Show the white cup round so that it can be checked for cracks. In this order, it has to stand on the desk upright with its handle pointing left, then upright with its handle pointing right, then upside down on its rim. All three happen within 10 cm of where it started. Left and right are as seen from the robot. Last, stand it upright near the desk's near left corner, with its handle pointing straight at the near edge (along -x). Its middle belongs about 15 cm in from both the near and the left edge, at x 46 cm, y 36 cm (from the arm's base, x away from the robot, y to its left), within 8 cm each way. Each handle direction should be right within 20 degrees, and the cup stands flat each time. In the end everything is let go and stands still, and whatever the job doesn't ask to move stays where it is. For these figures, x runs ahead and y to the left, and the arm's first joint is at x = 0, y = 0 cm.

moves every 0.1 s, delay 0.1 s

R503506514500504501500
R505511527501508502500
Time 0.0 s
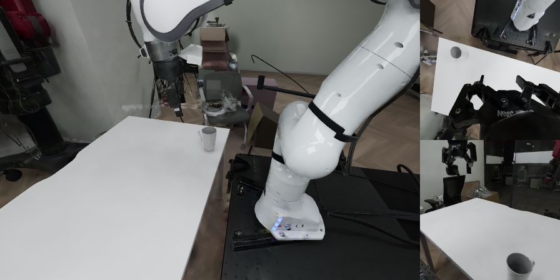C535 R476568388516598507502507400088e575482340

R505511528501508502500
R507515535502510502500
R507518539502511502500
R508521544503512502500
R509524546503513502500
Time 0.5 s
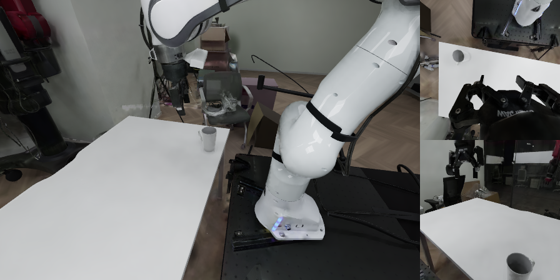C535 R477573398514599505491506401088e573482341

R509525546503514502500
R509526545503514502500
R509526545503514502500
R509527545503514502500
R509528545503514502500
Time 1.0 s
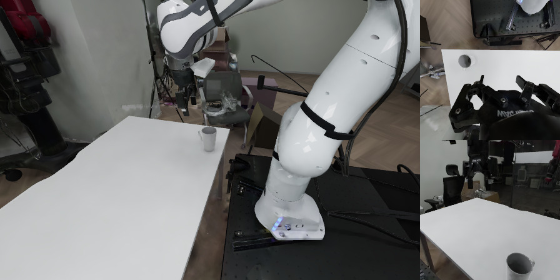C535 R480582414512599504474507404088e567481344

R509529544503514501500
R508530543503514501500
R507530543503514501500
R506530543503514502500
R506531542502514502500
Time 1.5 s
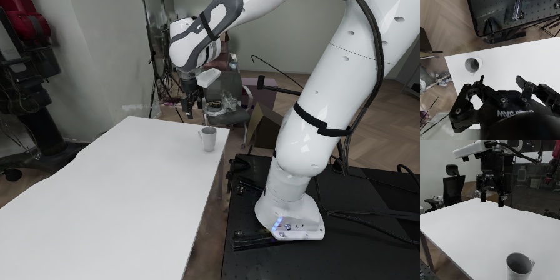C535 R484593429510599505458509410088e558480349

R505531542502514502500
R504532541501514502500
R503534540501514502500
R502533538501513502500
R500525530501510501500
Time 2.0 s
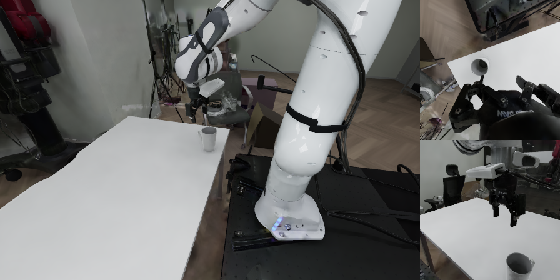C535 R487605442508600505444508418088e548482356

R500522526501509501500
R499518523501508501500
R499516521501507502500
R500514519501506502500
R500511517501506501500
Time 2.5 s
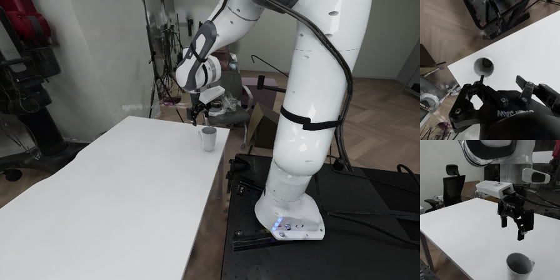C535 R488614449507600505436508423088e539484362

R500509515501505501500
R500507514501504501500
R500507513501504501500
R500507513501504501500
R500507512501504501500
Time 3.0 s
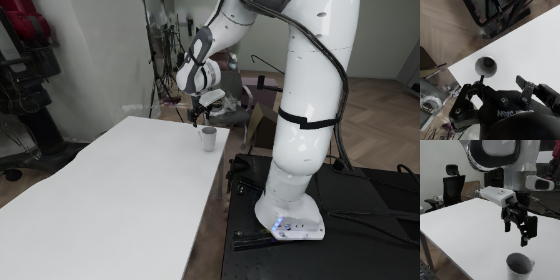C535 R488617452507600505433508426088e536486364

R500505510501503501500
R500502509
R499500507
R499499507
R499499506
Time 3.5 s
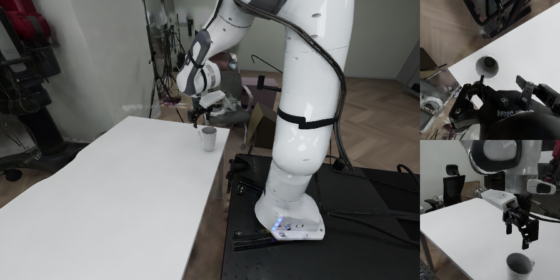C535 R489619453507600506432509427088e534486366

R499499506
R500499505
R500500504
hold
hold
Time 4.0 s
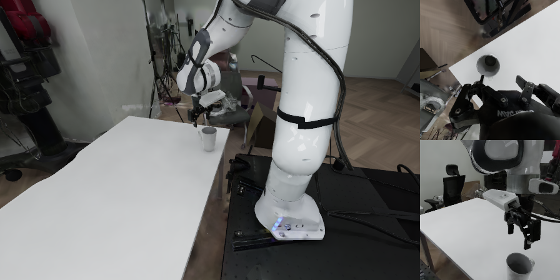C535 R489619455506600506431509428088e534487366

hold
hold
hold
hold
R503507493500500500460
R506515487499500500460
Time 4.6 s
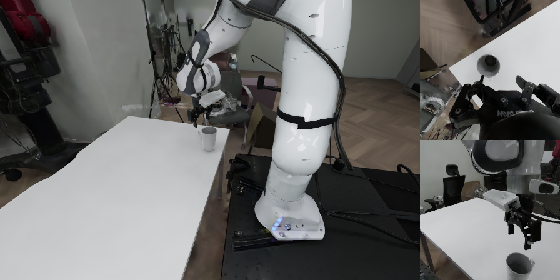C535 R489619455506600506431509428087e534487366

R508527485499500500460
R508533486499500500462
R506534488500499500472
R503524491500498500482
R502520494500498500492
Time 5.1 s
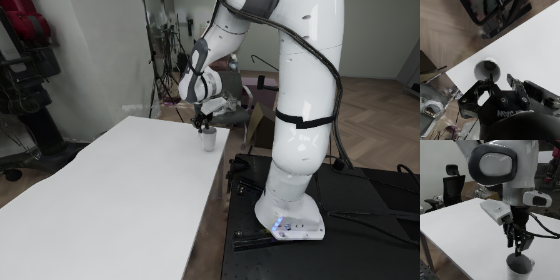C535 R491628452507600506430509429041e531488368

R501516496
R501515496
R501514496
R501513496
R501512496
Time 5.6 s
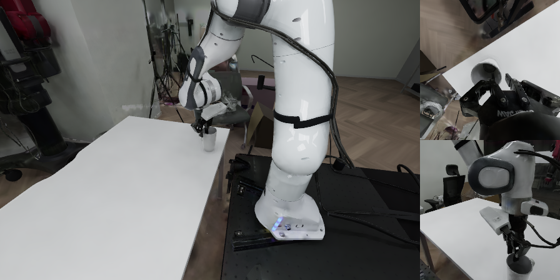C535 R491634452507600506430509429036e527491370

R501511497
R501511497
R500508497
R500505497
R499502497
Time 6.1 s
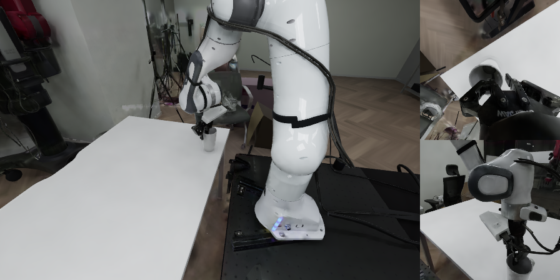C535 R492637452507600506430509429036e525492372

R499501497
R499500497
R500500497
R500500498
R500499498
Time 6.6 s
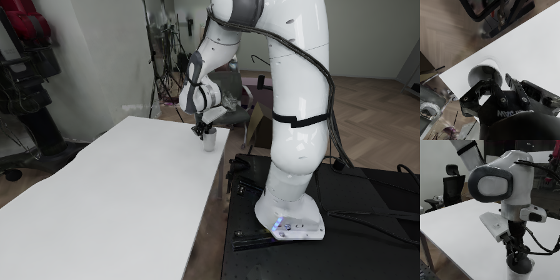C535 R491638452507600506431509428036e525492372

R500499498
R501499498
R501499498
R501499498
R501499498
R500499498
R500498499
R500498499
R500498499500500501464
R500498499500500501464
R500499499500500501468
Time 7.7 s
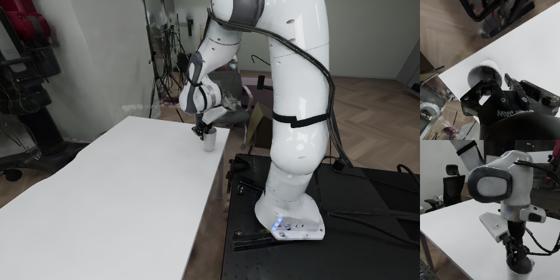C535 R491638452506600506431509428028e525492372

R500499499500500500478
R500500500500500500488
R500501500499500500495
R500500500499500500495
R500500500499500500495
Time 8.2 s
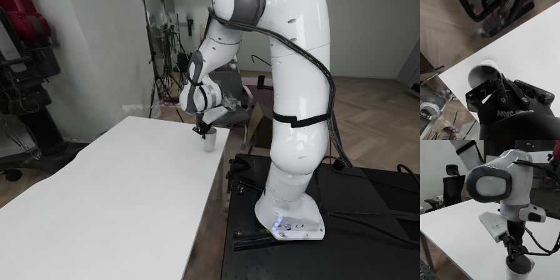C535 R491638452506600506431508428006e526492372

hold
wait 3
R501493501498500501495
R503486503495500503495
R509481509494495504495
R513478516495490504495
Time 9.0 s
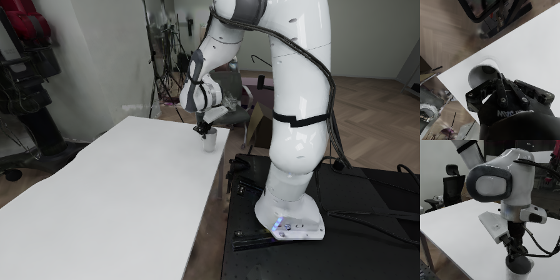C535 R492637451504600503431505427006e527492373

R514478520497488504495
R508483516499471503495
R502488510499454502495
R497492505500441501495
R496493504500435501495
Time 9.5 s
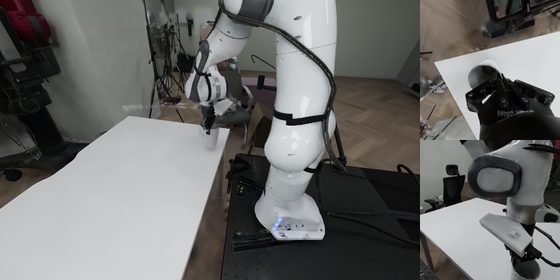C535 R497633455500600499460499408006e532490374

R498493505501432500495
R500493507502431500495
R501492507502430500495
R502492508502430500495
R502492508502430499495
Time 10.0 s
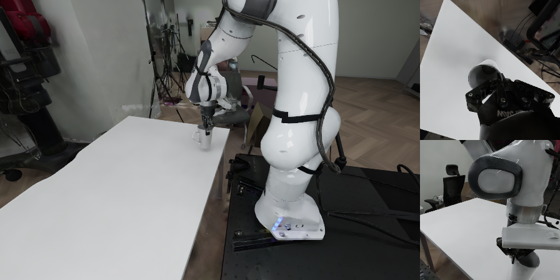C535 R496633454499600498546499411006e534490376

R501492507502430499495
R501497507504447502495
R500501507504465504495
R501504507505479505495
R500507506505487506495
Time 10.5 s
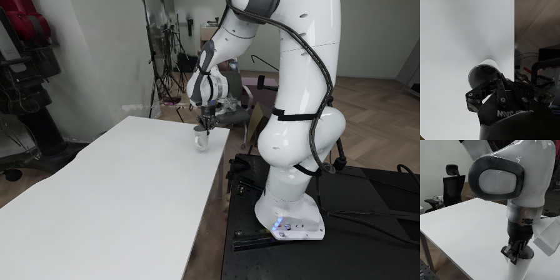C535 R496633455497600498593502462006e536490377

R499509504504492505495
R499510504503495504495
R498509505503497502495
R498508506503499501495
R498508507503500501495
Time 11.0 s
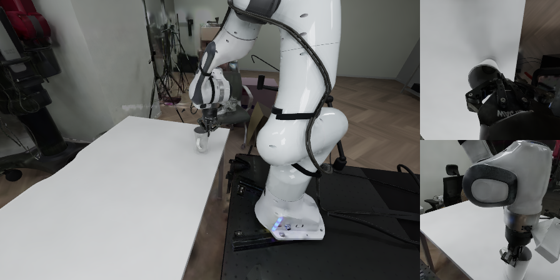C535 R496636454493600499596507472006e537491378

R498506507
R498505507
R498503507
R498502507
R498502507
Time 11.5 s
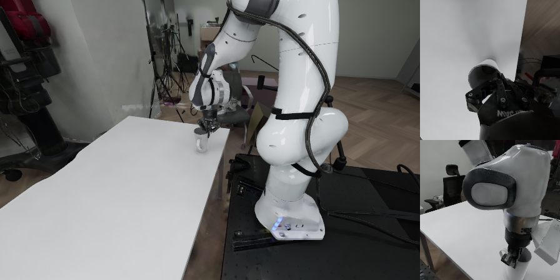C535 R496637454492600500596507473006e537491379

R498502507
R499502505
R499502503
R499501502
hold
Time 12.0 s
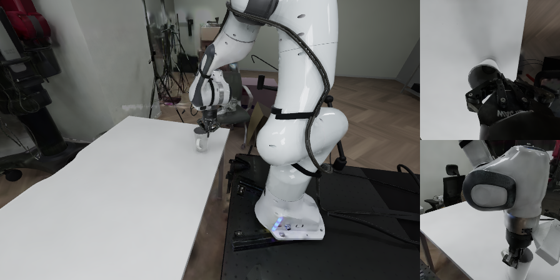C535 R496638456492600502596509472006e536492379

hold
hold
R500501500500500500531
R500501500500500500531
R500501500500500500527
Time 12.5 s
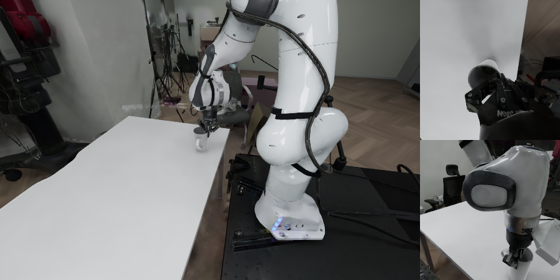C535 R496637456491600502596509472014e536492380

R500501499499500500518
R500501499499500499508
hold
hold
hold
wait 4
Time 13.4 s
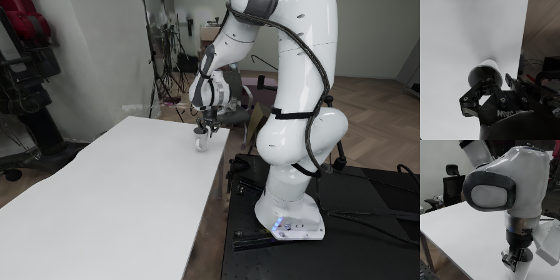C535 R496638456491600502596509472037e536492380

hold
hold
hold
hold
hold
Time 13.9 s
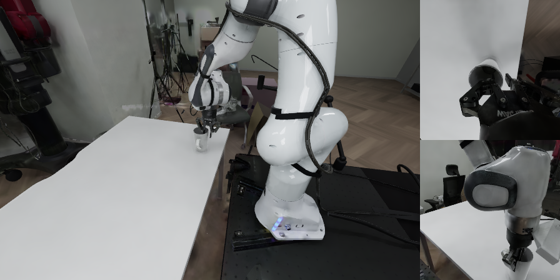C535 R495638456492600502596508473037e536492380

hold
hold
hold
R501500499500500500464
R500500499500500501464
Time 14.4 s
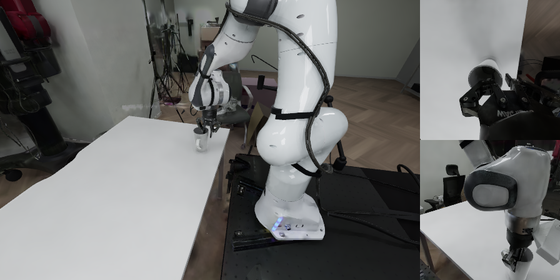C535 R496638456492600502596508472034e536492380

R500500499500500501468
R500500499500500501478
R500500499500500501488
R500500499500500501495
R500500499500500501495
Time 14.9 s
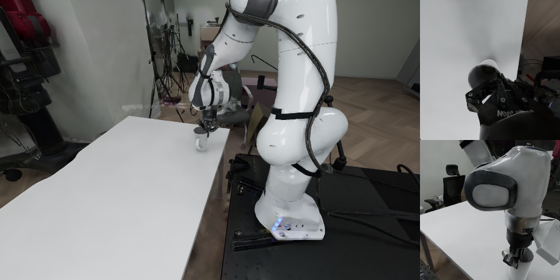C535 R496638456492600502596508472006e536492380

R500500499500500501495
hold
hold
hold
hold
R497493501500499497495
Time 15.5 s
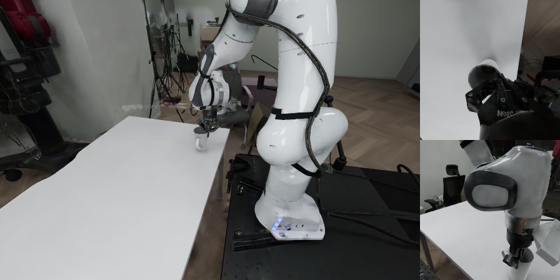C535 R496638456492600502596508472006e536492380

R493485502499499494495
R482482506498503493495
R472480511499507494495
R466480517500509495495
R468483519500509495495
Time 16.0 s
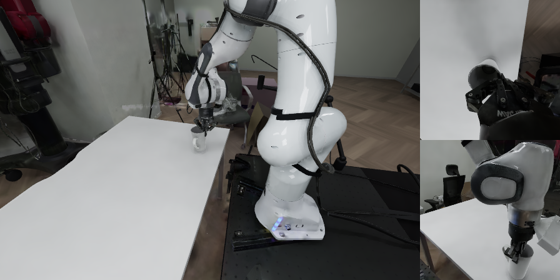C535 R491635456495600499595504470006e535492379

R474487519500509495495
R485492517500530495495
R493495515500551495495
R498495512500566496495
R499495510500573497495
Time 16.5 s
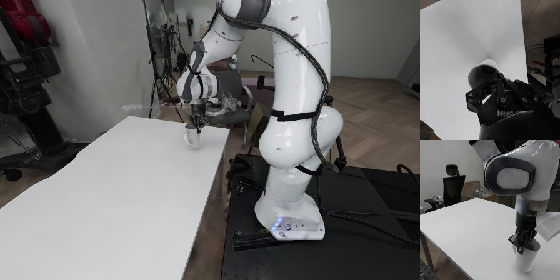C535 R483633458498600498579501439006e531494379

R497493508500576498495
R496492508500577498495
R495492507500578498495
R495492507500578498495
R495493507500578498495
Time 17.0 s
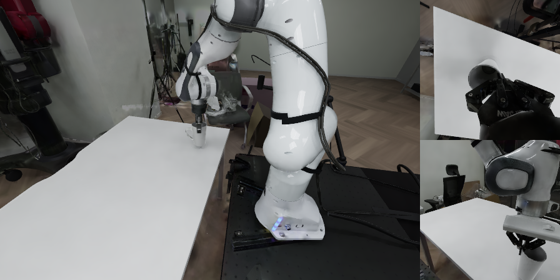C535 R484633459499600498494498400006e527494378

R496493507500579498495
R496493508500579498495
R496492508500579498495
R496492508500578497495
R496492507500578497495
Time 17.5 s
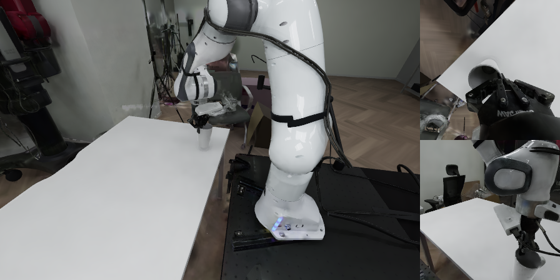C535 R484633459498600498412498452006e523495375

R496498507501559495495
R496502507501539493495
R496505508500524491495
R497505509500516492495
R498504510501510493495
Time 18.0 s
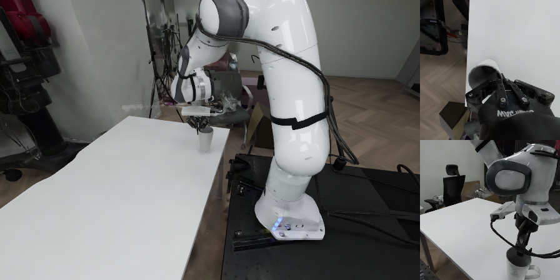C535 R484635458502600498401502511006e518497374

R499502510501507494495
R499499509501505495495
R500500508501503496495
R500502508501502496495
R500502507501502496495
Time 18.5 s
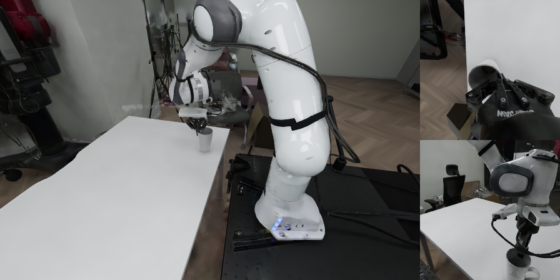C535 R483637459505600497402505517006e515499374

R500502507501502496495
R500502507501501496495
R500502507501501496495
R500501507501501497495
R501501507501501497495
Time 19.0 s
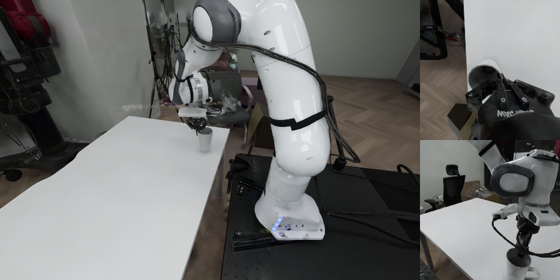C535 R483637459505600497402506518006e514499374

R501501506501500497495
R502501504
R503501503
R504501502
R504500501
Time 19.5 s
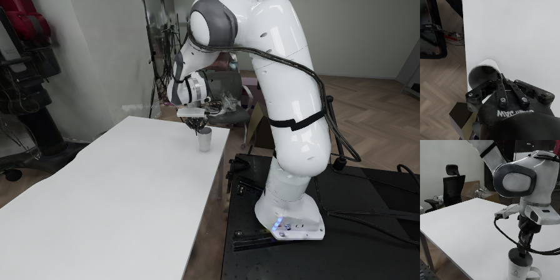C535 R482638460508600497402508519006e513500375

R504500501
R503500500
R503500499
R502500499
R502500499
R501500498
R501500498
R501500498
R501500498
R501500498
R501500498
R501500498
R501500498500501501531
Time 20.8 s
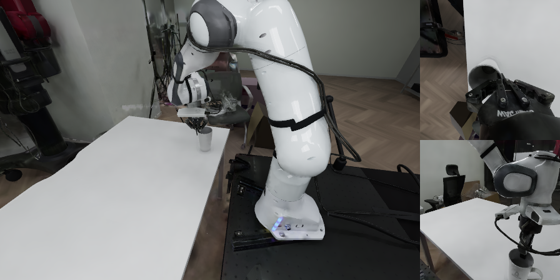C535 R483638461508600498402509518006e512501375

R501500498500501501531
R501500499500500501527
R498498500501500501518
R495496502501500501509
R495496502
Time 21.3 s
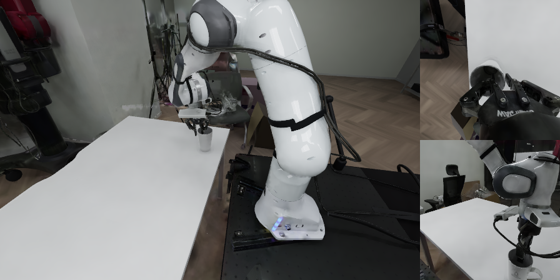C535 R484639460509600497402510519036e512501375

R495496501
R495496501
R496496500
R496497499
R497498499
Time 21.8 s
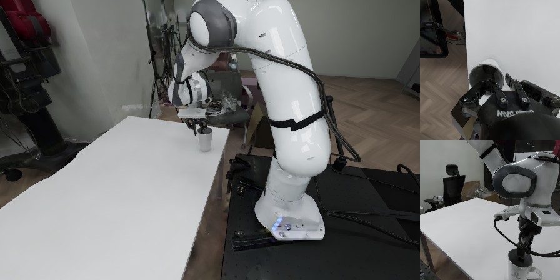C535 R484638461509600498402509519036e513501375

R498499499
R498483499498497499500
R498466499497495497500
R498460498494490492500
R499459498491486489500
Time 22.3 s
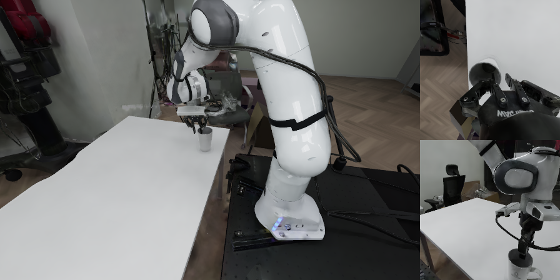C535 R482634461510599498402510515036e514500374

R501471497489483486500
R502484497489481485500
R503495497488479484500
R502502497488478483500
R501505497488477482540
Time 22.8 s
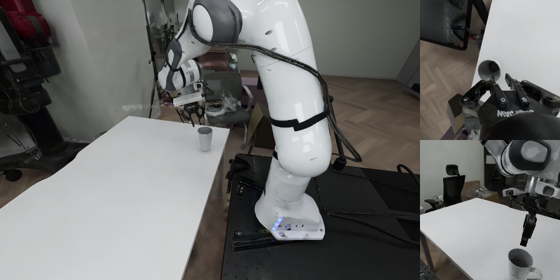C535 R482622459526596490404526493036e514499373

R499506497488477482540
R499506496487477482540
R498505496487477482539
R498505496487477482529
R498505496487478482520
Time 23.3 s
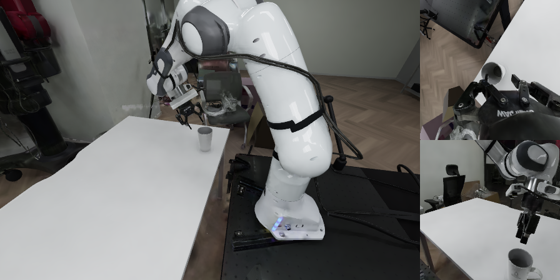C535 R482621456548587488417542464073e507505374

R498505495487478482511
R498505495487478482500
R498505495486478482500
R497506495486478482500
R495508494486478482500
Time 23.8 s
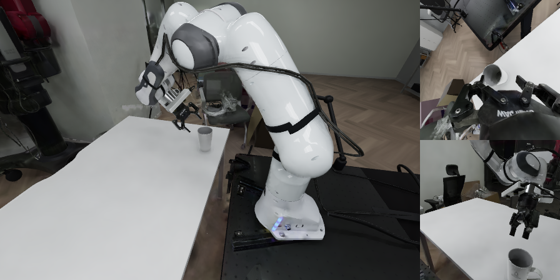C535 R482621452568573493440550438088e500512373

R494511494486478482500
R493515493486478482500
R492517492486478482500
R492520492486479482500
R492521492486479482500
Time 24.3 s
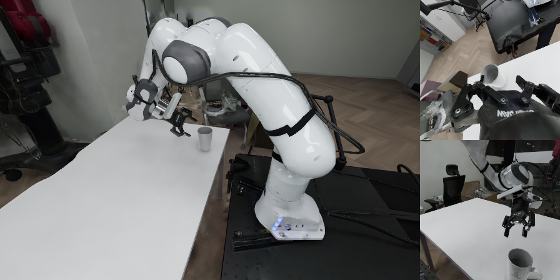C535 R480624449581558505470549418088e493519371

R492522494486479482500
R493522495487479481500
R496522497487479481500
R498522498487479481500
R500522500486480481500
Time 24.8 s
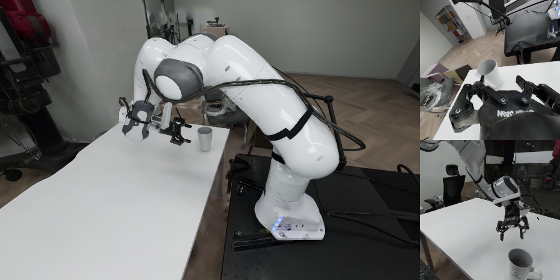C535 R477630447588543522503541409088e487527368

R502523502486480481500
R506524503486480481500
R508526504486480482500
R511527505486479482500
R513526505486479482500
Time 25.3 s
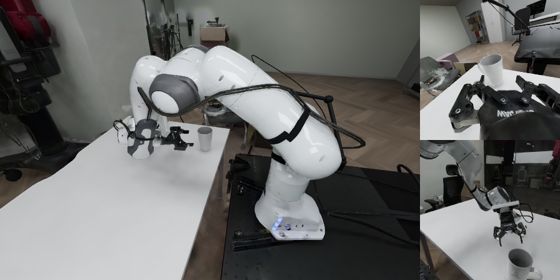C535 R477636449587527540534524409088e483534364

R516521507488483485500
R518516507490487488500
R518512507491491491500
R516509506492494493500
R515507506493495494500
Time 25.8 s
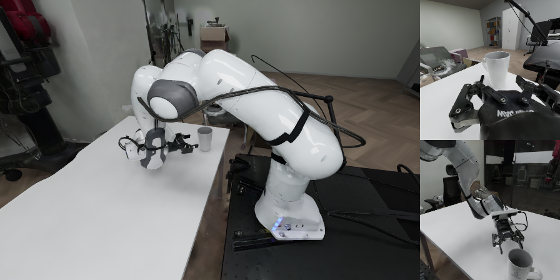C535 R480641452582519554554509416088e482536363

R515506506494496495500
R515506505494496495500
R516506505494496495500
R514505503494497496500
R512504501495498497500
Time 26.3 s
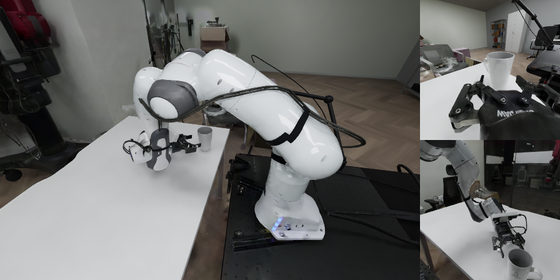C535 R483642454579517558559504419088e482536363

R509503500495499498500
R508503499496499498500
R507502499496500498500
R508502498496500499500
R507502498497500499500
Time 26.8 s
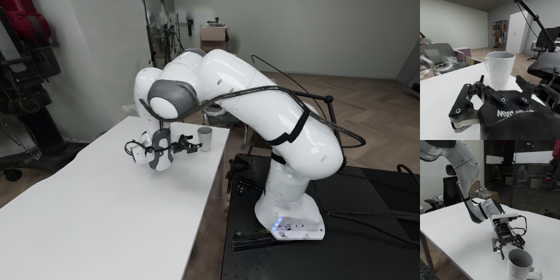C535 R484643455579517559560502420088e482536363

R505501498
R502500498
hold
hold
hold
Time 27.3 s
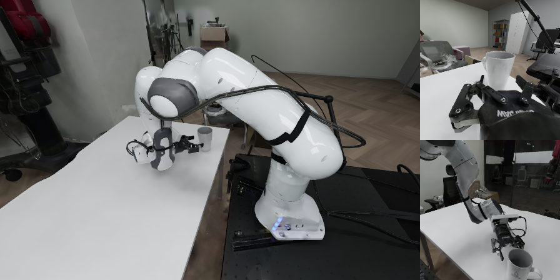C535 R486643454579517559560500420088e482535363

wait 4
R505502502
R509502505
R515504509
R518505511
R515504509
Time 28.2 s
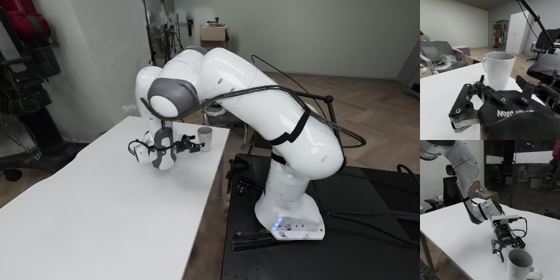C535 R488643455579517559560499420088e482534363

R513504510
R510504510
R509504511
R508504510
R507504510
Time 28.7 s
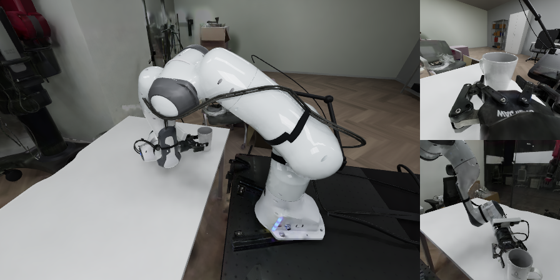C535 R493644458580517558559499419088e482534364

R507504510
R507503511
R507503511
R505503509
R504503507
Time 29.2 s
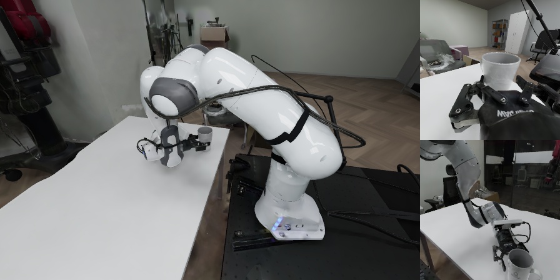C535 R495645460580518558559498419088e483534365

R502503506
R502503505
R501503505
R501503505
R501503504
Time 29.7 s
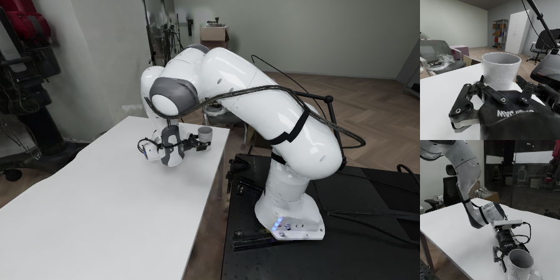C535 R496645460579517558559499419088e483534365

R500503503
R499503501
R498502499
R497501499
R498500499
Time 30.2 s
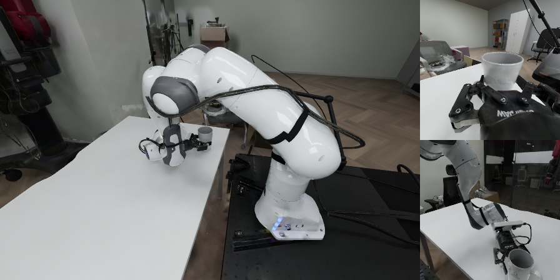C535 R496645461579518559560500420088e483534366

hold
hold
R499499501
R499499501
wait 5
R501499500500501499460
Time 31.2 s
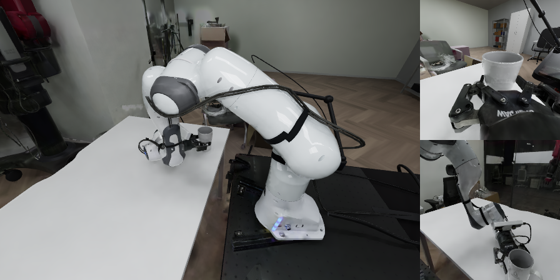C535 R496645461579518559560500420088e483534366

R501499500500500499460
R500499500500500499460
R501500500500500499460
R501500500500500499460
R501500500500500499460
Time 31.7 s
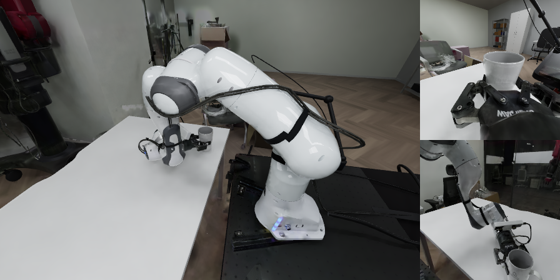C535 R496645461579518559560500420078e483534367

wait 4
R504498502494500506490
R507496505490500513490
R511496508485500520490
R514496509482500525490
R516498507480500528490
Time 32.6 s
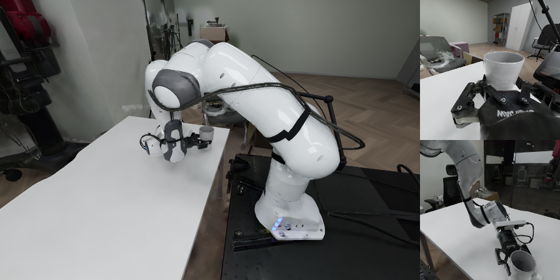C535 R497645464578526557559499420078e486529369

R517499504479500529490
R516501501480499529490
R515502498480499528490
R513504496481499528490
R511505494481500527490
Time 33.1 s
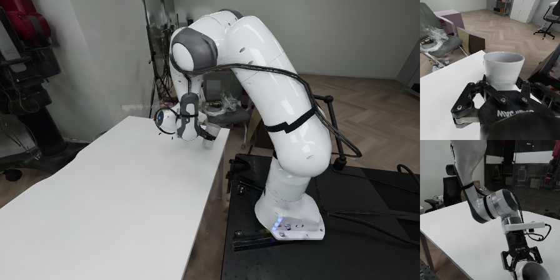C535 R503645470565560547559499419078e501513378

R509509492481500528490
R508513491481500528490
R508516491487500519490
R507517490493500511490
R504517489498500505490
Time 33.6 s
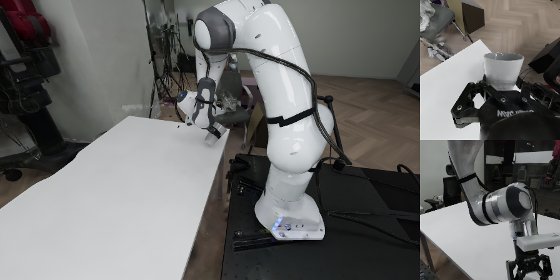C535 R509648474546582533559499420078e515506385

R500516488499500502490
R500517490
R501518491500500501490
R502519493501500500490
R500518493
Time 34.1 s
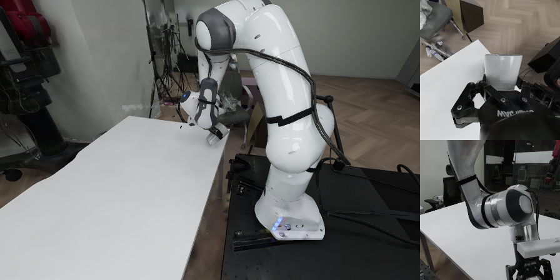C535 R511650474547582532559498419078e515506386

R498517494504499498490
R496515495506499495490
R496514495508500492490
R496514495509500490490
R496514495507500493490
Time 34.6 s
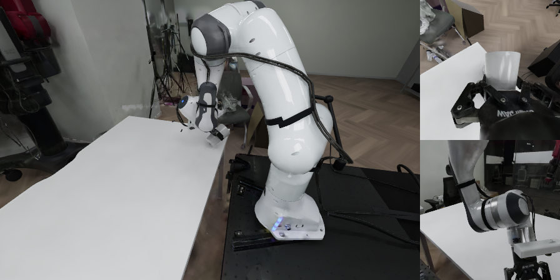C535 R513651474552577537559498420078e512509386

R495514495505500497490
R495514494
R495514494
R495514494
R495514494
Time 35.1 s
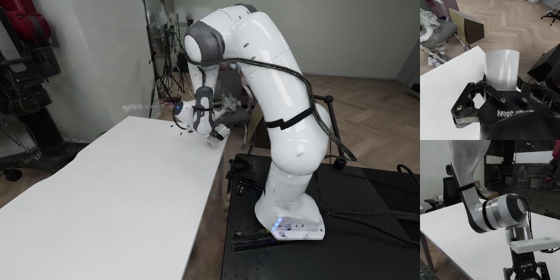C535 R513651475557571540559498420078e507511383

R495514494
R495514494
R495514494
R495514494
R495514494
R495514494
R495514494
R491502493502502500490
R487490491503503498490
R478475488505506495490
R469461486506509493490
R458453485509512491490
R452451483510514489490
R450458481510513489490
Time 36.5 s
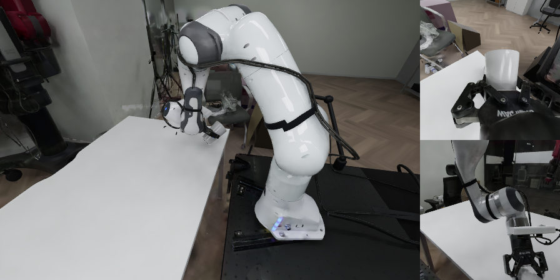C535 R506643471568562539552496415078e503512379

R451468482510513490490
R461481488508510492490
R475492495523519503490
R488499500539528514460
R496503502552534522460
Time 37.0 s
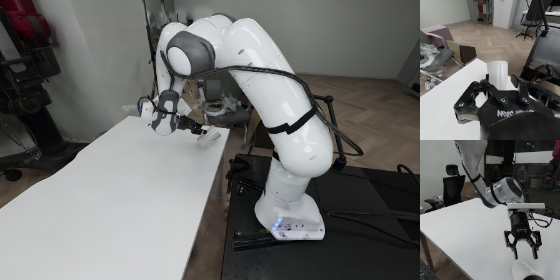C535 R492632465579550535537507407061e496516373

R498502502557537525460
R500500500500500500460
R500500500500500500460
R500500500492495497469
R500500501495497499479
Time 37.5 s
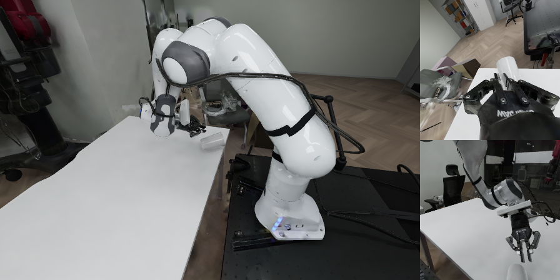C535 R493632465581548534511545411017e493519372

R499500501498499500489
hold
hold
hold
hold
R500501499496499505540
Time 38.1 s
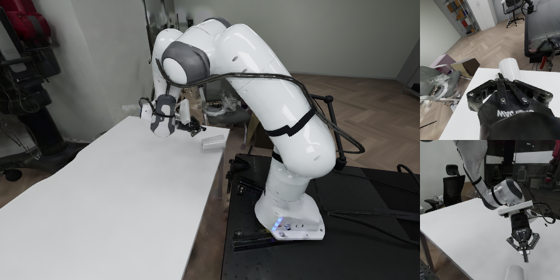C535 R493632465581547534513542410000e493519372

R501503497492497508540
R503505494487496513540
R506505489484495517540
R509504485482495519540
R509503480481495520540
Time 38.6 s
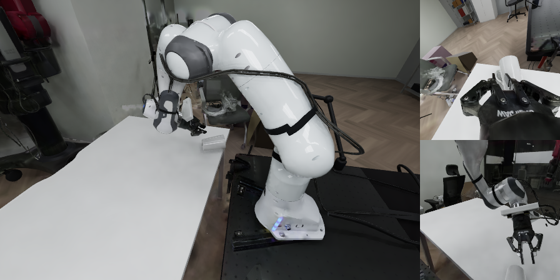C535 R493634467576557532514533407037e497515373

R507503477480495521540
R506504476480495521537
R505503476481495520528
R504503477482495519518
R502502479486496516509
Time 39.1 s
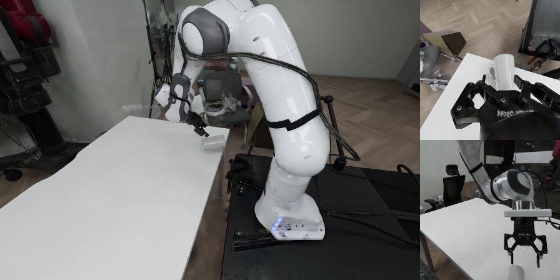C535 R497636464561577520515513402084e508506377

R502502479487496516500
R501502479486495516500
R500502481488496515500
R500499485492497511500
R499497487496498508500
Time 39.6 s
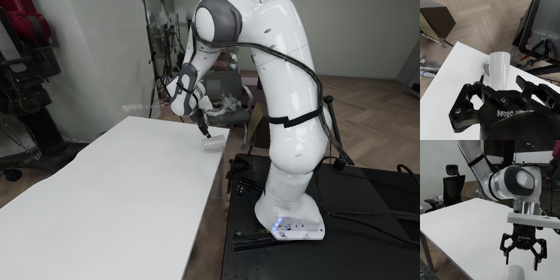C535 R499638461547588508518499402088e516501379

R496497487498499505500
R495498487499500505500
R495499488499500504500
R498498491500500503500
R500497495
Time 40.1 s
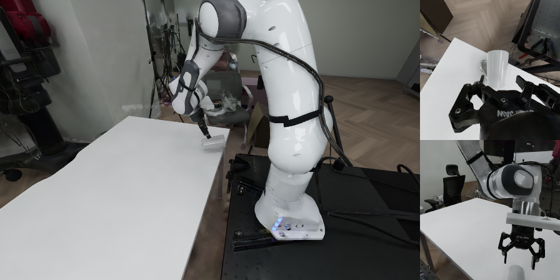C535 R498638459544590507520498402088e518500379

R501498498
hold
hold
hold
R499502501
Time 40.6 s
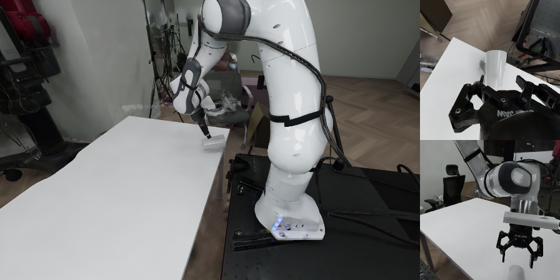C535 R498637457542590506520498402088e519498378

R499501502
R500501502
R500501502
R500501502
R500501502
R503509504501502500500
R507518506501503499500
R510527507501503499500
R513533508
R514535508
R513533507
R510524506
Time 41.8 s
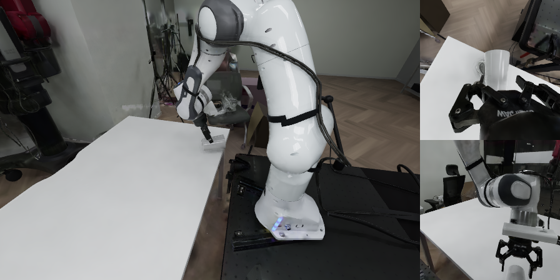C535 R502646458542590506518498402088e517502382

R508519506
R507515506
R507513506
R507511506
R507511506
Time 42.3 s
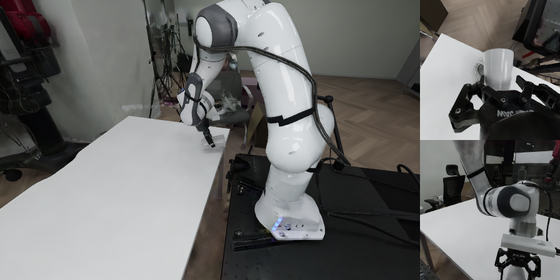C535 R504653458542591505517498402088e515505385

R507510506
R507510506
R507510506
R506509506
R505506506
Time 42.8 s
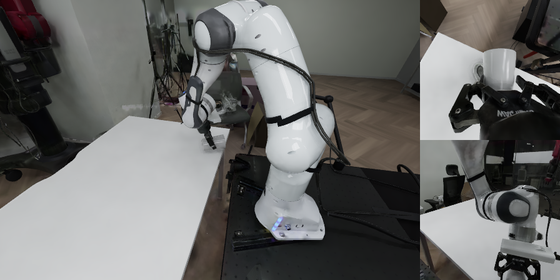C535 R506656459542591505517498401088e514507386

R504504506
R503502506
R503501506
R502501506
R501501505
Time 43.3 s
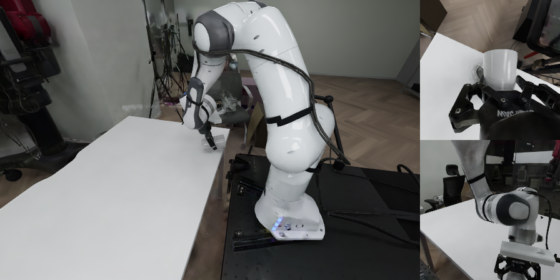C535 R507657459542591505517498401088e514508387

R500501503
hold
hold
hold
hold
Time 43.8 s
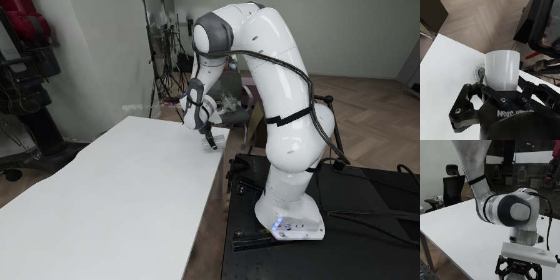C535 R507657460543590506517499401088e514508387

hold
hold
hold
hold
R501500499500500500460
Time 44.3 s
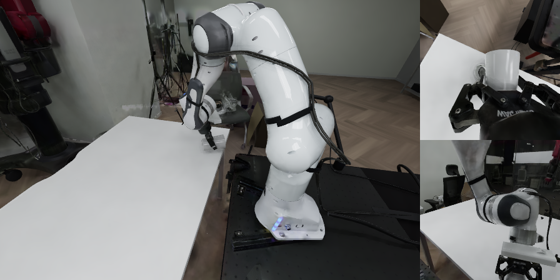C535 R507657460543590506517499401088e513509387

R500500499500500500460
R500500499500500500460
R500500499500500500460
R500500499500500500460
R500500499500500500460
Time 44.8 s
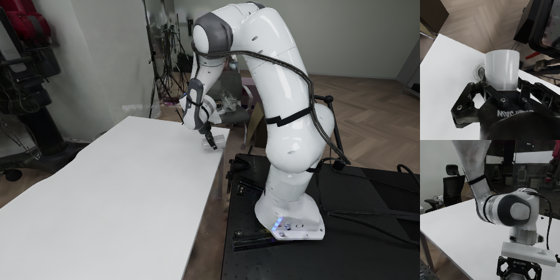C535 R507657460543590506517499401078e513508387

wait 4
R498488500501498499490
R496477500501497497490
R492466502504492493490
R489456503506488488490
R486452504508485485490
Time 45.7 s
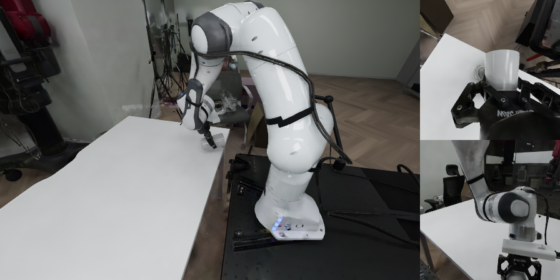C535 R505655461546588511523501403078e512508385

R484453503508484483490
R483458504509484483490
R484462506509484482490
R485465509509484482490
R485467510509484482490
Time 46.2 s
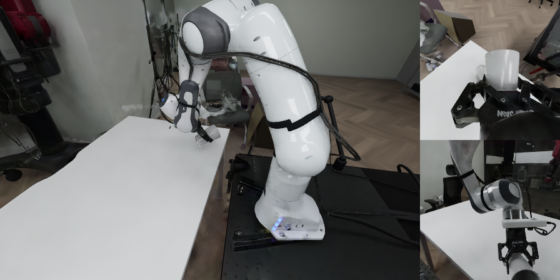C535 R498643462558575533545504411078e507506375

R485471512510484482490
R484474513510484482490
R487480512509487484490
R489484511507491486490
R491486511506493488490
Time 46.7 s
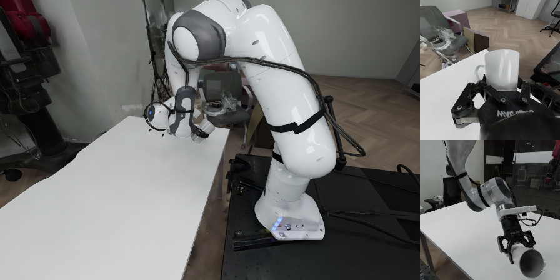C535 R492636463561558553564502423078e501507368

R492486512506494490490
R494486512506494491490
R497487510505497493490
R499488508503499495490
R500489507502500497490
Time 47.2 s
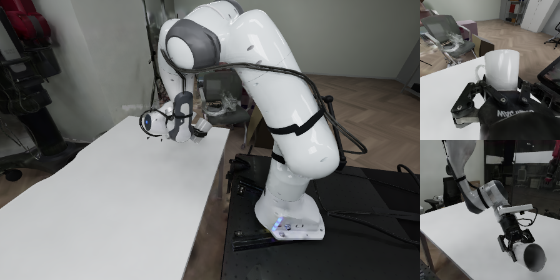C535 R489635465561550561571500430078e498510366

R501489507502501497490
R501489506502501497490
R501489505502501498490
R500491504
R500494503
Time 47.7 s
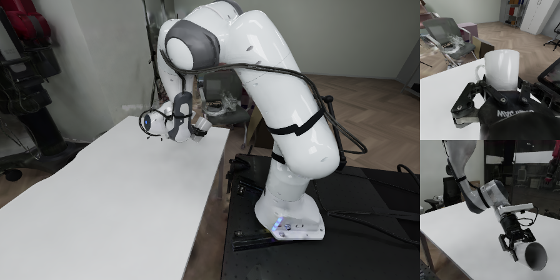C535 R489633466562548562571500429078e498510366

R500497501
hold
hold
hold
R501500499513511513490
R501500499527521527490
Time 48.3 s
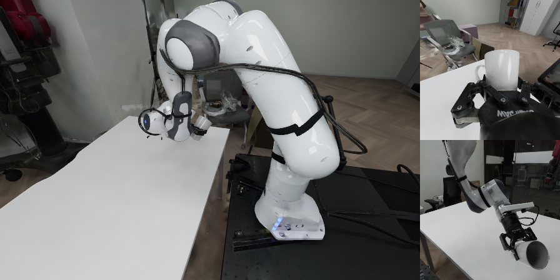C535 R489632467563547562570502429078e497510366

R500500499539530539490
R500502497544534545490
R500506496545535547490
R500508496546536549490
R501509496546536549490
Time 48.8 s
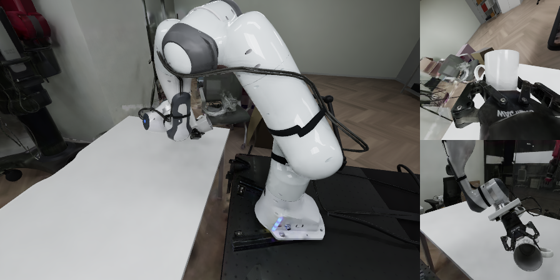C535 R488630467563545563526564428078e496511363

R502509496547536550490
R502508497547536550490
R502508496547536550490
R502508496547536550490
R502508497547536549490
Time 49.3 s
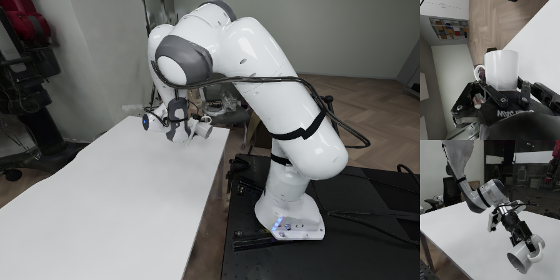C535 R488630467563546563454587483078e492513358

R503508497547536549490
R503507498547536549490
R503507498547536549490
R503506499547536549490
R503518499537524532490
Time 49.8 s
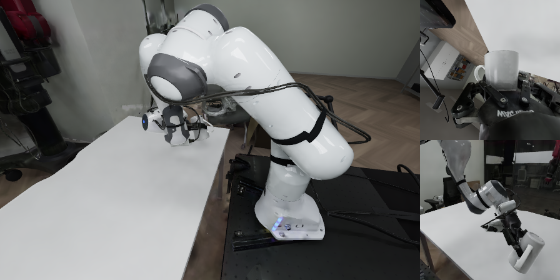C535 R488631466563546562423533554078e488518351

R503527500525513516490
R503532501515506504490
R502532504510502500490
R500530506507501499490
R500525506506501499490
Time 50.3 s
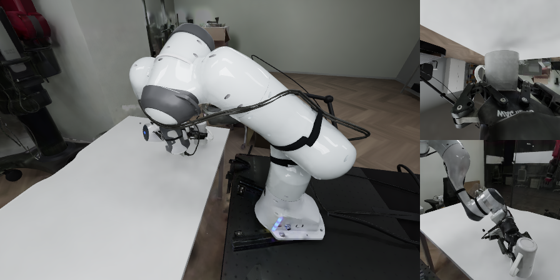C535 R489637465565539565429503570078e482527347

R499522504504501500490
R500519503
R500518501
R501515501500502502490
R501516500499502503490
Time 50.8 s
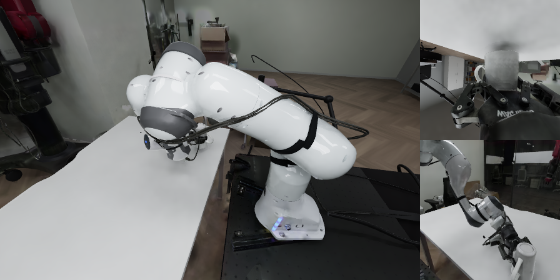C535 R489643467566535567428502569078e479535346

R502517500499503503490
R502516500499503503490
R503515501499503503490
R503512501499503503490
R504511501499503503490
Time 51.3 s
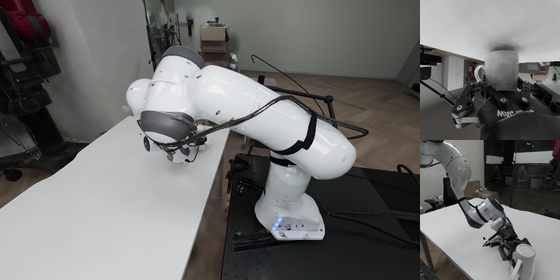C535 R488645466566534567428502569078e478537346

R504510501499502503490
R504510500499502503490
R503509501499502502490
R501507501
R500504501
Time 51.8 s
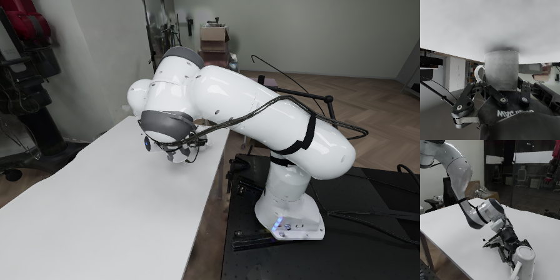C535 R489647466566536566429501571078e478538347

R499502501
hold
hold
hold
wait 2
R500499499500500500514
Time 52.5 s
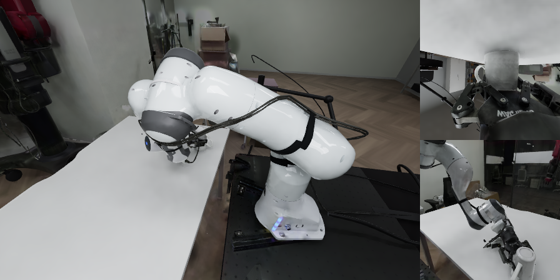C535 R489648467566537565430501571078e478538348

R500499499500500500511
R500499499500500500511
hold
hold
hold
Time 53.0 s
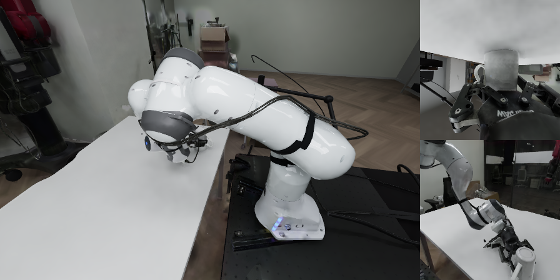C535 R489647467566537565430501571089e478538348

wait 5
R500498497500506500500
R499496495501513499500
R497491494502518496500
R495490496503520494500
R496490500504520491500
R498491503504520489500
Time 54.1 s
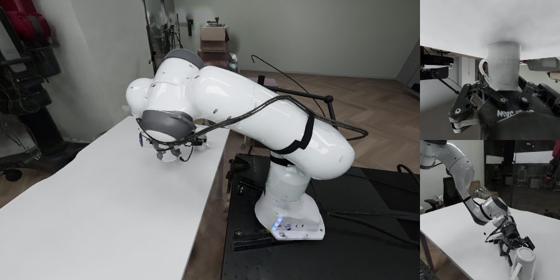C535 R489642464578532554443499582089e478540350

R499494505505516487500
R499497506505512487500
R498503506503507490500
R498508505501504494500
R497509504500502496500
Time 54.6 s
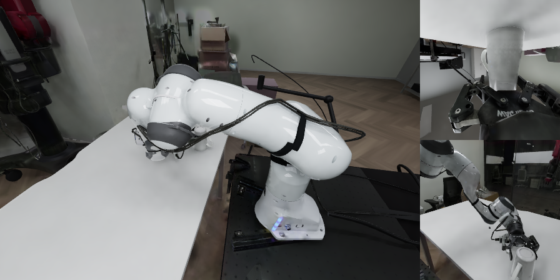C535 R490636464589518541458499591089e477549355

R498507503
R498506502
R499506502
R500506502
R500505502
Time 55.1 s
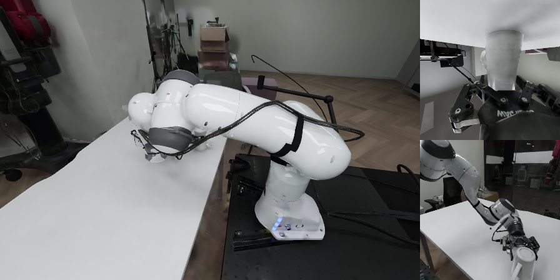C535 R489637464590515540459500591089e476552356

R500503501
hold
hold
hold
hold
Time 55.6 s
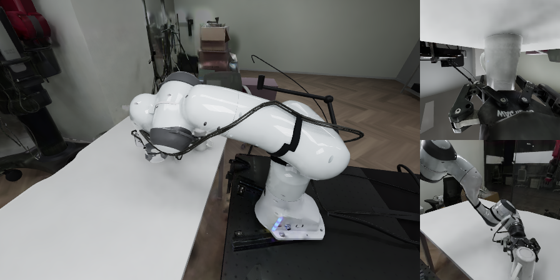C535 R489638465590515540460501592089e477553358

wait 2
R501499499500500500460
R501499499500500500460
R501499499500500500460
R501499499500500500460
R500499499500500500460
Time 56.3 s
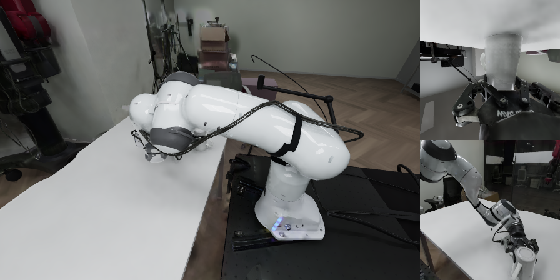C535 R489638465590515540460501592073e477553358

R500499499500500500460
R501499499500500500460
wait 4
R507497502497500508490
R513494505493500516490
R519494507490500523490
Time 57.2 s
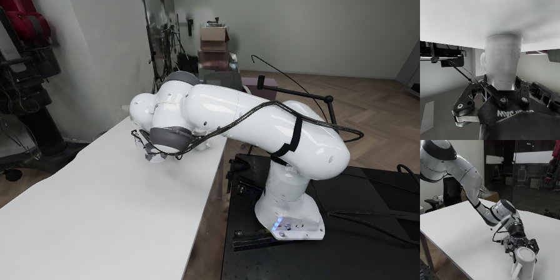C535 R490638465590517540460501591073e477551358

R522495508488500527490
R524497507487501529490
R524498505487501529490
R524501505487501530490
R523502504487500530490
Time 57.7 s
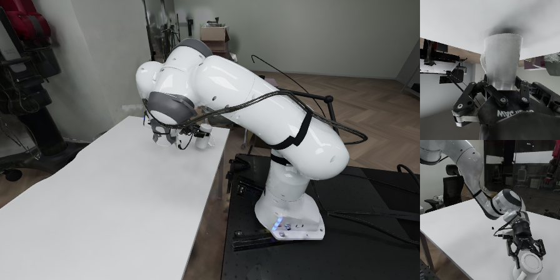C535 R496638469581546536459501591073e483532361

R522505504487500530490
R521506503487500529490
R520509502487500529490
R517510502487500529490
R514514501488500528490
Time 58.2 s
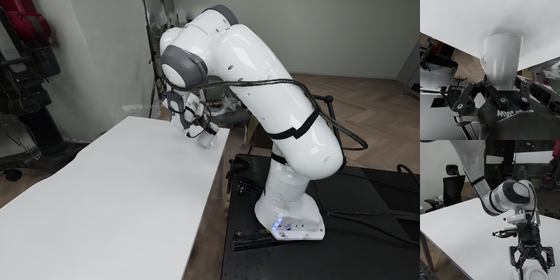C535 R505640473561575526459501591073e495515369

R511515500489500526490
R507515499491500522490
R505513498496500512490
R504511498500499503490
R503509499502499497490
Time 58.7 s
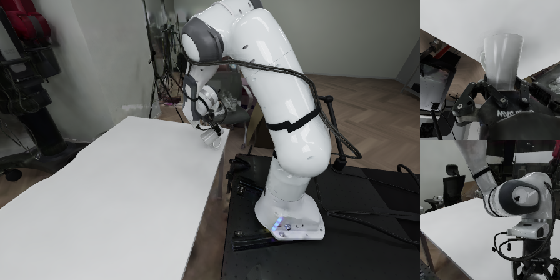C535 R511644475541589517460501592073e507508378

R504509500503499494490
R507510503504499492490
R508509504507500487490
R507509504509500482490
R506507504511500478490
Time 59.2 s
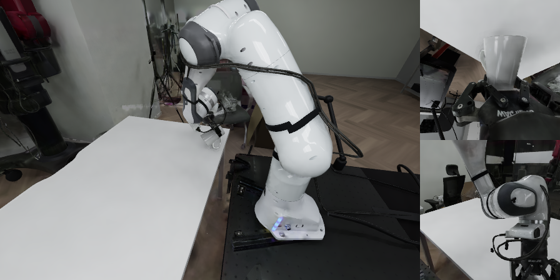C535 R512645474546587519460501591073e504510376

R504504506512500475490
R503502509512500474490
R503501511513500474490
R502502513510499481490
R502503514508499488490
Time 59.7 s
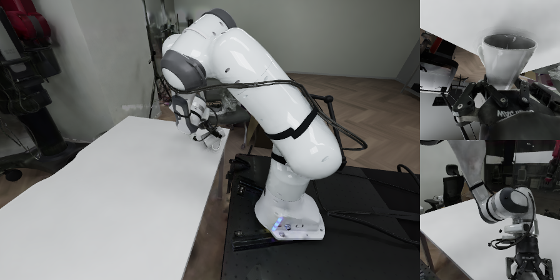C535 R513645472567569527460503592073e492519369

R501503513506499493490
R501503512505500496490
R500502511505500498490
R500502511505500498490
R499502510504500499490
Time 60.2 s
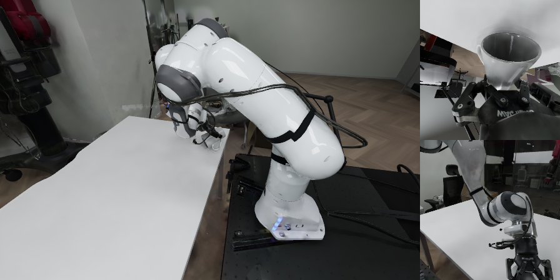C535 R514645473572563529460503592073e488524367

R498501510503500499490
R497501508
R496501507
R496500506
R497500504
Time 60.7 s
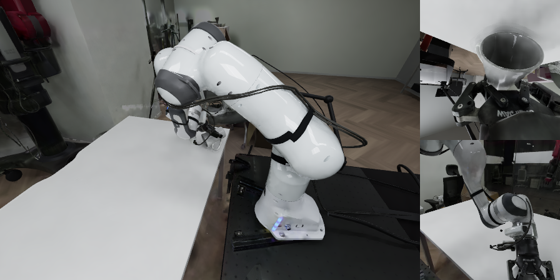C535 R514645474573561531460502592073e487526368

R497500503
R498500502
R499501502
R500501501
R500501500
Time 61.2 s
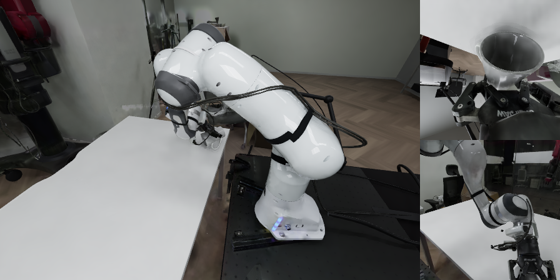C535 R513645475573561531460500592073e487526368

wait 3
R499491497
R498481496
R489468484494496503490
R481455471488493504490
R485458471488493503490
R495465472491496502490
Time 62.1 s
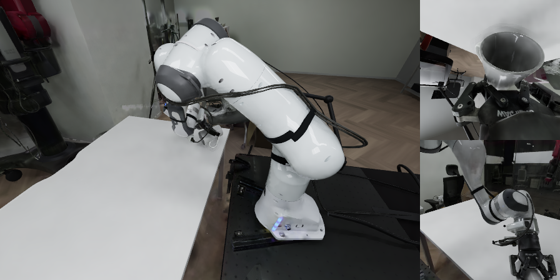C535 R508641475570564532456502590073e489523367

R505476477493498500490
R511484482495499498490
R512487486496500497490
R511488488497500496490
R507488490498500497490
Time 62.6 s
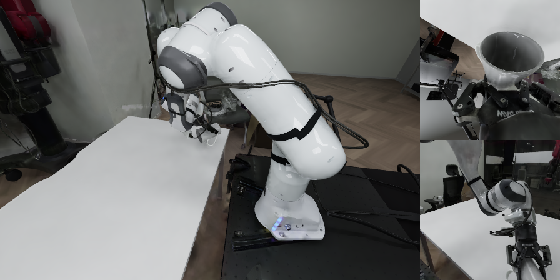C535 R507637470567568530454506589073e493515364

R503490492
R500493495
R500496498
hold
R501501502
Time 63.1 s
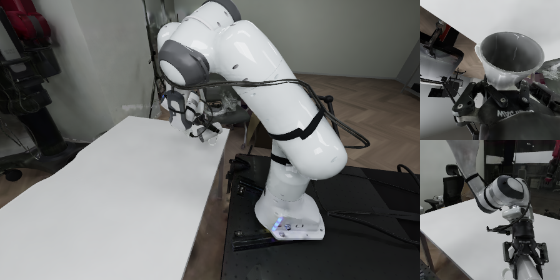C535 R508634468568567529454508588073e494513362

R500501503
R500502503
R499502503
R500502503
R499502503
R499502503
R499502503
R499502503
R495503491496497501490
R490504479491494503490
R484505465486491505490
R480504453483490507490
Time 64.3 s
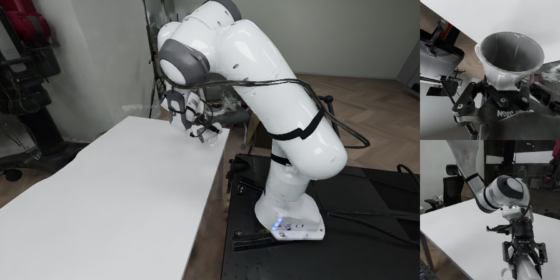C535 R508634466568567529451512587073e495512362

R480502451484491508490
R478499448484492508490
R476498446484493508490
R475497443484493507490
R481497453487495506490
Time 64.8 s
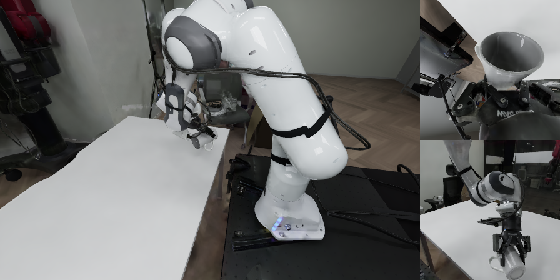C535 R500635453561575525441523577073e500505360

R480496453488496506490
R478496452487496506490
R474496448486495505490
R479496456488497504490
R478495456488497504490
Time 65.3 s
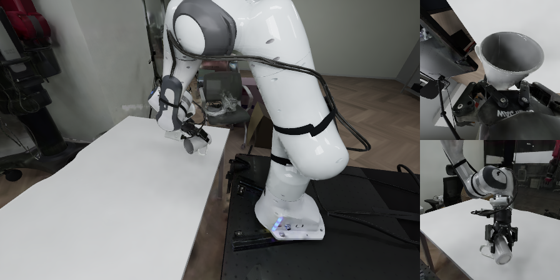C535 R491635441556580519433530568073e505500357

R476495455488496505490
R473495452487496505490
R478495459489497504490
R477494458489497504490
R475493458488496504490
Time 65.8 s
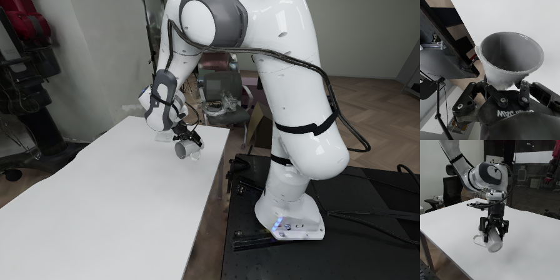C535 R482634429552584514428535560073e508497355

R471493454487496504490
R476493462489497503490
R475493461489497503490
R474493459489496503490
R471493455488496504490
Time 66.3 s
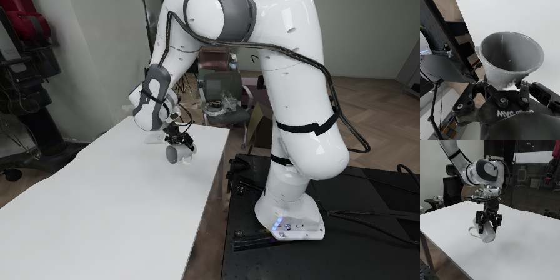C535 R473633417549587507423539551073e509496354

R477493462490497503490
R477493460489497503490
R476493458488496503490
R473493453487495503490
R479494460490497503490
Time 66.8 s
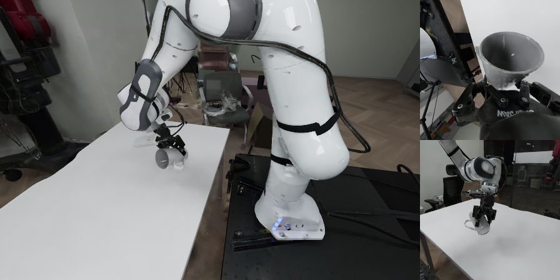C535 R463632405545589501418541540073e509496352

R480494458489497503490
R481494455488496503490
R479494450486495503490
R483494458489497503490
R485495456489497503490
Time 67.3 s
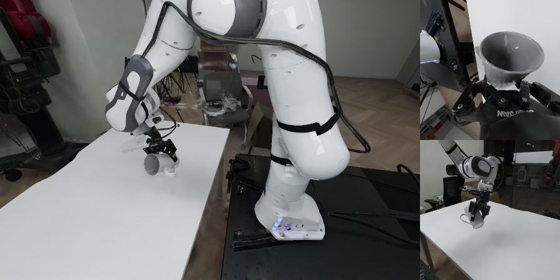C535 R455631392543590493414543529073e509496351

R487495453488496503490
R487495446486495503490
R490495455489497502490
R492495453488496502490
R493496451487496503490
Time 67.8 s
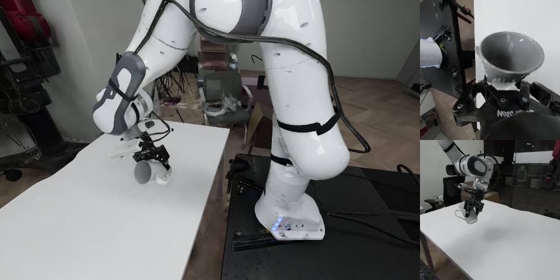C535 R450630379540590486411542518073e509495349

R493496445486495503490
R496496454488497502490
R497496452488497502490
R498496450487496502490
R497496444486495503490
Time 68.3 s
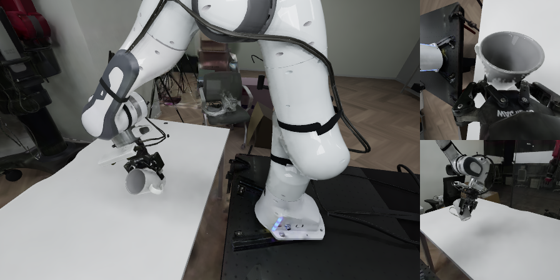C535 R447630364539589477409541505073e509495348

R499496453489497502490
R500497452489497502490
R500498450488497502490
R500498444486496503490
R502499454489497502490
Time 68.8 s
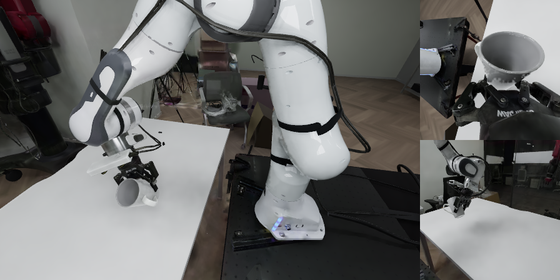C535 R444630349538587469407537493073e509495346

R502500453489497501490
R502501451488496501490
R500502445487496502490
R501503455489497501490
R501505454489497501490
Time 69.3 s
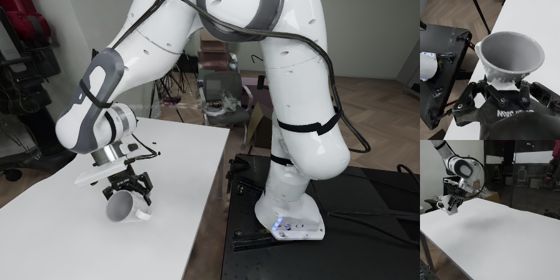C535 R442630334537585461407532481073e508496344

R499507452488497501490
R497507447487496501490
R497507457490498501490
R495508455490497501490
R493508453488497501490
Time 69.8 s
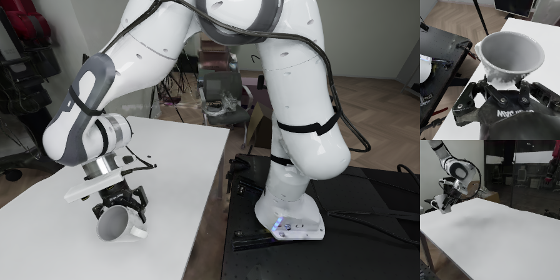C535 R442631319538581454408526470073e506497343

R491509447487496502490
R492508457489498501490
R492509455489497501490
R491509453488497501490
R490510447487496501490
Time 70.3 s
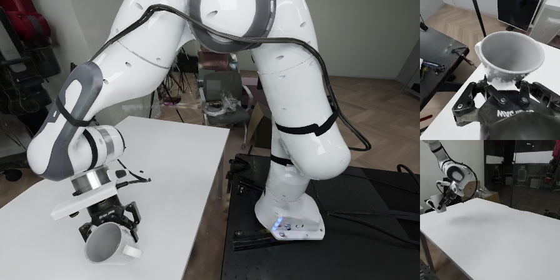C535 R440632305539576448410518460073e503500341

R492509456489497500490
R491514456489497500490
R489517456488497500490
R486521451487497500490
R488518460490498499490
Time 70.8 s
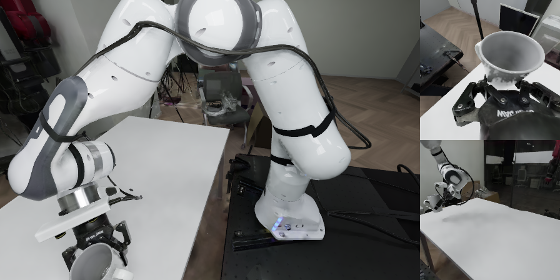C535 R437635291540571442413509451073e497506339

R487522460490498499490
R485524461489498499490
R485524460489498499490
R486524462490498498490
R491524471492500497490
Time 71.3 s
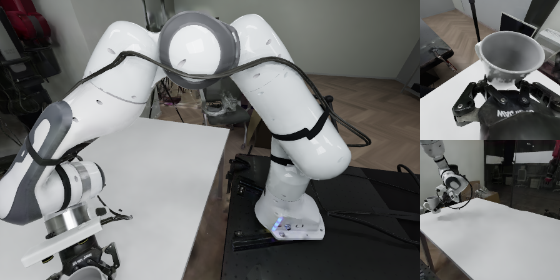C535 R432642280542566438417501444073e490515338

R495523479494501497490
R498520485496502497490
R500517487497502496490
R501514488497503497490
R501513488498503497490
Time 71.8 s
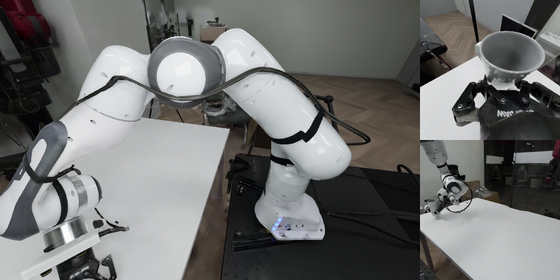C535 R430649277543564436418498442073e485522337

R502511488498503497490
R502512489498503497490
R502513489498503497490
R502512489498503497490
R502510489499504497490
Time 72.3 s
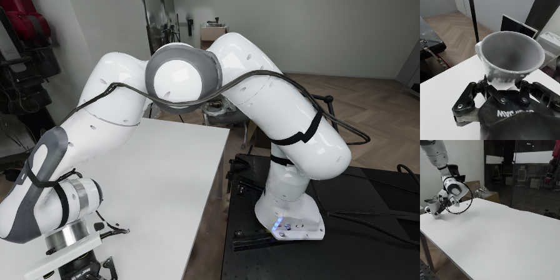C535 R430652277544563436419498442073e484525337

R501508489499504497490
R501506489499504497490
R501505489499504497490
R502505489499504497490
R502505491499503498490
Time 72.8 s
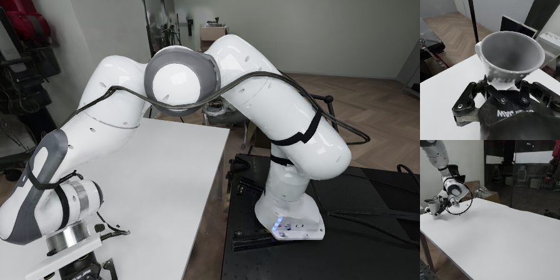C535 R430653276544562435418498443073e483526337

R501505494
R500503497
hold
hold
hold
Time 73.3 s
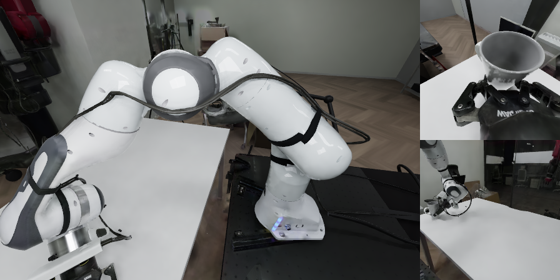C535 R430654273543561434417499445073e483527337

hold
hold
hold
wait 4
R501499501501500500516
R501499501501500500516
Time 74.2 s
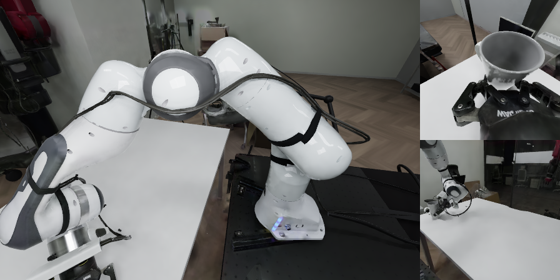C535 R430654274543561434417499445073e483527337

R501499501500500500516
R501500501500499500509
R502501501
R503502501
R503502501
R503502501
R503502501
R503502501
R503502501
R496494511
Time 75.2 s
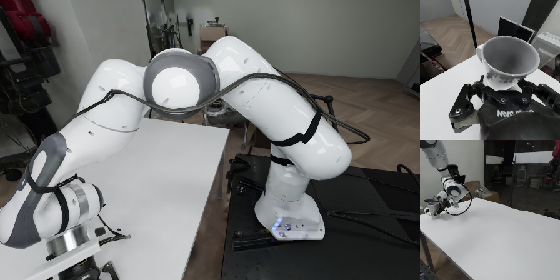C535 R430654273543561434417499445088e483527337

R488487521
R481470530
R476455534
R477441531
R481434526
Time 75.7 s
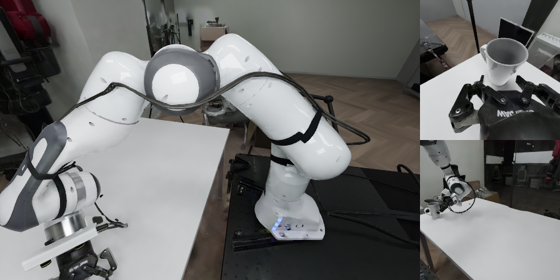C535 R426647281544561434417499444088e484525339

R488451516
R495471508
R499489503
hold
R502502501
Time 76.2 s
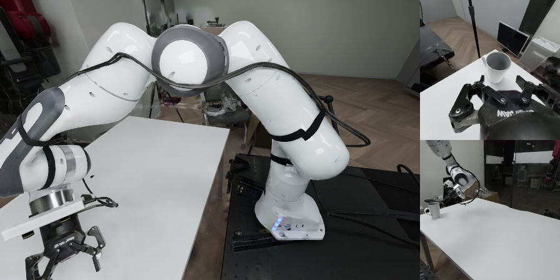C535 R421632286543561434417498444088e487518341

R501502501
hold
hold
hold
hold
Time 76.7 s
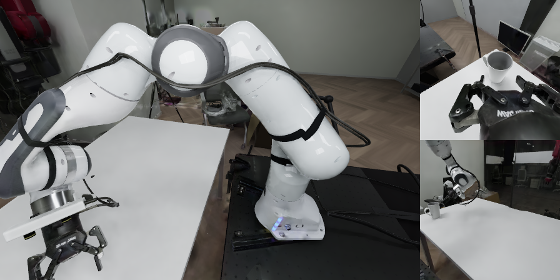C535 R422633286544561434417500444088e487518341

hold
hold
hold
hold
hold
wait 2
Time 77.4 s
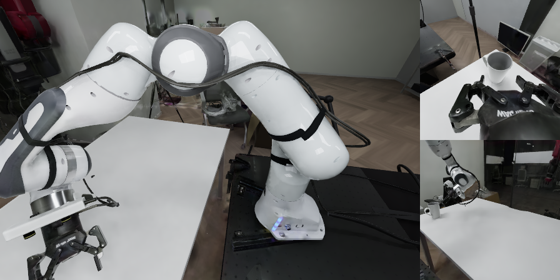C535 R422632286544561434417499444088e487518342

hold
hold
hold
hold
hold
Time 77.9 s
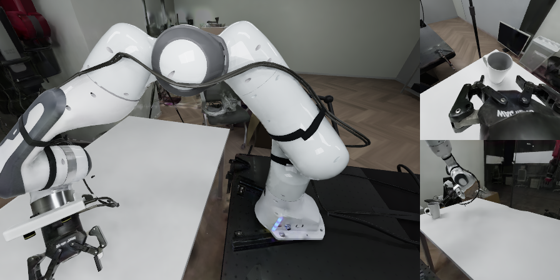C535 R422632286544561434417499444088e487518342

hold
hold
hold
hold
hold
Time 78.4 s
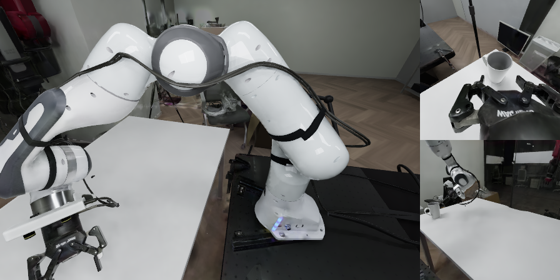C535 R422633286544561434417499444088e487518342

done
